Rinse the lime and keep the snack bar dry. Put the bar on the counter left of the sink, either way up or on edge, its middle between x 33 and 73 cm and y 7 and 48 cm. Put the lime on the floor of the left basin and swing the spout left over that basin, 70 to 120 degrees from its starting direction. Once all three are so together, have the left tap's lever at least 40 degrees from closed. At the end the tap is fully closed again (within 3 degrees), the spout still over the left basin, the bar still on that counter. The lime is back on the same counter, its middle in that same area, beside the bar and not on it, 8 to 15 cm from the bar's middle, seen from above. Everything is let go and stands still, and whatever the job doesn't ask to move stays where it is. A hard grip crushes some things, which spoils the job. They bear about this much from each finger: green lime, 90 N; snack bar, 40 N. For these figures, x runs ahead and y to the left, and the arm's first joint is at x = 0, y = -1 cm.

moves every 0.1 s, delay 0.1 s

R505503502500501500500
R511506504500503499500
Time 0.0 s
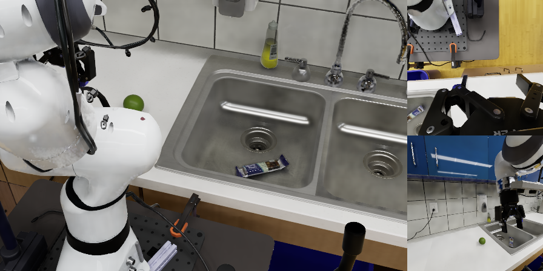C543 R420666459486597479405493530088e442561361

R526513510501506498500
R541520515502510498500
R559529520502514497500
R570535523502516496500
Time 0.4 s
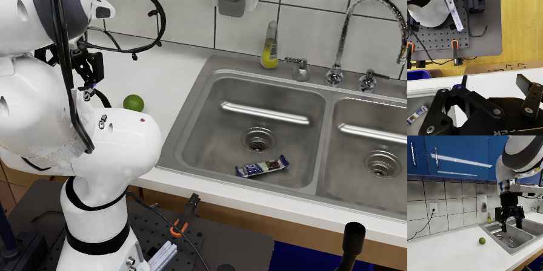C543 R426669462486597481407494535088e441560364

R576539525502517496500
R578541526501517496500
R578541527501517496500
R578542527501517496500
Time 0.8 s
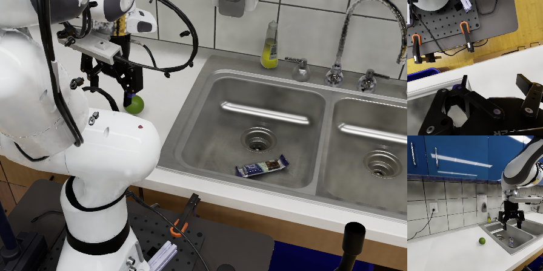C543 R447679470487598487414496552088e440557374

R577541528501517496500
R577540530501517496500
R578540531500518496500
R578541532500519495500
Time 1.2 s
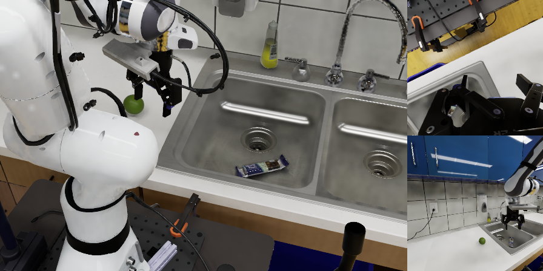C543 R469691477489599492425497566088e445554392

R579542533500519495500
R579543533500519495500
R579543533500519496500
R580544533501519496500
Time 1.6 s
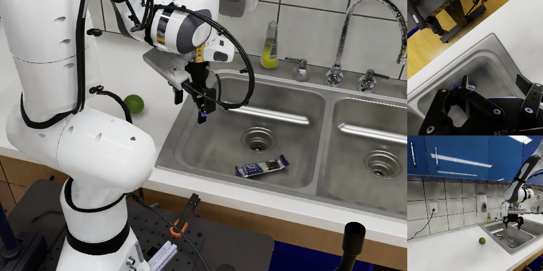C543 R490701485493600496438499578088e456557410

R580545532501518496500
R580547532501518495500
R575553530500517496500
R572559530500515496500
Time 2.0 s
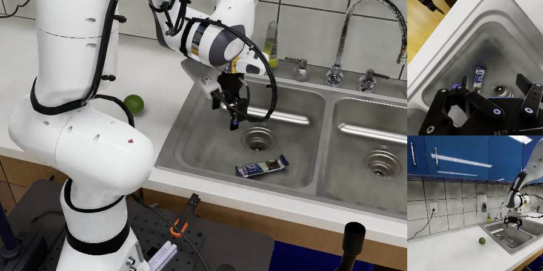C543 R512713493496600499453499588088e469565427

R563567527501513497500
R557572525501511498500
R546571521501508499500
R538568519501506499500
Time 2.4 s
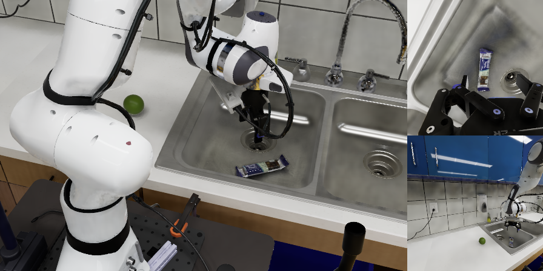C543 R529730499499600500463500593088e480578441

R529557516501504500500
R522548515501503500500
R516533512
R512522511
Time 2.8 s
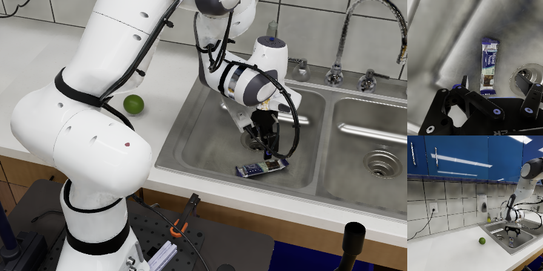C543 R537747502500600499466501594088e488592449

R508512508
R506505507
R504501505
R503500504
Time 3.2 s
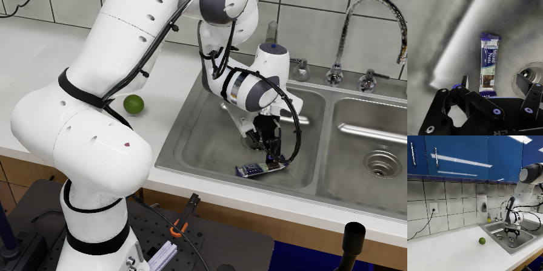C543 R538752503501600499466501594088e490597451

R502500503
R502500502
R501500502
hold
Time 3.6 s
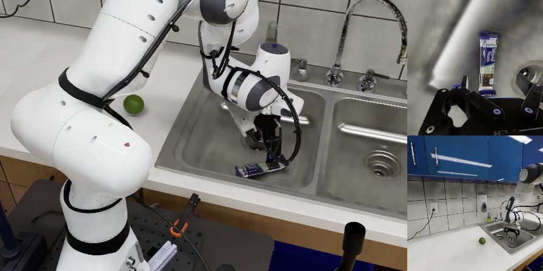C543 R539752504500600500467500594088e490597451

hold
hold
hold
hold
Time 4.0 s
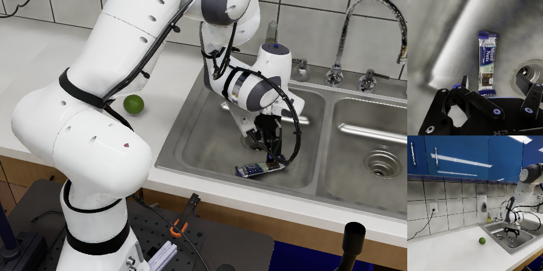C543 R539752504500600500468500595088e490597451

hold
hold
hold
R500505499500500500478
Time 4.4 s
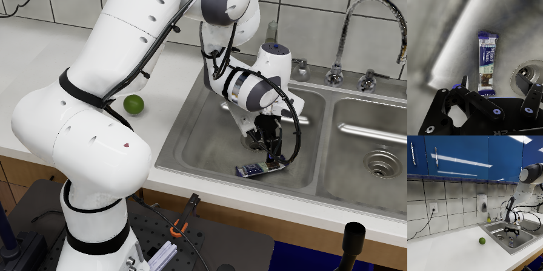C543 R539752504500600500467500595088e490597451

R500510499500500500478
R500520500500500500481
R500528500500500500490
R500532501
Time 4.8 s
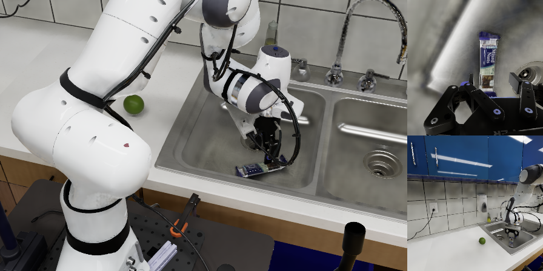C543 R538755504499600500467500594066e491600452

R501533501
R501529502
R502524503
R502517503
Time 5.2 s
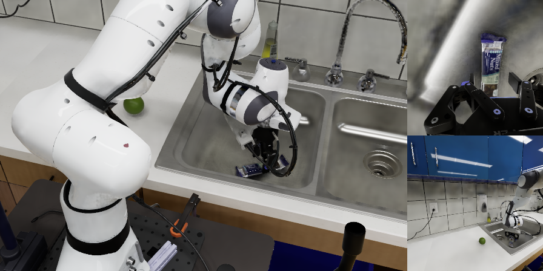C543 R538763503499600500467500594066e493605454

R502511503
R502505503
R502502502
R501500502
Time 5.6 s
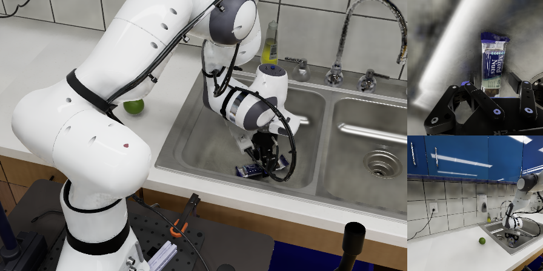C543 R538767504499600500467500595066e494609455

hold
hold
hold
R500500500500500500460
R500500500500500500460
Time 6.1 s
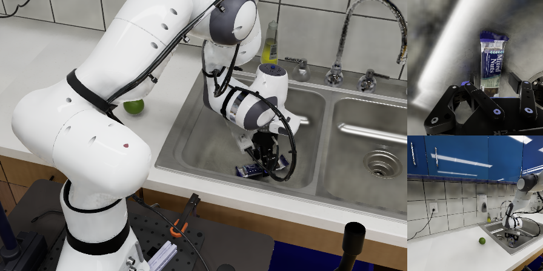C543 R538767504500600500467500595064e494609455

R500500500500500500460
R500500500500500500460
R500500500500500500460
R500500500500500500464
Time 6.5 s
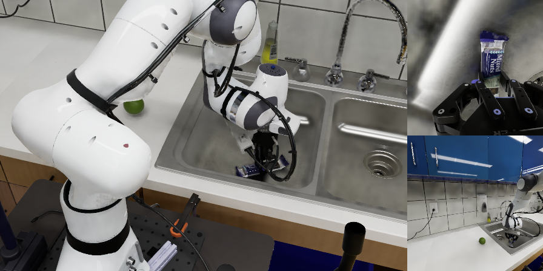C543 R538767504500600500467500595031e494609455

R500500499500500500473
R500501499500500500476
R500501499500500500476
R500501499500500500476
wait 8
R499494499
R499487499
R499467500
R498448500
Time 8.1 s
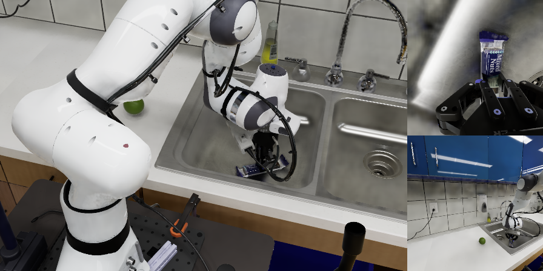C543 R539766504500600501467499595024e493607454

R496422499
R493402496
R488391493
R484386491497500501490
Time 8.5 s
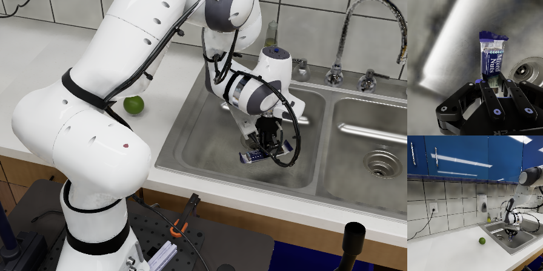C543 R541748508501600503467497594021e489596450

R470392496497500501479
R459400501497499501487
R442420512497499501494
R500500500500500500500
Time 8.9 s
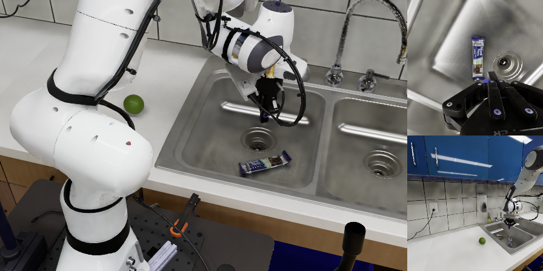C543 R536723511500600504465496594000e482581443

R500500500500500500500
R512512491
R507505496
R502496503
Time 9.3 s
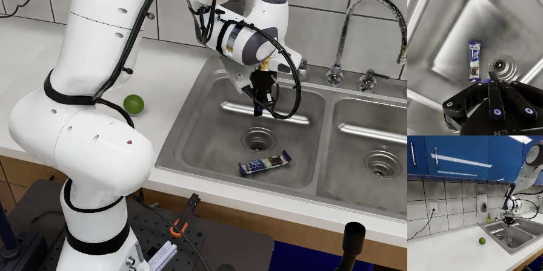C543 R534722511499600504464496593000e479578442

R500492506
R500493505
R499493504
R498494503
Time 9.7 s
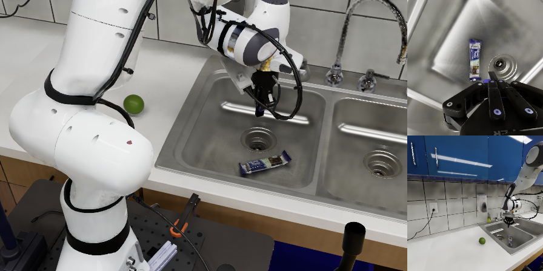C543 R534721512499600504464496593000e480578442

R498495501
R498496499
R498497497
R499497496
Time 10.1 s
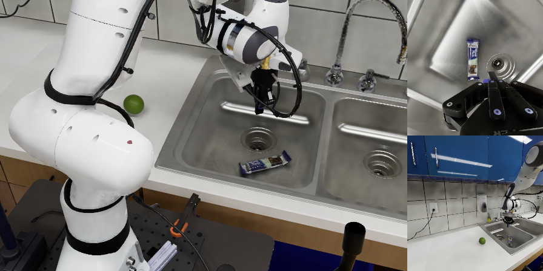C543 R534721513500600505464495593000e479578442

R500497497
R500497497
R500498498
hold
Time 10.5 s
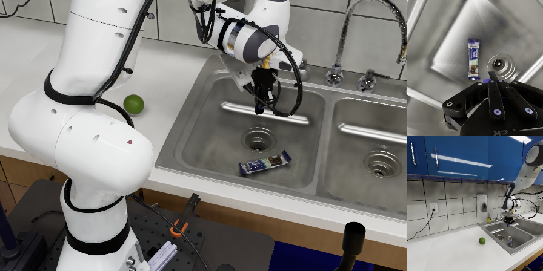C543 R534720513499600504464496593000e479578442

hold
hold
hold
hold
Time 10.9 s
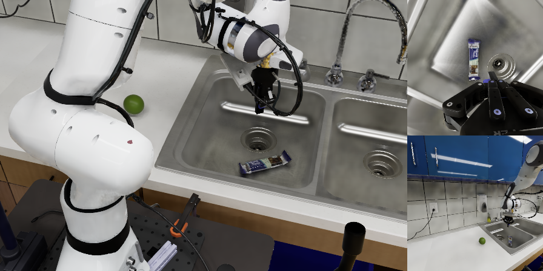C543 R534720513499600504464496593000e479578442

hold
hold
R501507498500500500540
R503513498500500500540
R508531497499500500540
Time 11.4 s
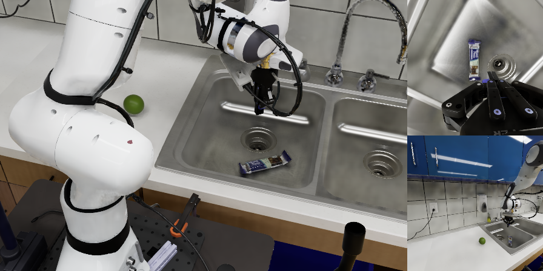C543 R534720512499600503465496594012e479579442

R514549496499500499540
R519563497499500499540
R523572499499500498540
R524567503500500499540
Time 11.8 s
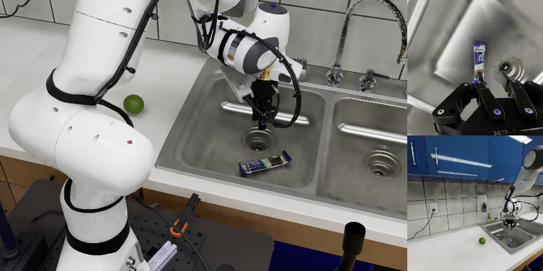C543 R535732508499600500466499594045e482584446

R523560506500499499540
R520545508501499499534
R517533510502498499525
R514520511502498499517
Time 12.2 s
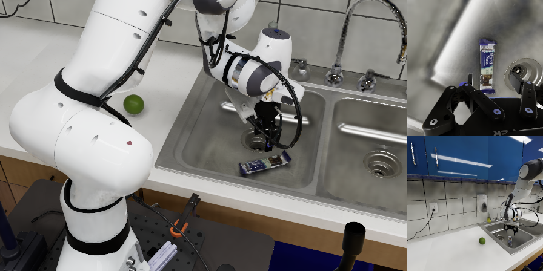C543 R538745506499600498467502595075e486593451

R512513510503498499508
R510509509503498499500
R509508508503498499500
R508508507502498499500
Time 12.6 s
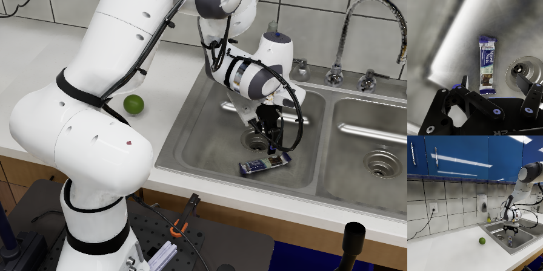C543 R540747507499600498468502595088e487595452

R507508506502497499500
R506508505502498500500
R504507504
R502505503
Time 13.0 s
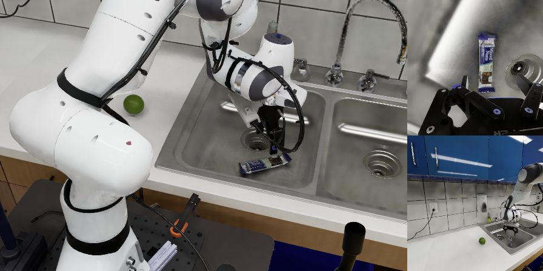C543 R541748508500600499466501594088e488597453

R500502503
R498499503
R497498502
R498498500
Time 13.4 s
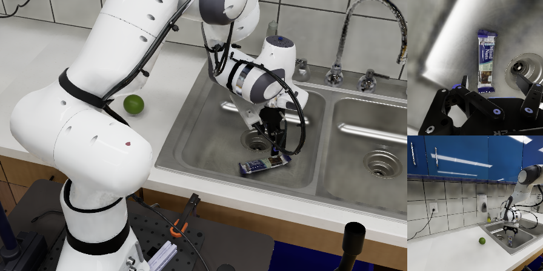C543 R542750509500600500466500594088e489598453

R498498499
R499498498
R499498498
R499498498
R499498498
R499498498
R499498498
R499498498
R498498498
R498498498
R498498498
R498498498
R498504498500500500478
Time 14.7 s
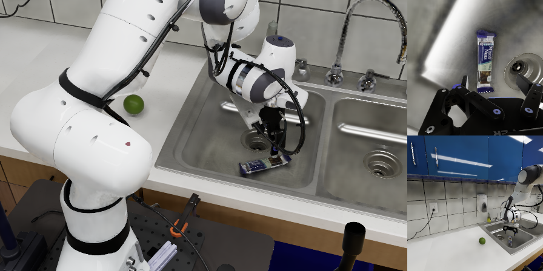C543 R542750509500600500466499594088e489598453

R498510498500500500478
R499521499500500500481
R499531500500500500490
R501539501
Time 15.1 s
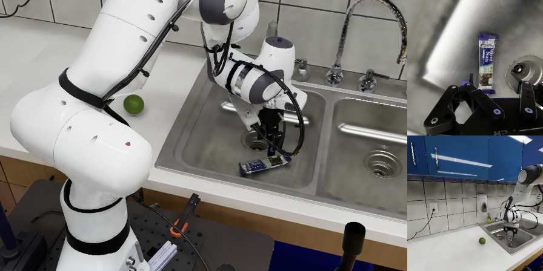C543 R541751508499600500466500594066e489599453

R503545502
R505543505
R507539507
R508530508
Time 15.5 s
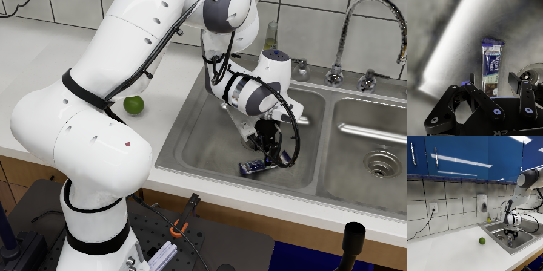C543 R539759506498600499466501594065e491604455

R508524509
R508517509
R507513509
R507511509
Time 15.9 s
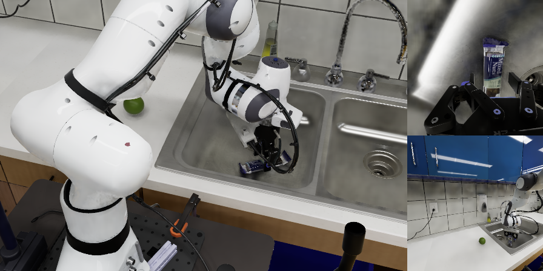C543 R539764506499600499466501594065e492608456

R506511508
R506511507
R505511506
R504509504501499499460
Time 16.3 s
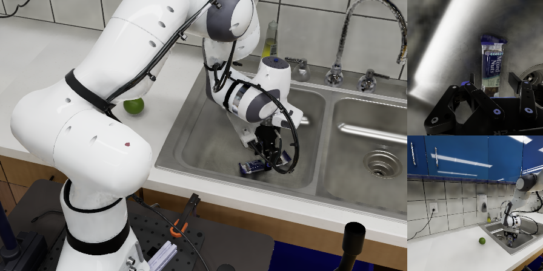C543 R540765507499600500466500594065e492609456

R502505502501499499460
R501501501500500499460
R500498500500500500460
R499497500500500500460
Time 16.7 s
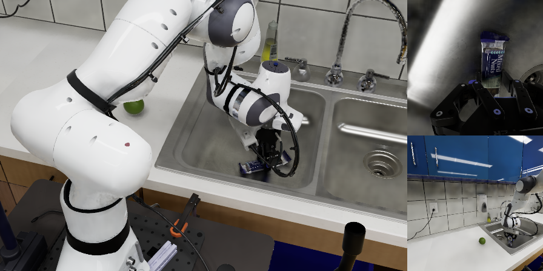C543 R541767508500600500466500594040e493611457

R499497499500500500465
R498497499499500500472
R497499497499500500477
R497499497499500500476
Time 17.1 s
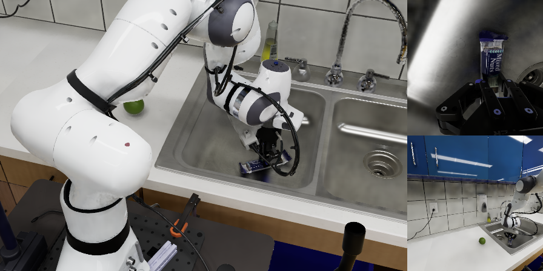C543 R541767509500600501465499594024e493611457

R497499497499500500476
R498499497
R498498498
R498498498
R498498498
R499498497
R499498497
R500498497
R500498498
R501498499
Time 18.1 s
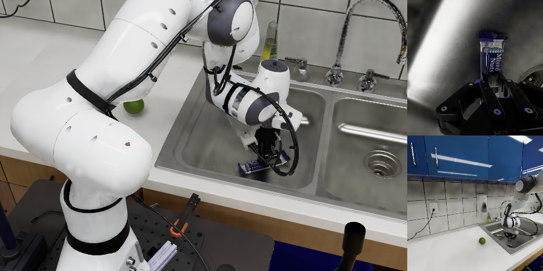C543 R540767508500600500465500594024e492611457

R501498500
R501498500
R501498501
R501499501
hold
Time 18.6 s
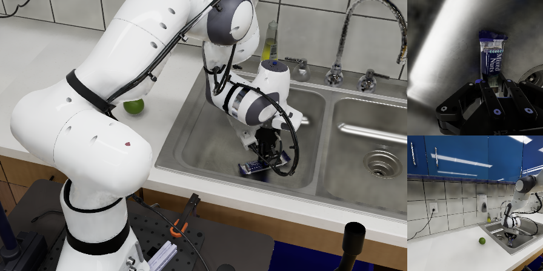C543 R541767508500600500465500594024e492611457

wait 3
R499494501
R499487501
R499468501
R498451500
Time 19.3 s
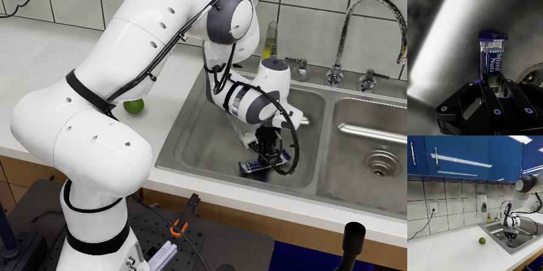C543 R541765508500600500466500594024e492609456

R496430499
R494415498
R491406497
R489403497
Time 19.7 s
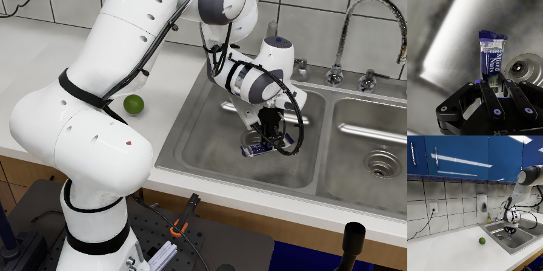C543 R541747510500600500466500594024e487597453

R478408502
R469414507500498500490
R453432519499497499490
R441448527499496499490
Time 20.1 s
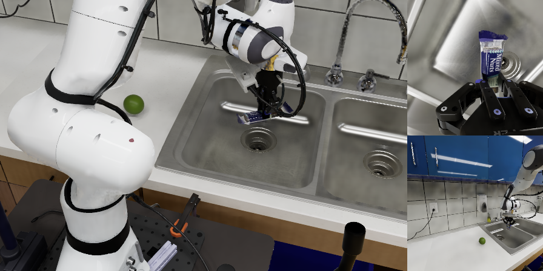C543 R534717514498600501466498594024e477579444

R433471535499495498490
R430487540499495498490
R430498543499495498490
R432503545499495498490
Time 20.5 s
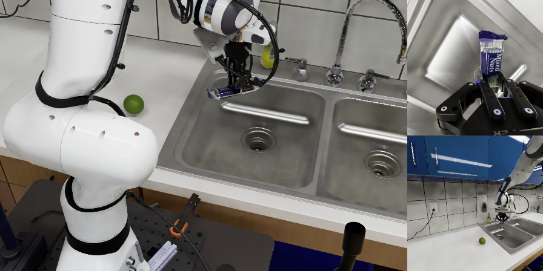C543 R514709524498600501463498593024e467573441

R434504547499495497490
R436504550500495497490
R437504555500495497490
R437506557500495498490
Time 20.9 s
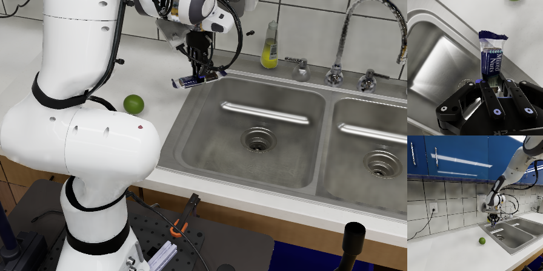C543 R489708535498600500459499591024e460573444

R439508559500496498490
R440510559500496498490
R445511557500496497490
R449513555500496497490
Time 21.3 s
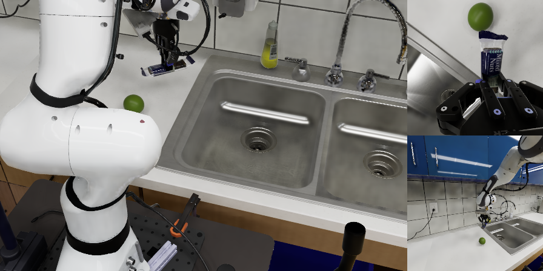C543 R467708547498600500455499589024e453577449

R458521549500496497490
R466530544500497498490
R480543536
R490552529
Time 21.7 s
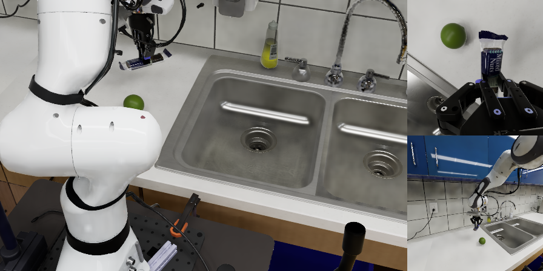C543 R451711557498600500453499588024e447583456

R499555523
R503554521
R503547520503499498490
R503540519503499498490
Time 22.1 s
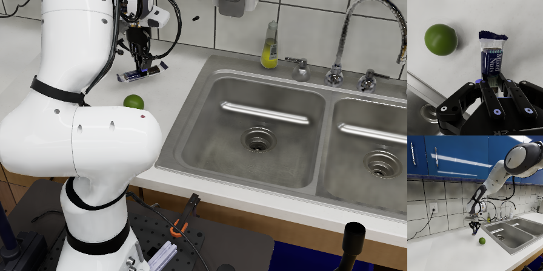C543 R449724559499600497452502588024e446592462

R502530518503499499490
R502523518503499499490
R502516517503499499490
R502512517503499499490
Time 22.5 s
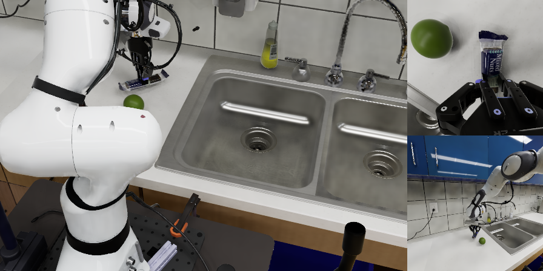C543 R449731560499600497452502588024e446596465

R502510516503499499490
R502509515503499499490
R502509514503499499490
R502510513503499499490
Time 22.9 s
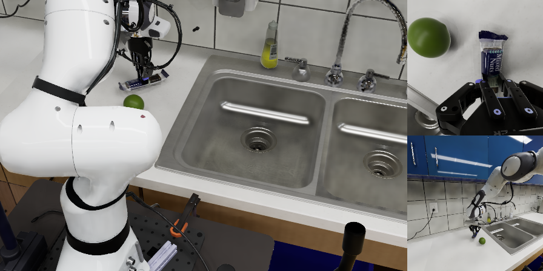C543 R449731560499600498452502588024e446597465

R502510512
R501508508
R501505505
R501501503
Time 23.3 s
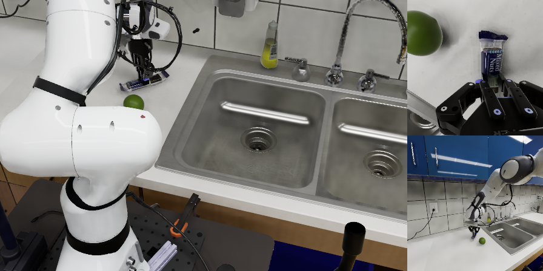C543 R450734563500600500452500587024e446600467

R501498501
R500496499
R499497498
R499498497
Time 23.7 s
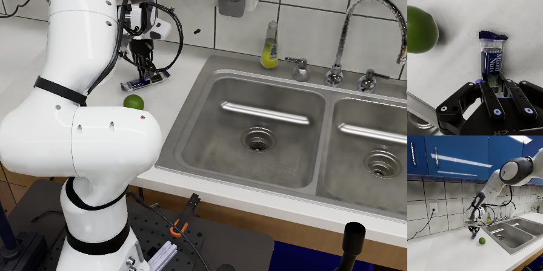C543 R450734564500600501452499588024e447601467

R499498496
R500498496
R500498496
R500498496
R500498496
R500498496
R500498496
R500498497
R500498497
R500498498
hold
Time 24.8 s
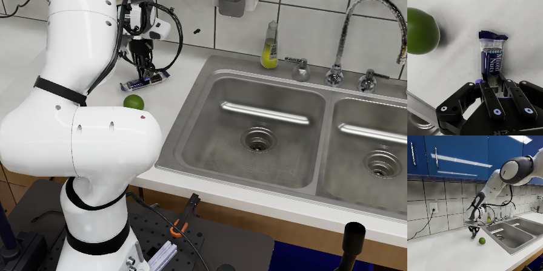C543 R450734564500600500452500588024e447600467

hold
hold
hold
R500501501500500500531
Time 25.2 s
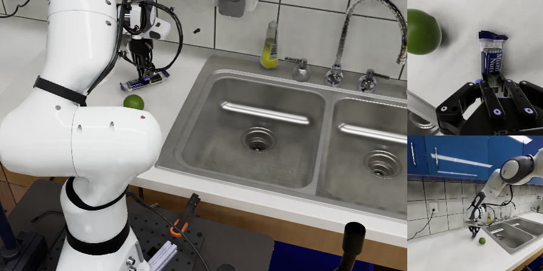C543 R450733563500600500452500588024e447600466

R500501501500500500531
R500501501500500500531
R500501501500500500523
R500501501500500500514
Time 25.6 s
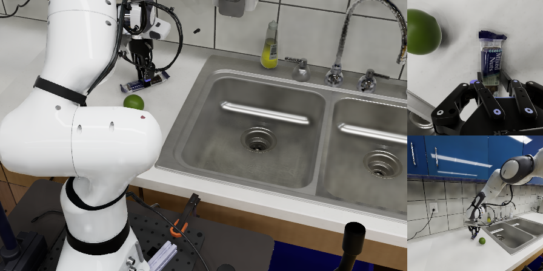C543 R450733563500600500452500588044e447600466

R500501501500500500506
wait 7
R500495501
R500489501
R500473499500500500533
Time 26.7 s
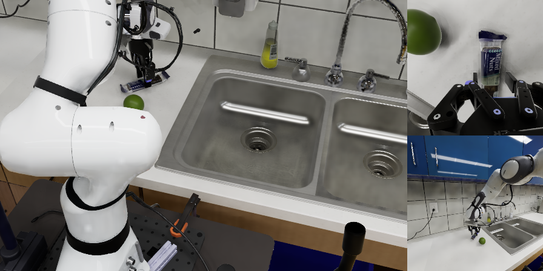C543 R450733563500600500452500588055e447599466

R500457497500500500533
R498442483500497500530
R497433468499494500522
R495449444499486500513
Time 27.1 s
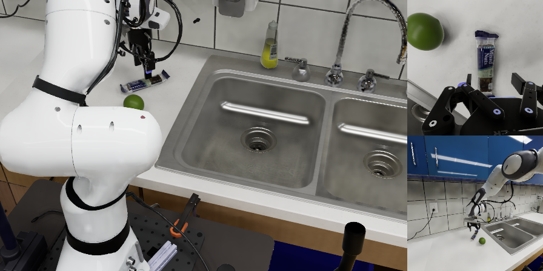C543 R449721564500600501451499587083e447592462

R493468425499480499505
R493486419499478500500
R492497422500478500500
R493499434501481500500
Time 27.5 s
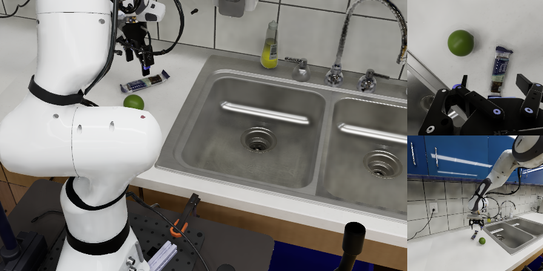C543 R448714548500600499438501579087e447580453

R494497446502483500500
R496495462503487501500
R498493474503490501500
R500493485503493501500
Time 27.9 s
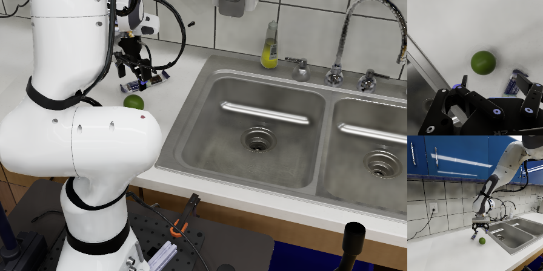C543 R446715533500600498428502570087e446573446

R501493493503495501500
R502494497503496500500
R502495499503497500500
R502496500503497500500
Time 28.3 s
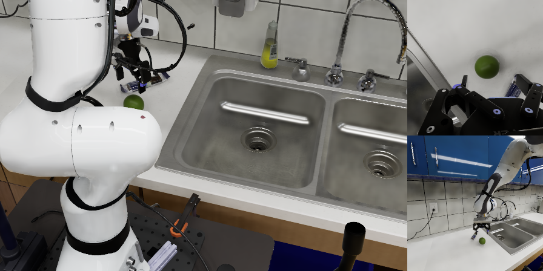C543 R446715530500600498426502567087e447572444

R501496500502497501500
R501496500
R501496500
R501498500
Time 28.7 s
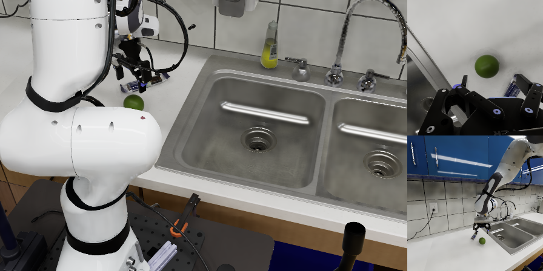C543 R446714530500600499425500566087e447571443

hold
hold
hold
hold
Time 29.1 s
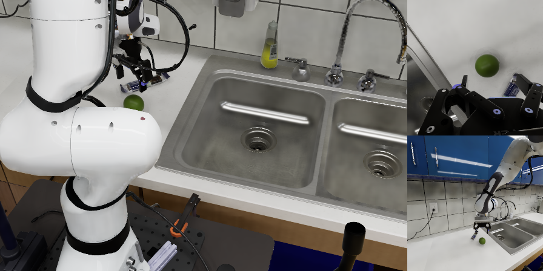C543 R446713530499600500424500565087e448571443

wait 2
R500507501
R500513501
R500525502
R500535502
R500542503
R500545504
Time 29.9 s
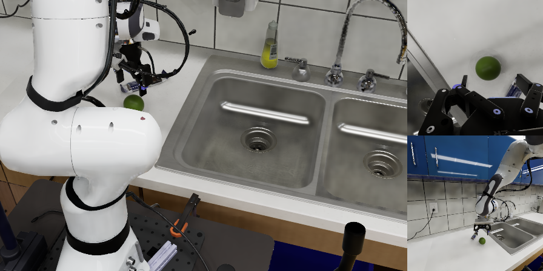C543 R446718530499600500424499565087e448572445

R500541505
R500535507
R500526509
R500519510
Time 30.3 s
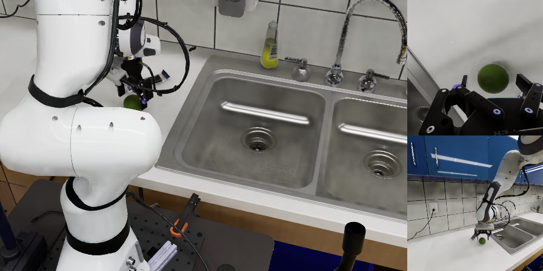C543 R446728528499600500424499565087e448577450

R500512510
R501508509
R501507508
R501506508
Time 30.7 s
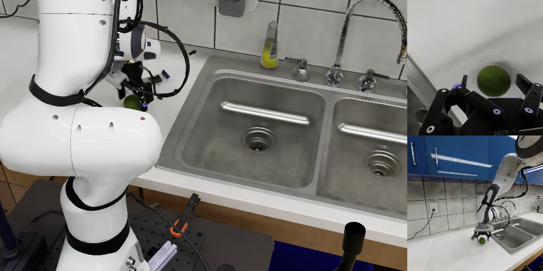C543 R446730529499600500424499565087e448579452

R501507507
R501506506
R501505504500501499460
R501503502500501499460
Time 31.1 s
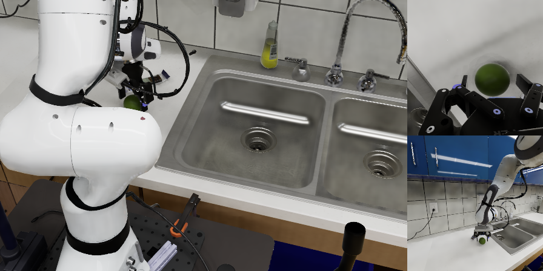C543 R445732530499600500424499565084e448580453

R500501501500501499460
R500499500500501499460
R500498500500501499460
R500499499500501500460
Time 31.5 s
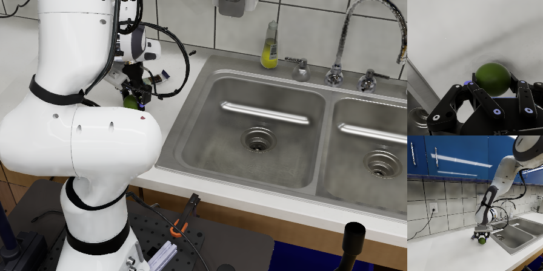C543 R446732531500600500424500565057e447581454

R500499498500501500460
R500499498500501500460
R500499498500500500460
hold
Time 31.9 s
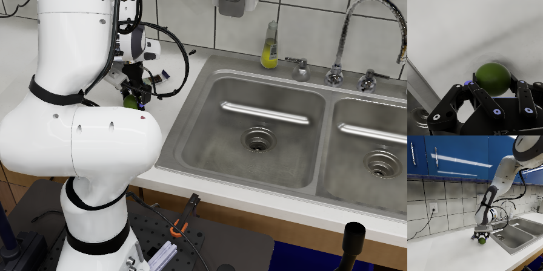C543 R446732531500600500425500566056e447581454

hold
hold
hold
hold
R500499498
R500499498
R499499498
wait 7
R501493500
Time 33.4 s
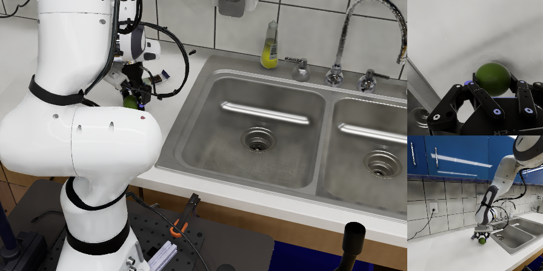C543 R446732530500600500424500565056e447581453

R502486501
R510469499
R518453496
R542451487499497500490
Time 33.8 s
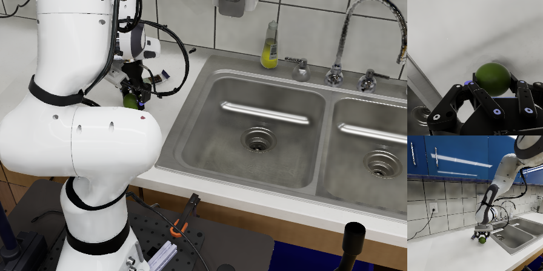C543 R447728531500600501425499566056e448578450

R564454479499494500490
R581469472499492500490
R589483469499492501490
R589493468498491501490
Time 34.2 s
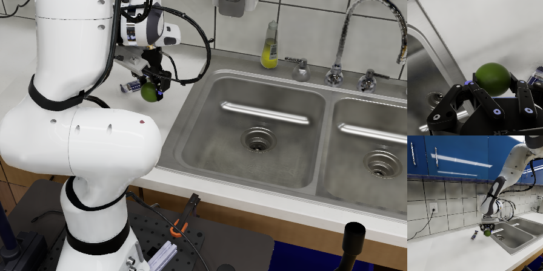C543 R463718526501600501422500563056e453571443

R586498470499491501490
R584500474499490501490
R583500477500490501490
R581509479501491501490
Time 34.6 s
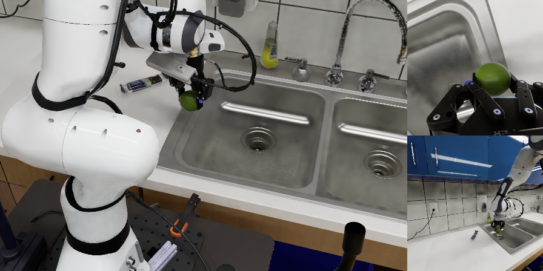C543 R491718516501600499418501557056e463570439

R580519481501491502490
R570541487501492502490
R562560493501494502490
R545575502501495502490
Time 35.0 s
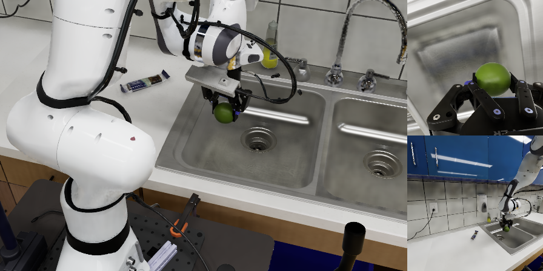C543 R513721506501600499413501550056e472572438

R532584509501497501490
R520582514502498501490
R514577516
R512566516
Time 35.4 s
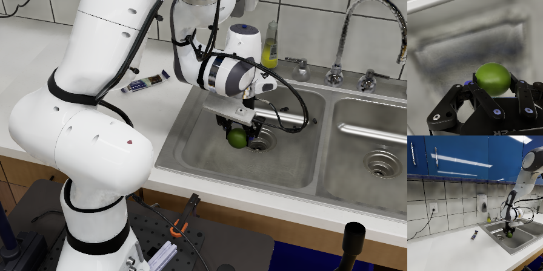C543 R521742503501600498412502548056e481585447

R512558516
R512547515
R512540514
R511530513
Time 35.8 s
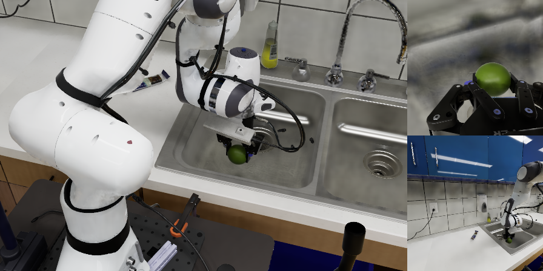C543 R522757504501600498412502547056e486596454

R510524512
R508516512
R507512511
R507509510
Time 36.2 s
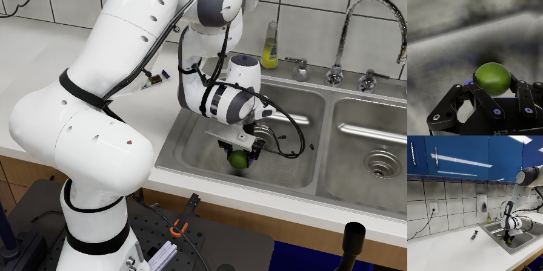C543 R522762505501600498412502547056e487601456

R507508509
R506508509
R506508508
R505508507
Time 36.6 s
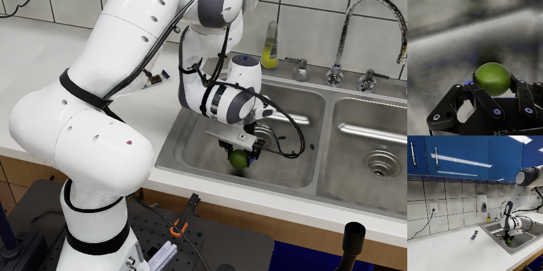C543 R523762506501600499412501547056e487602456

R504507505
R502505503
R501502502
hold
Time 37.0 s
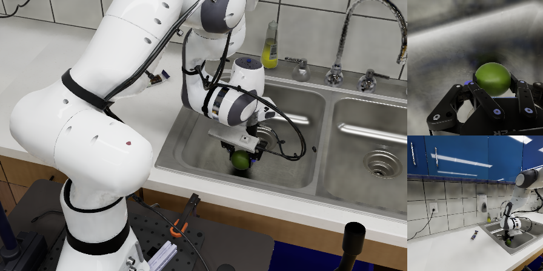C543 R524764507500600500412500547056e489604456

R499498500
R499498499
R499498499
R499498498
R499498498
R499498498
R499498498
R499498498
R499498498
R499498498
R499498498
R499498498
R499498498
R499498499
R499498499
R499498499
hold
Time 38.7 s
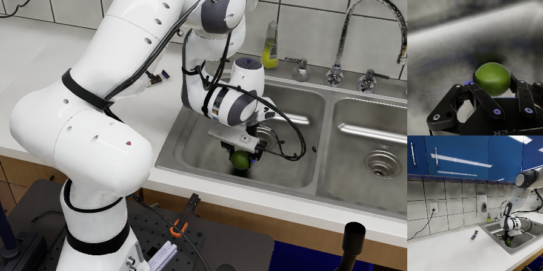C543 R524764507500600500412500547056e489604456

R500499500500500500532
R500499501500500500532
R500500501500500500532
R500500500500500500524
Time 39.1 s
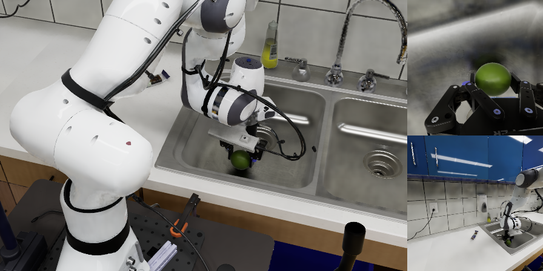C543 R524764507500600500412500547068e489604456

R500501500499500500515
R500502499499500500507
hold
hold
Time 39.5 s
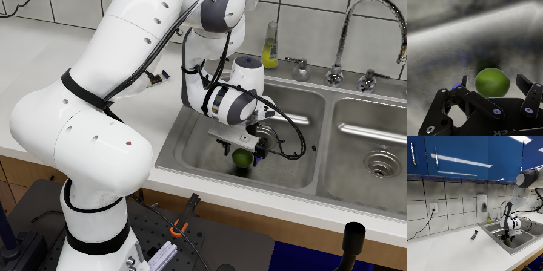C543 R524763507500600501412500547088e488604456

hold
hold
hold
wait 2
R501495501
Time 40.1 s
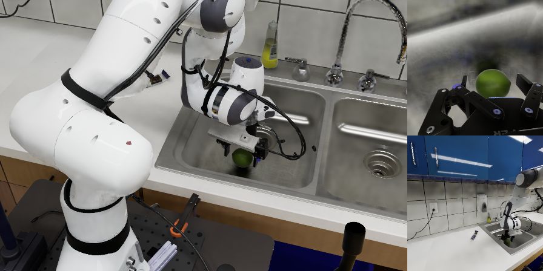C543 R524764507500600500412500547088e488603456

R500488502
R501470502
R501452501
R503430498503500499500
R505414493504500497500
R507405488506500496500
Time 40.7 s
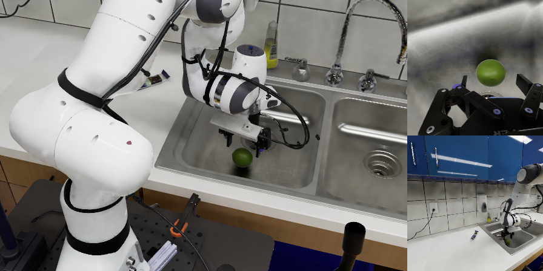C543 R526753509501600501412500547088e486596453

R507402484506500496500
R516406481508499496500
R525411479509498495500
R542423478510497495500
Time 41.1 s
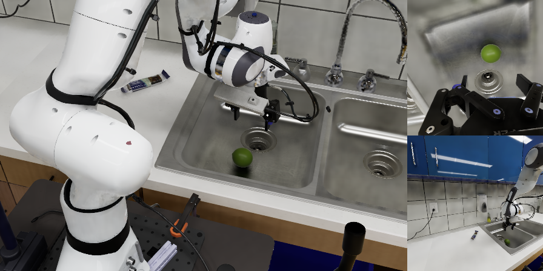C543 R531727508506599508413502548088e480579441

R554435478510497495500
R565449480511497495500
R572460483511497496500
R577468488511497495500
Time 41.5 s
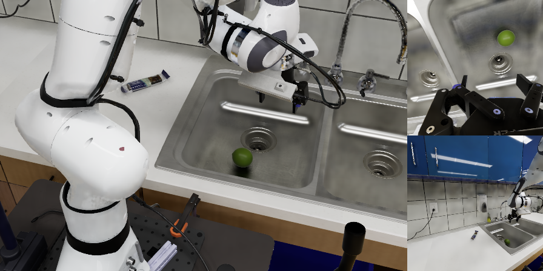C543 R548707502512598518412502548088e480569428

R582470493512496495500
R584471496512496494500
R586473498512496495500
R587476499512496495500
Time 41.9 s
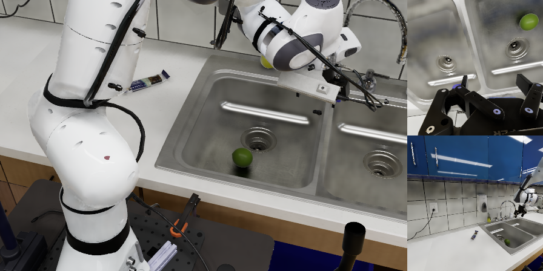C543 R571697497516595528412501547088e486569421

R588478500512496495500
R585480503512496495500
R582482505512497495500
R574485516512497495500
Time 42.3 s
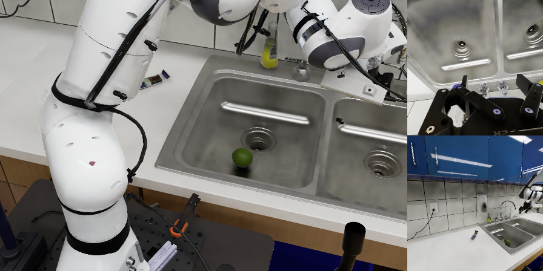C543 R593689494520590538411501546088e495573417

R568488525513497495500
R557493539513496495500
R550497547513496495500
R544500553512496495500
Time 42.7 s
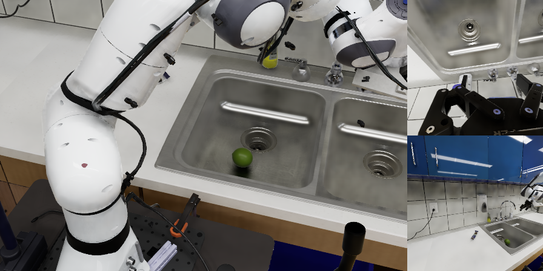C543 R609685499523585547410500544088e504581416

R541502554512497495500
R539502551510498495482
R538502548509498495482
R536502544506499496485
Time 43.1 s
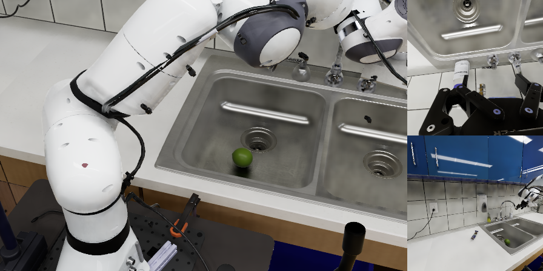C543 R616684514524580555409499541080e510590420

R534502540505499497495
R532502533503500498500
R531503526
R527504517
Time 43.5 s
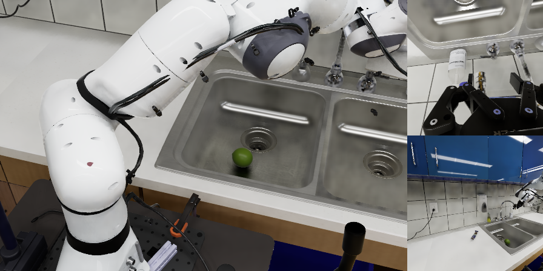C543 R621684526523577559408498539070e513599426

R524504510500502498500
R520504503500502498500
R518504499499502498500
R516504496499502499500
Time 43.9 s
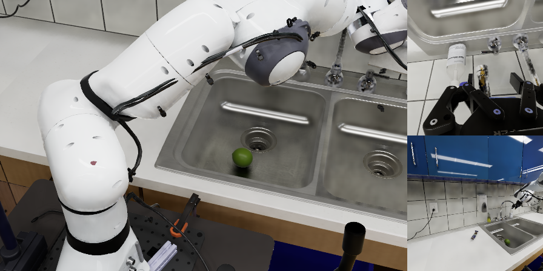C543 R624684531524576560408498538070e515605429

R514504495499503499500
R513504495499503499500
R513504495
R511504496
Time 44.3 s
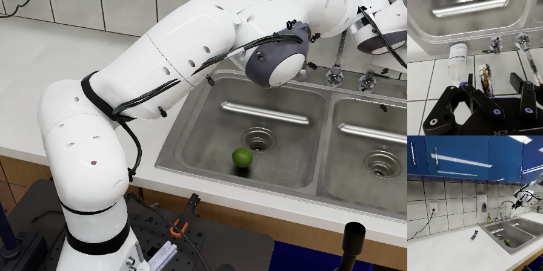C543 R625684531524577559408499539070e515606429

R508503497
R504501499
hold
hold
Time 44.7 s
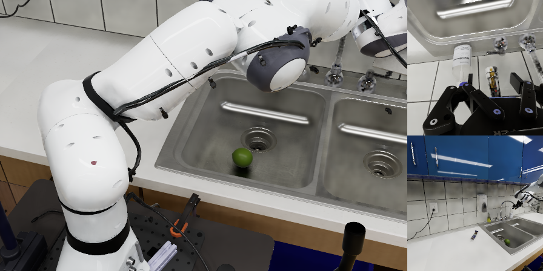C543 R628685530526577559409499541070e516608430

R499498500
hold
hold
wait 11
R498500499500499500465
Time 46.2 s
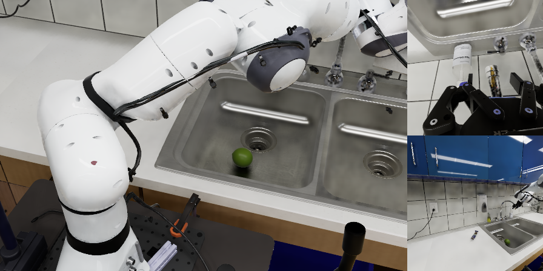C543 R628685530526577559409500541070e516609430

R498500499500499500465
R498500499500499500468
R499500499500499500477
R499499499500500500486
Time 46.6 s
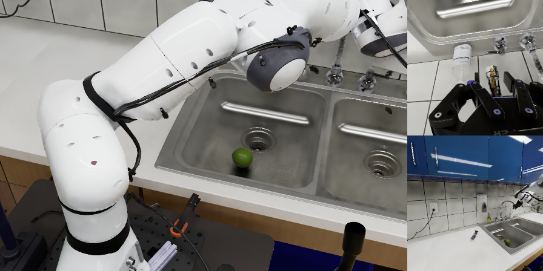C543 R628685530526577559409499541045e516608430

R499499499500500500495
hold
hold
hold
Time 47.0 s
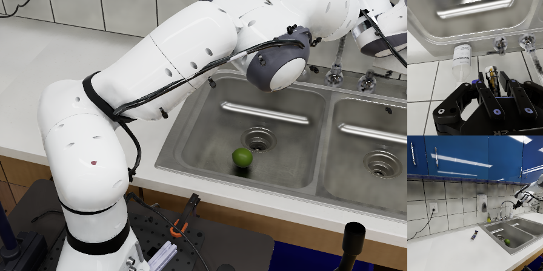C543 R627685530526577558409499541035e516608430

hold
hold
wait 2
R495500498
R490501495499501500500
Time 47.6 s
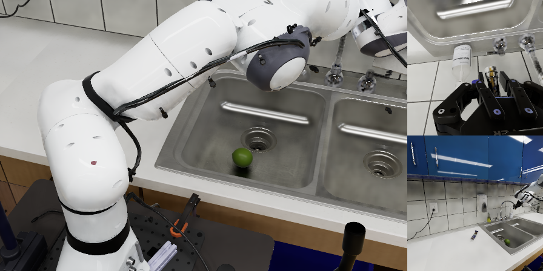C543 R627685530526577558409499541035e515607429

R479501489498502501500
R469500484497503501500
R461499481497504502500
R454499479496504503500
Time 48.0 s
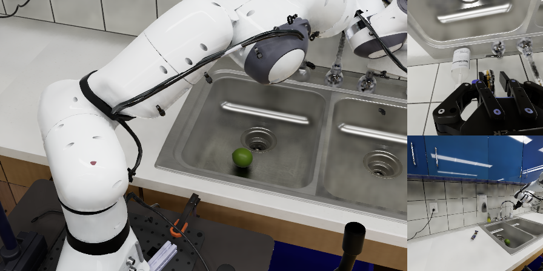C543 R623686527527578557409501542035e514602428

R450498480496505504500
R447498482496506505500
R446498486496506505500
R446498490496506504500
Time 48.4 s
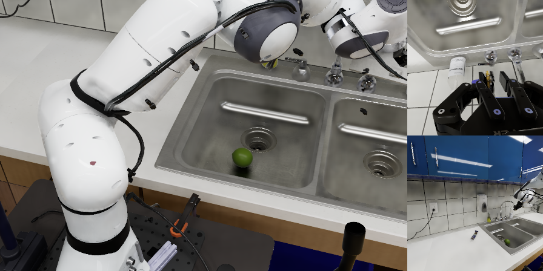C543 R612686522527581553410501544035e508591426

R447497495496507504500
R449497499496507503500
R450496503496507503500
R453495505496507503500
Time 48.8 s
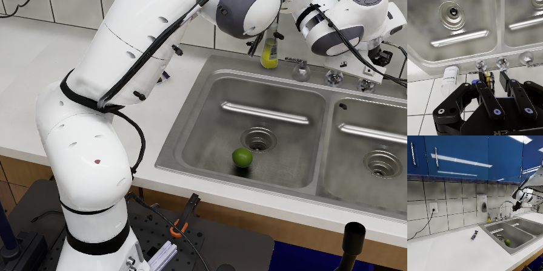C543 R597687520526584547412500548035e500582426

R455495508497507502500
R457494511497507502500
R459494514497507501500
R461494517498506501500
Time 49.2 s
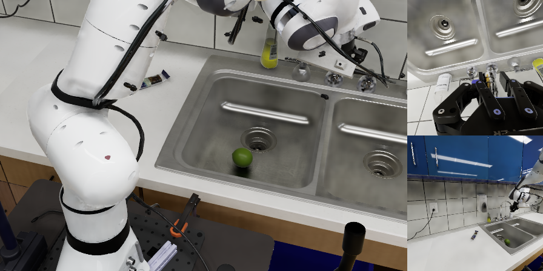C543 R583687522525587543415499552035e491576429

R463494521499506500500
R465494524500506499500
R468495528500506499500
R469495531500506499500
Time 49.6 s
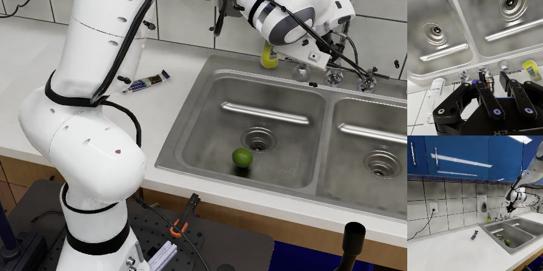C543 R570687526526588540417499556035e484573432

R473494533500506499500
R477494533501505498500
R484494528501504498500
R491495523501503498500
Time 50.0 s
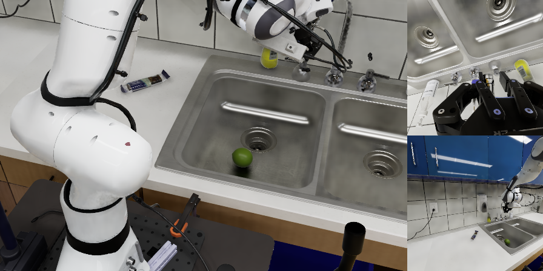C543 R561687534527588538420499559035e478573436

R498495517501503498500
R503496513
R505496511
R505497511
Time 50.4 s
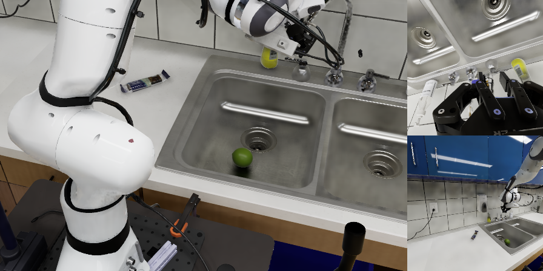C543 R558687536528588538421499561035e476573437

R505497511
R504497512
R504497511
R504498510
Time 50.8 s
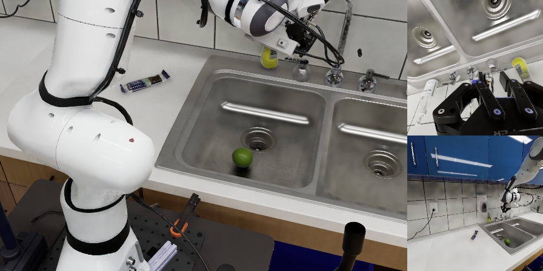C543 R558686536529588538421499562035e475573438

R505500508
R505501506
R504502504
R502502501
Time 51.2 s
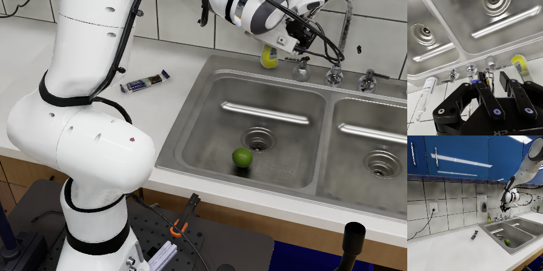C543 R559685538530587538421500562035e475574439

hold
hold
hold
hold
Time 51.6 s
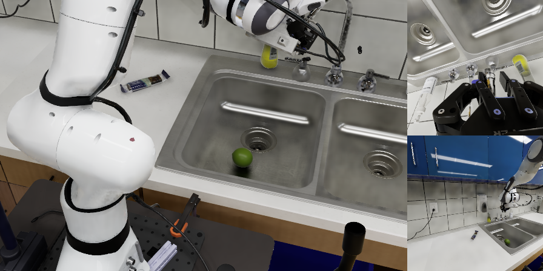C543 R559686539530587538421500562035e476574439

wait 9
R495499494500499500518
R491498489500499500518
R477499478501503500515
R464500469502506501506
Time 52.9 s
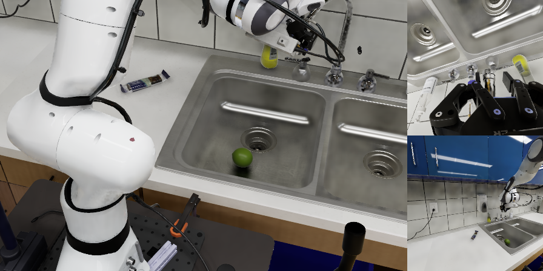C543 R559686538530587538422500562050e475574439

R454505482505516501500
R449510497508525502500
R452514516511531502500
R457518529513534502500
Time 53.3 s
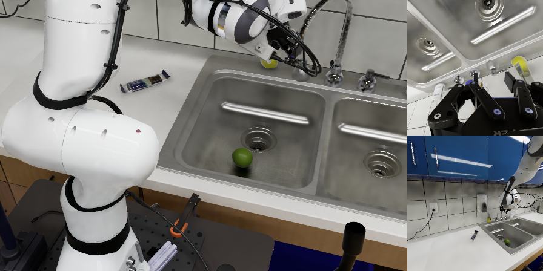C543 R548687534535586537433495574053e466571439

R477525542514535503488
R495531551515535503488
R521534559515528504491
R539536564514522504500
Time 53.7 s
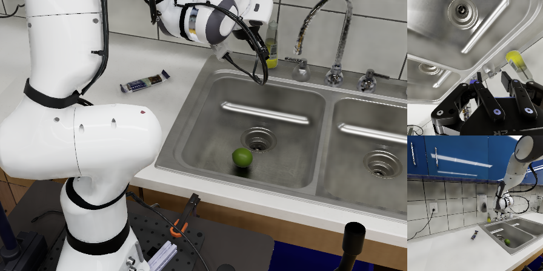C543 R536693544542584535462481591041e452577450

R549536563513517504500
R550536561513514506500
R544535557512512507500
R536534555511510507500
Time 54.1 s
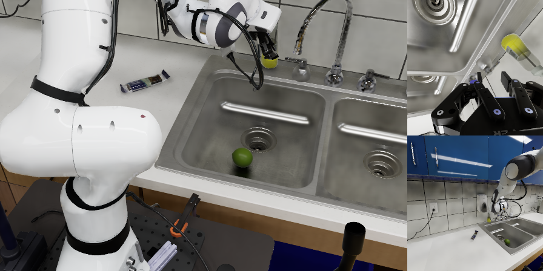C543 R548700558545581538480468592040e457592461

R528533549508507506500
R522534544507505505500
R518536538505503505500
R517539533503502504500
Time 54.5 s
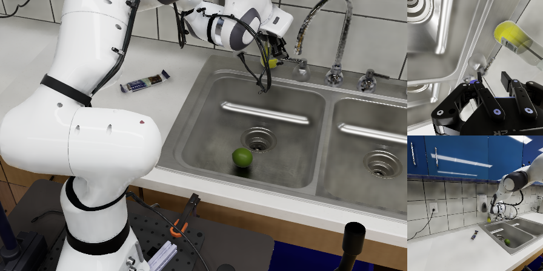C543 R557707569546579541488460591040e465604467

R516539529502501503500
R515539527502500503500
R512536524502500503500
R510533522501500503500
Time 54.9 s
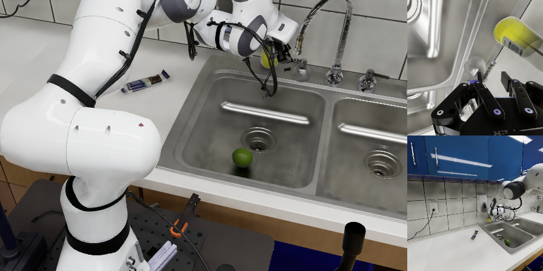C543 R562715575545579541489459591040e469615469

R507526519501500503500
R504521516
R501516513
R499513509
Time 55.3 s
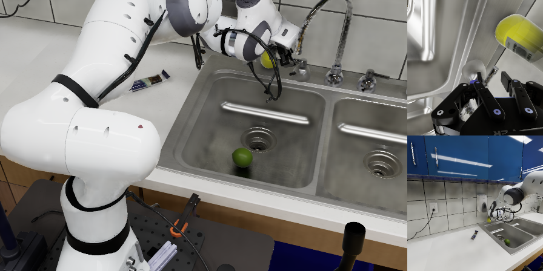C543 R565720578545579541490458590040e472623470

R498511507
R497511505
R497511505
R497511504
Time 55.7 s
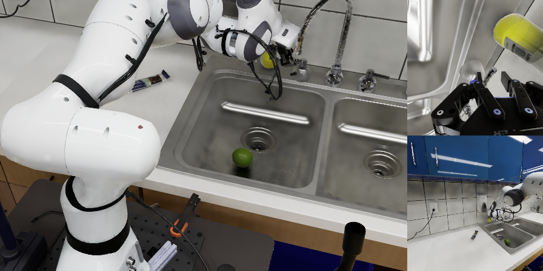C543 R565720579545579542489458590040e473625470

R498510504
R499507503
R499504502
R499501501
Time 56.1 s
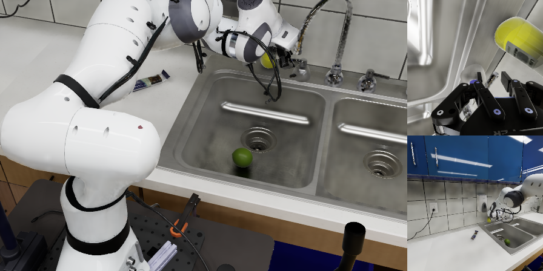C543 R564723580544580542491458590040e473627470

hold
hold
hold
hold
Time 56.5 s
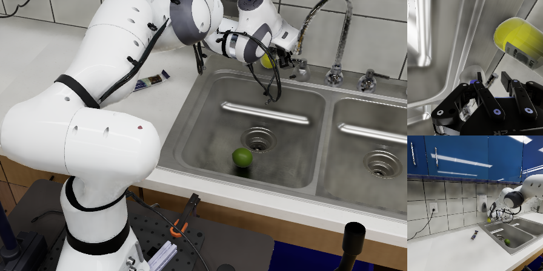C543 R564723580544580542491457590040e473628470

hold
hold
hold
hold
hold
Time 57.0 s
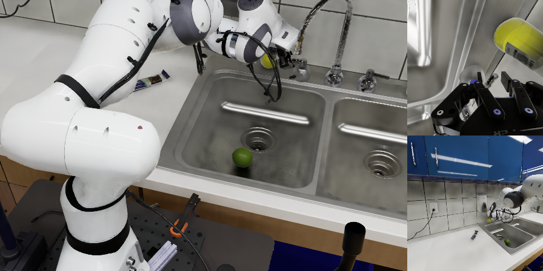C543 R564723580543580542490458590040e473628470

hold
hold
hold
hold
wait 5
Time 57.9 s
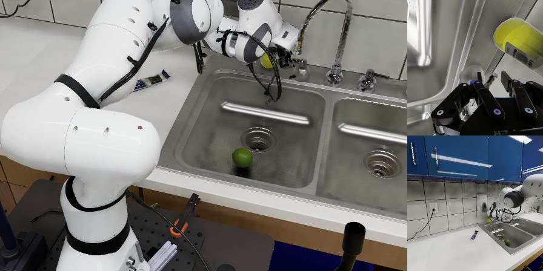C543 R564723580543580542490458590040e473627470

R499500498498498499486
R499500497497497497486
R499500493493494494489
R499500490490491492500
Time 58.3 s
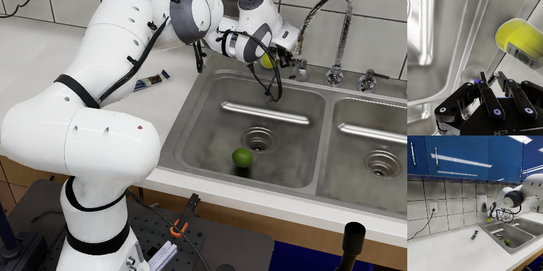C543 R564723579543580542488459591028e473626470

R500499488487489490500
R501500485485488488500
R503500484484488488500
R504500483484488488500
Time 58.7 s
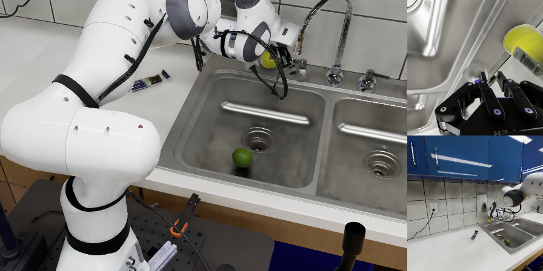C543 R563723577545581538476470592026e472625471

R506500483483487489500
R508500483483487489500
R509499484483487490500
R510498485484487490500
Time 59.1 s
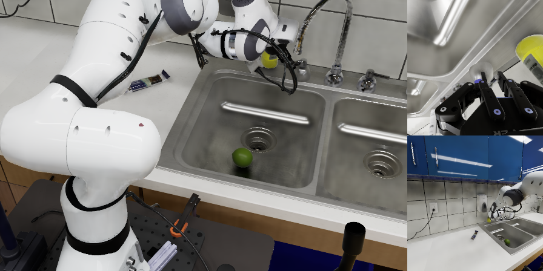C543 R564724573547582533462486591027e470623471

R510497487485487490500
R511497489486488491500
R509497492488491492500
R508497494491494493500
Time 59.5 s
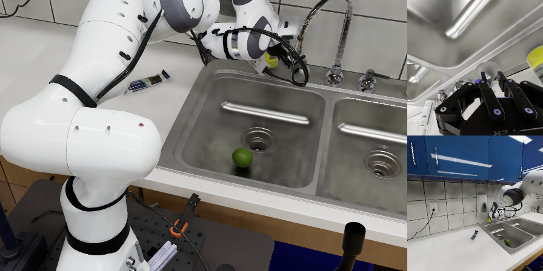C543 R566724570549583527449502586027e470622471

R507497497494496495500
R506497499496497495500
R505497499497498496500
R505497500498499496500
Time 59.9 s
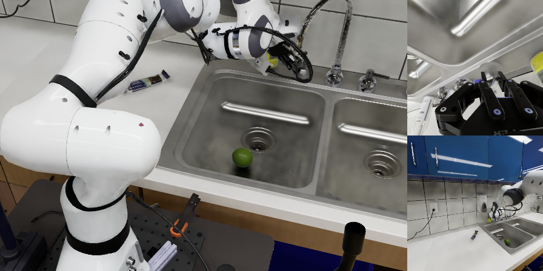C543 R566724569549583526447505584027e470622471

R505497500498499496500
R505497500499500497500
R504498500
R503499501
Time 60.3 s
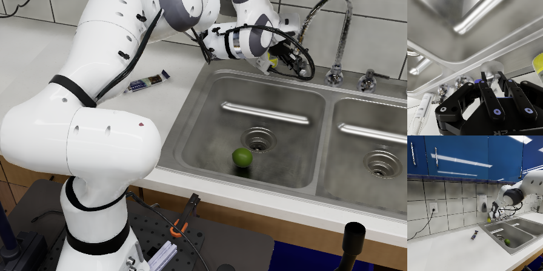C543 R567723569551583525445508583027e470622471

hold
hold
R500502501
R500502501
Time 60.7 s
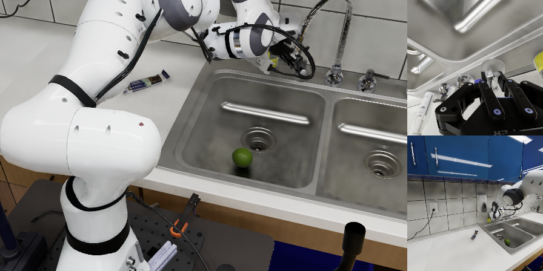C543 R568722568551582525446509584027e470622471

R500502501
R500502501
R500502501
R500502501
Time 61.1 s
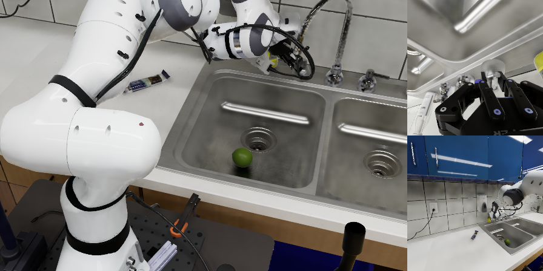C543 R567723568552582524447508584027e470622471

hold
R500500502
R500499502
R500499503
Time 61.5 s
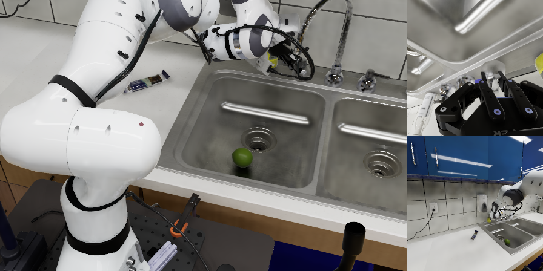C543 R567723568552582524447509584027e470622471

R500499503
R500499503
R500499502
R501499502
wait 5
R500500501502502501500
R499500502504503501500
R496500505508507503500
R494501507511509505500
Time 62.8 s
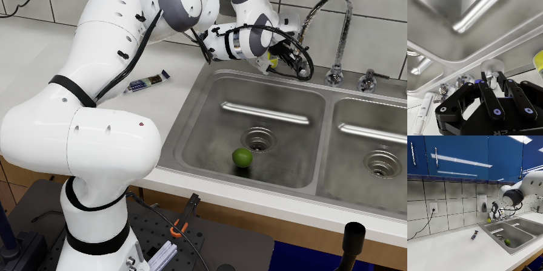C543 R567723569552582525448507585027e469623471

R492501508513511507500
R490502510514512508500
R490502511514513509500
R490502512515513510500
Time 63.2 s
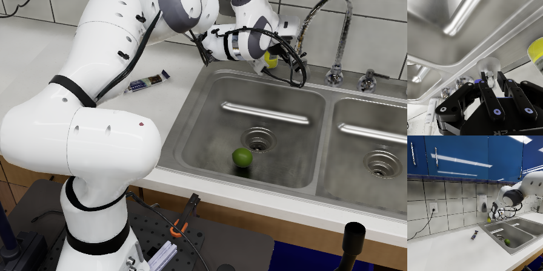C543 R567722571551581530458494590027e469623471

R491502513515513510500
R492502514515513510500
R493502515515512511500
R495502515515512511500
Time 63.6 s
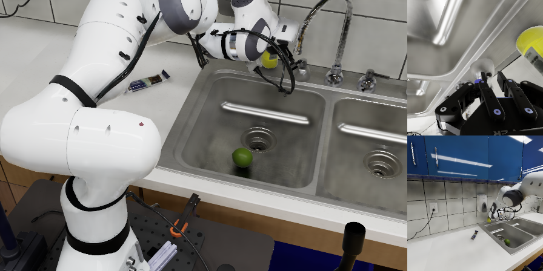C543 R565722574549580534471478593027e470624471

R497502516515511511500
R498502516514510511500
R500502518511508509500
R502501520509506508500
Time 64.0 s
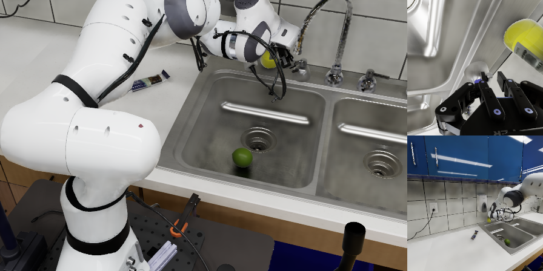C543 R565723577546580539484465592027e472626471

R502501518506504506500
R502501517504502504500
R500500512503501504500
R499499509502500503500
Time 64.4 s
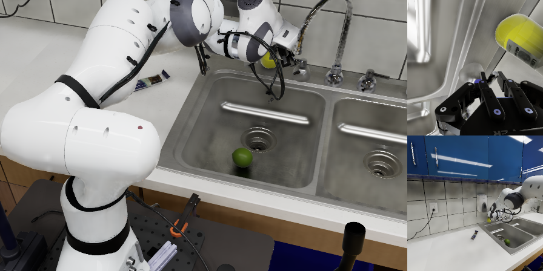C543 R566723581545579541489459591027e474629470

R498498508502500503500
R498497508502500503500
R498497508
R497497508
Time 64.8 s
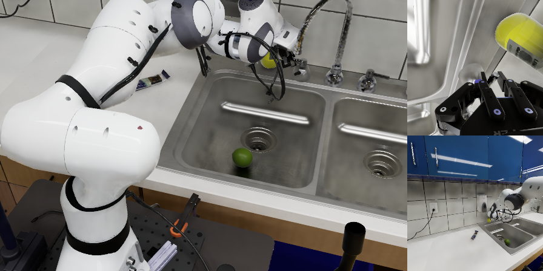C543 R566724581545579541490459591027e474631470

R497496508
R497496507
R497496507
R496496505501499501514
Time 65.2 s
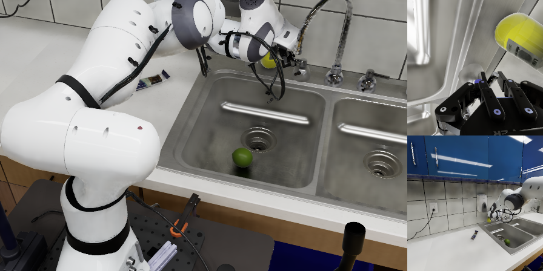C543 R566724581545580541491459591027e474631470

R495496503501499501514
R494497501501499501511
R494500497
R491496493
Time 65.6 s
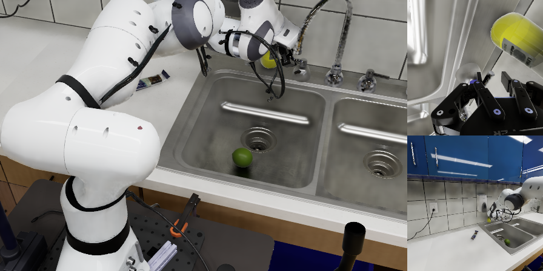C543 R566723582545579542490458590041e474631470

R489492491
R483480485
R476469478
R466462470497497502512
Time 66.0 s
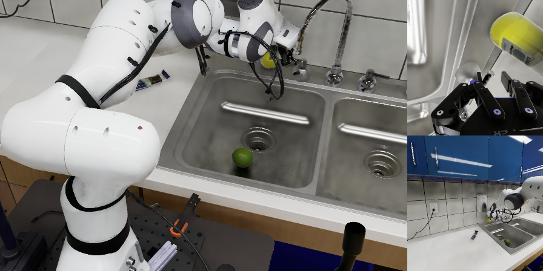C543 R566722582545578542490457590041e473628470

R458458464494495503512
R443461450488491504509
R431468436482489505500
R425479420478486507535
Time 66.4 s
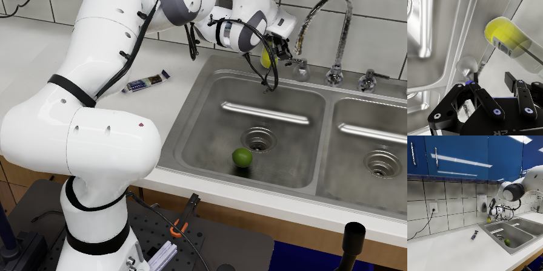C543 R559711578545579542486459590053e468614469

R424487408475485509535
R431499397475484513532
R439508391476484516523
R446515389477484518515
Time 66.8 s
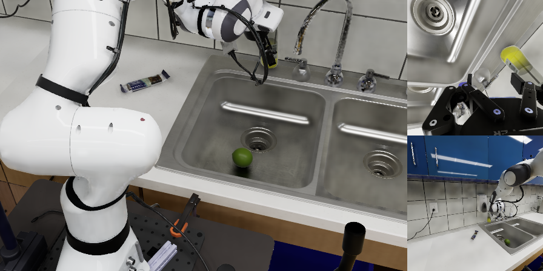C543 R544708560536588530477477595077e460595463

R448519391479484520506
R450526398481485520500
R452531405483485519500
R458542419485487517500
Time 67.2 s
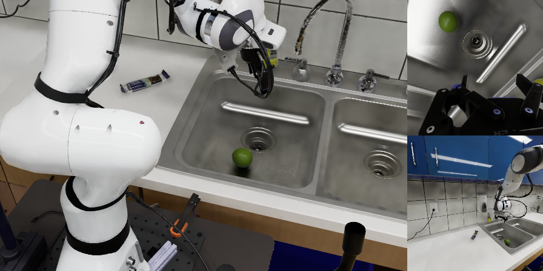C543 R535716533518597515469491595088e463584455

R463552431487489515500
R470556449491491512500
R477558463494493509500
R483553476496495506500
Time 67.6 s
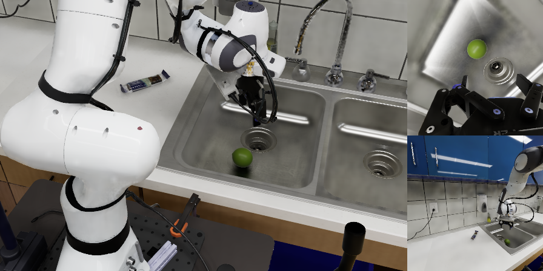C543 R528731515505600503462499593088e469584453

R488547484498497504500
R491534491499497503500
R493523495500498503500
R494512497500498502500
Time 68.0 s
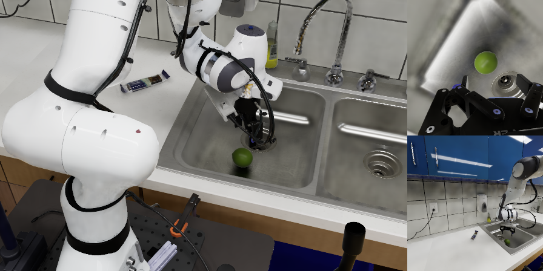C543 R526744510502600500461501592088e473591457

R494505498501498502500
R493501498501498502500
R492500497501498502500
R492500496501498502500
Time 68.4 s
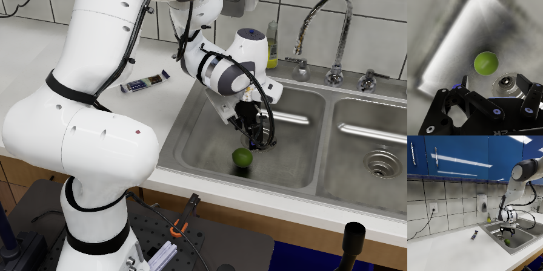C543 R526746511502600500461501592088e473593458

R492500495500498502500
R493500495
R494500494
R495499495
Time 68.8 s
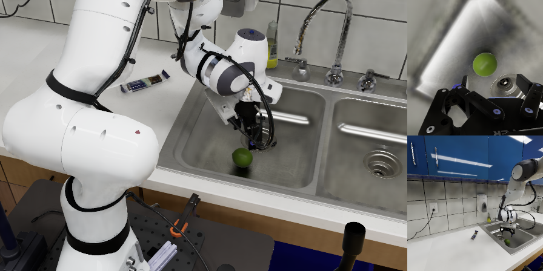C543 R525747511501600500460500592088e474593458

R497498496
R498497497
R499496499
R499496499
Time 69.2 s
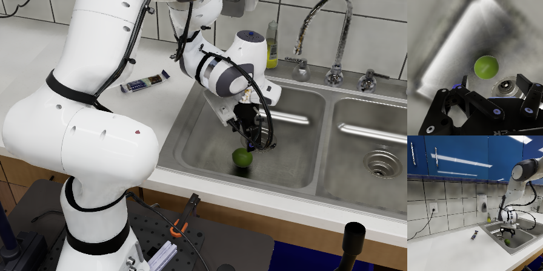C543 R524747510500600500459500591088e474593458

R500496500
R500497500
R500498500
hold
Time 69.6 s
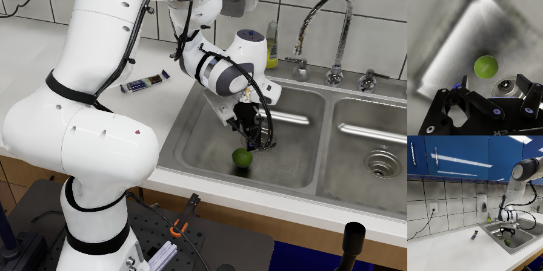C543 R524746510500600500460500591088e473592458

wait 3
R500507500
R500513500
R501524500
R502535501
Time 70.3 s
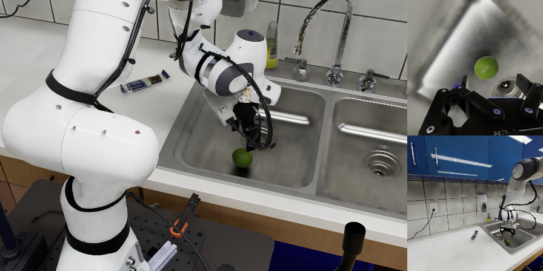C543 R524747509499600500460500592088e474593458

R504543502
R505548504
R507545507
R507540509
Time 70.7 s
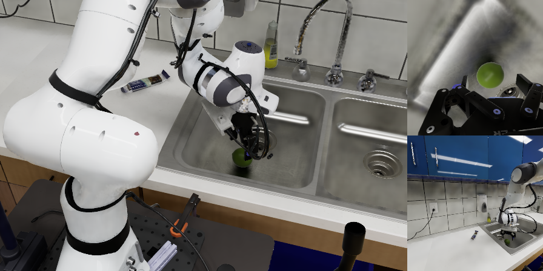C543 R523755507499600499460500592088e476597459

R507532509
R507525509
R506518509
R506513508
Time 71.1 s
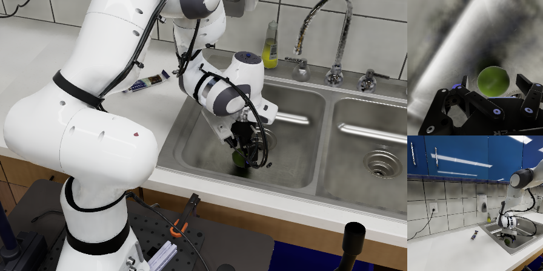C543 R523762508499600499460501592088e478603462

R505511508
R505510507
R504511506
R504510505
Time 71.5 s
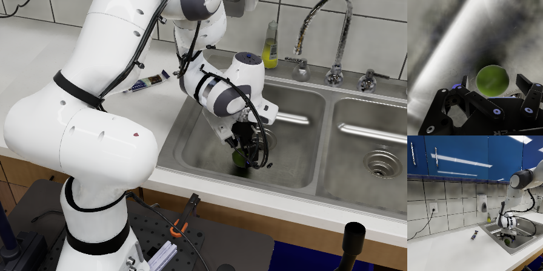C543 R524762509500600500460500592088e478604462

R503508503501499500460
R502505502501499500460
R501502501500500500460
R500499500500500500460
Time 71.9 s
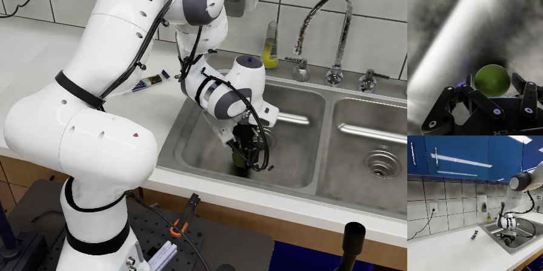C543 R525765510500600500459500591071e479607463

R499497500500500500460
R499497500500500500460
R499497500500500500460
R499497499500500500460
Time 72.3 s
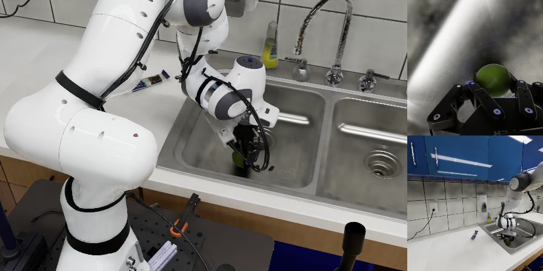C543 R525765510500600500459500591055e479607463

R499497499500500500460
R499497499
R499497499
R499497499
R499497499
R499497499
R498498499
R498498498
R498499498
R498499498
R499499498
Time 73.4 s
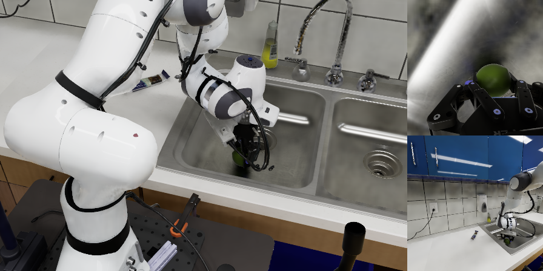C543 R525765510500600501459499591055e479607463

hold
hold
hold
hold
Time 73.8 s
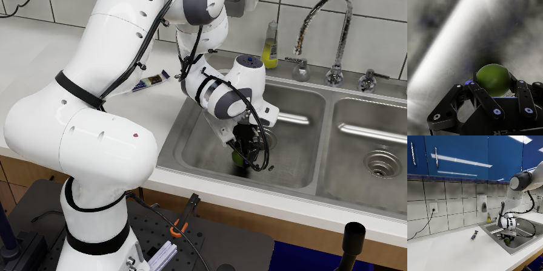C543 R525765510500600501459499591055e479606463

hold
R500494500
R500487500
R499468500
R498451500
R496430499
R494415497
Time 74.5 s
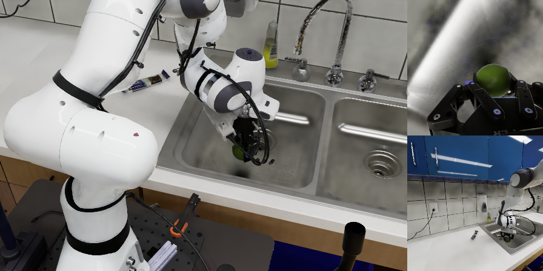C543 R525757511501600502459499591055e477600461

R486407497
R479405498498500501490
R461416502497498501490
R446428507497496500490
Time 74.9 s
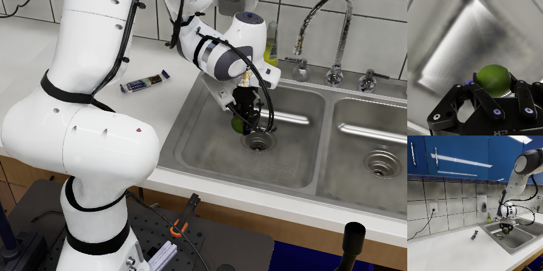C543 R522732514500600503457497590055e468584452

R432451514497495500490
R424470518497494499490
R422486521497493498490
R423496523497493498490
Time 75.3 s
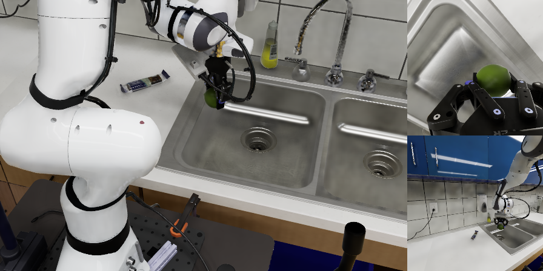C543 R500716520498600503451497587055e458573444

R425500526497493498490
R428500528498493498490
R434502528498493498490
R440503530499494498490
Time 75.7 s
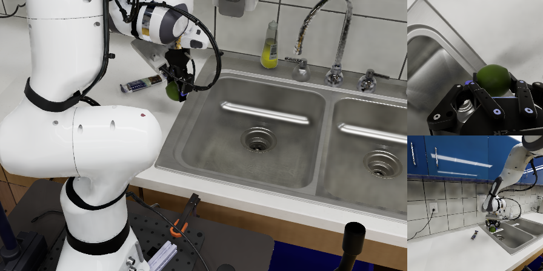C543 R474716526498600501443498582055e449572444

R453513528499495497490
R463525527498497497490
R478537522498498497490
R489544521498500497490
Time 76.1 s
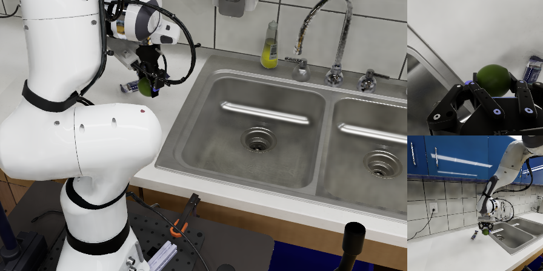C543 R456718531497600501437497578055e443573446

R498544519499501497490
R502540518500502497490
R503531517501502498490
R503523517501502498490
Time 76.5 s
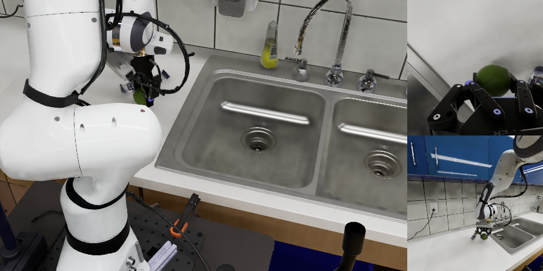C543 R453728532499600500435499576055e442579452

R503515516
R503510515501503499490
R503508514501503499490
R503507514501503499490
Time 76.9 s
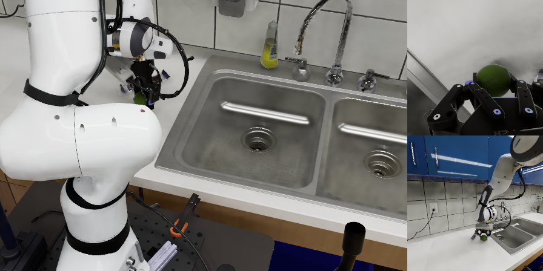C543 R453731532499600500435500576055e441581454

R503507513
R503507513
R503508511
R503507508
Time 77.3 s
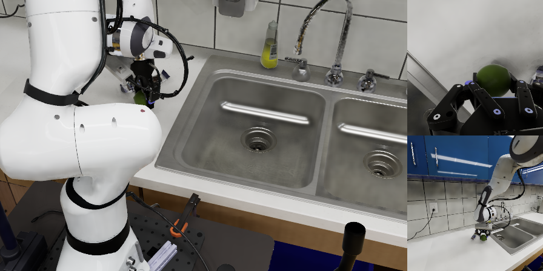C543 R453732535500600501437499578055e441582455

R503505504
R502502502
hold
R501498499
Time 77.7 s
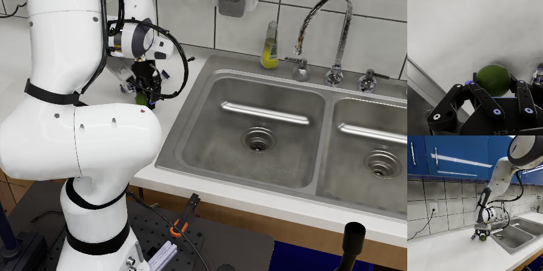C543 R454733536500600501437499578055e441584456

R501499498
R500499498
R500499498
R500499498
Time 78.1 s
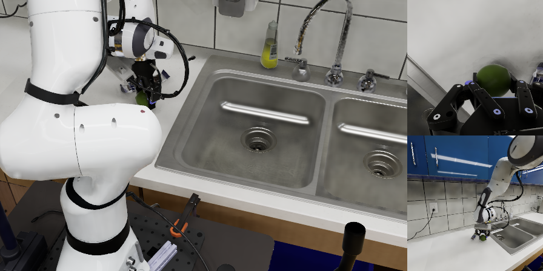C543 R454733536500600501437500578055e441584456

R500499498
R500499498
R500499498
R500499498
R500499498
R500499498
R500499498
R500499498
R500499498
R500499498499500500533
R500499498499500500533
R499499498499500500533
R499499498499500501525
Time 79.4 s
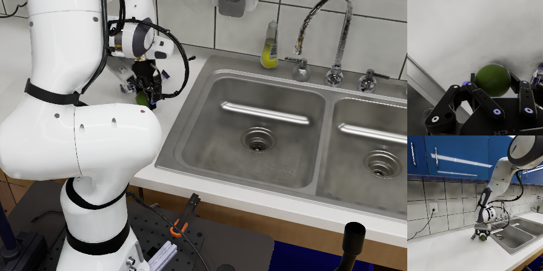C543 R454733536500600501437500578067e441584456

R499499498500500501517
R499499499500500501508
R499498499
R499498500
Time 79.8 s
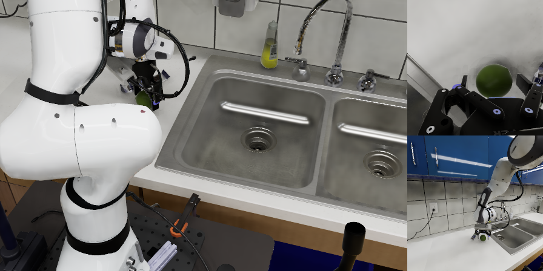C543 R454733536500600500437500578088e442584456

R498498500
R499498500
hold
hold
hold
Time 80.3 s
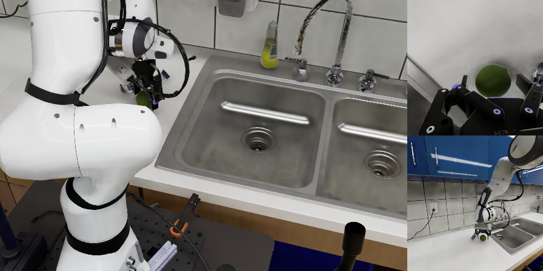C543 R454733536500600500437499578088e442584456

R500495499
R500489500
R500472500
R500456500
R501444499
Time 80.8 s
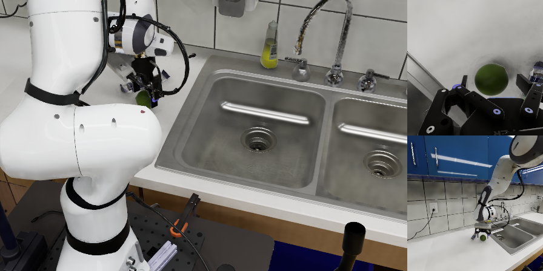C543 R453729536499600500437499578088e442581454

R503438498
R503444496
R502452495
R501468496499501497500
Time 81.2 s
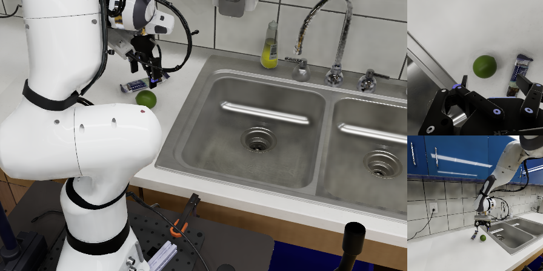C543 R454712537497600501436498577088e443573446

R501480497499501497500
R502491498500501497500
R503498499500502497500
R503502500500502497500
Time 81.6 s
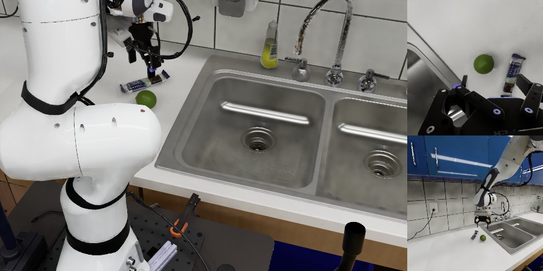C543 R453705536497600500436498577088e444570441

R503502501500502497500
R503501502500501497500
R503501503500501497500
R502501503500501497500
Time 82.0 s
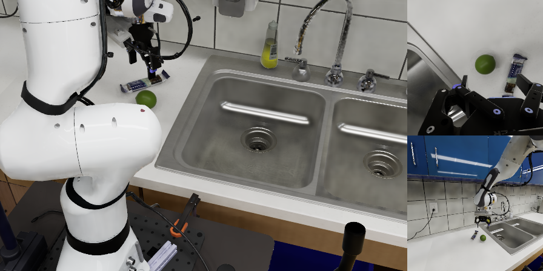C543 R454705535498600500436499577088e444569441

R501501503
R501502503
R501502503
R502502503
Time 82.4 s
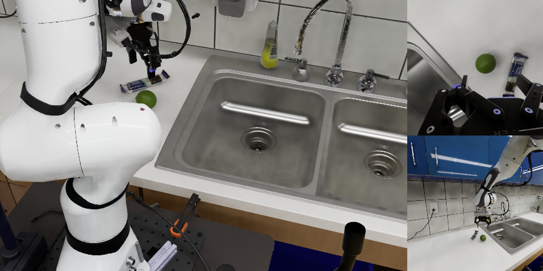C543 R453705535500600500437500578088e443569440

R502502503
R501502503
R500502503
R500502503
R500501503
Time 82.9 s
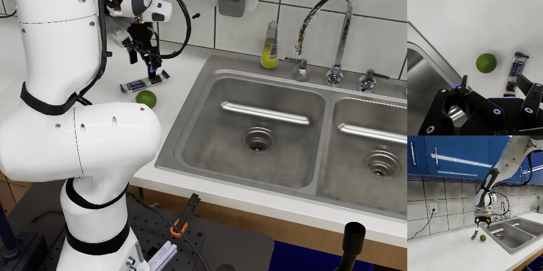C543 R454705535500600500437500578088e443569441

R500501503
hold
hold
hold
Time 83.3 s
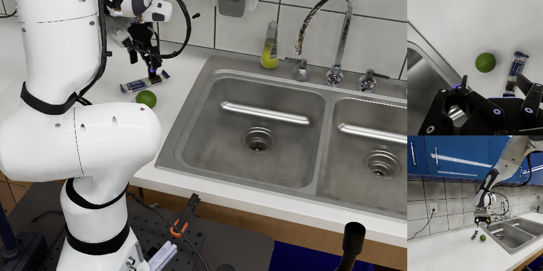C543 R454705536500600500437500578088e443570441

hold
hold
hold
hold
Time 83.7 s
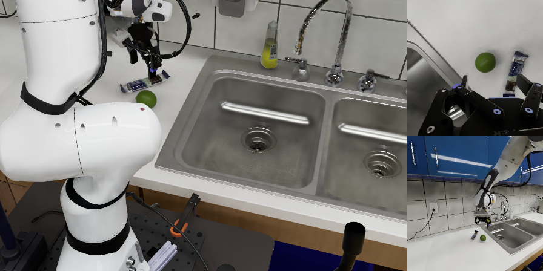C543 R454705536500600500437500578088e443570441

hold
hold
hold
hold
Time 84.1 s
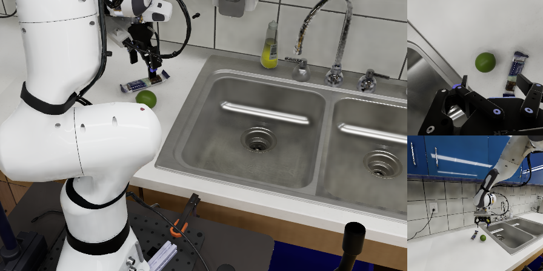C543 R454705536500600500437500578088e443570441

hold
hold
hold
hold
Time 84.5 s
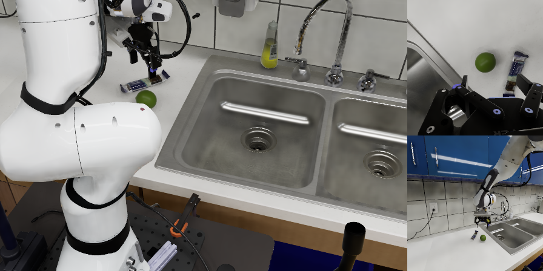C543 R454705536500600500437500578088e443570441

done
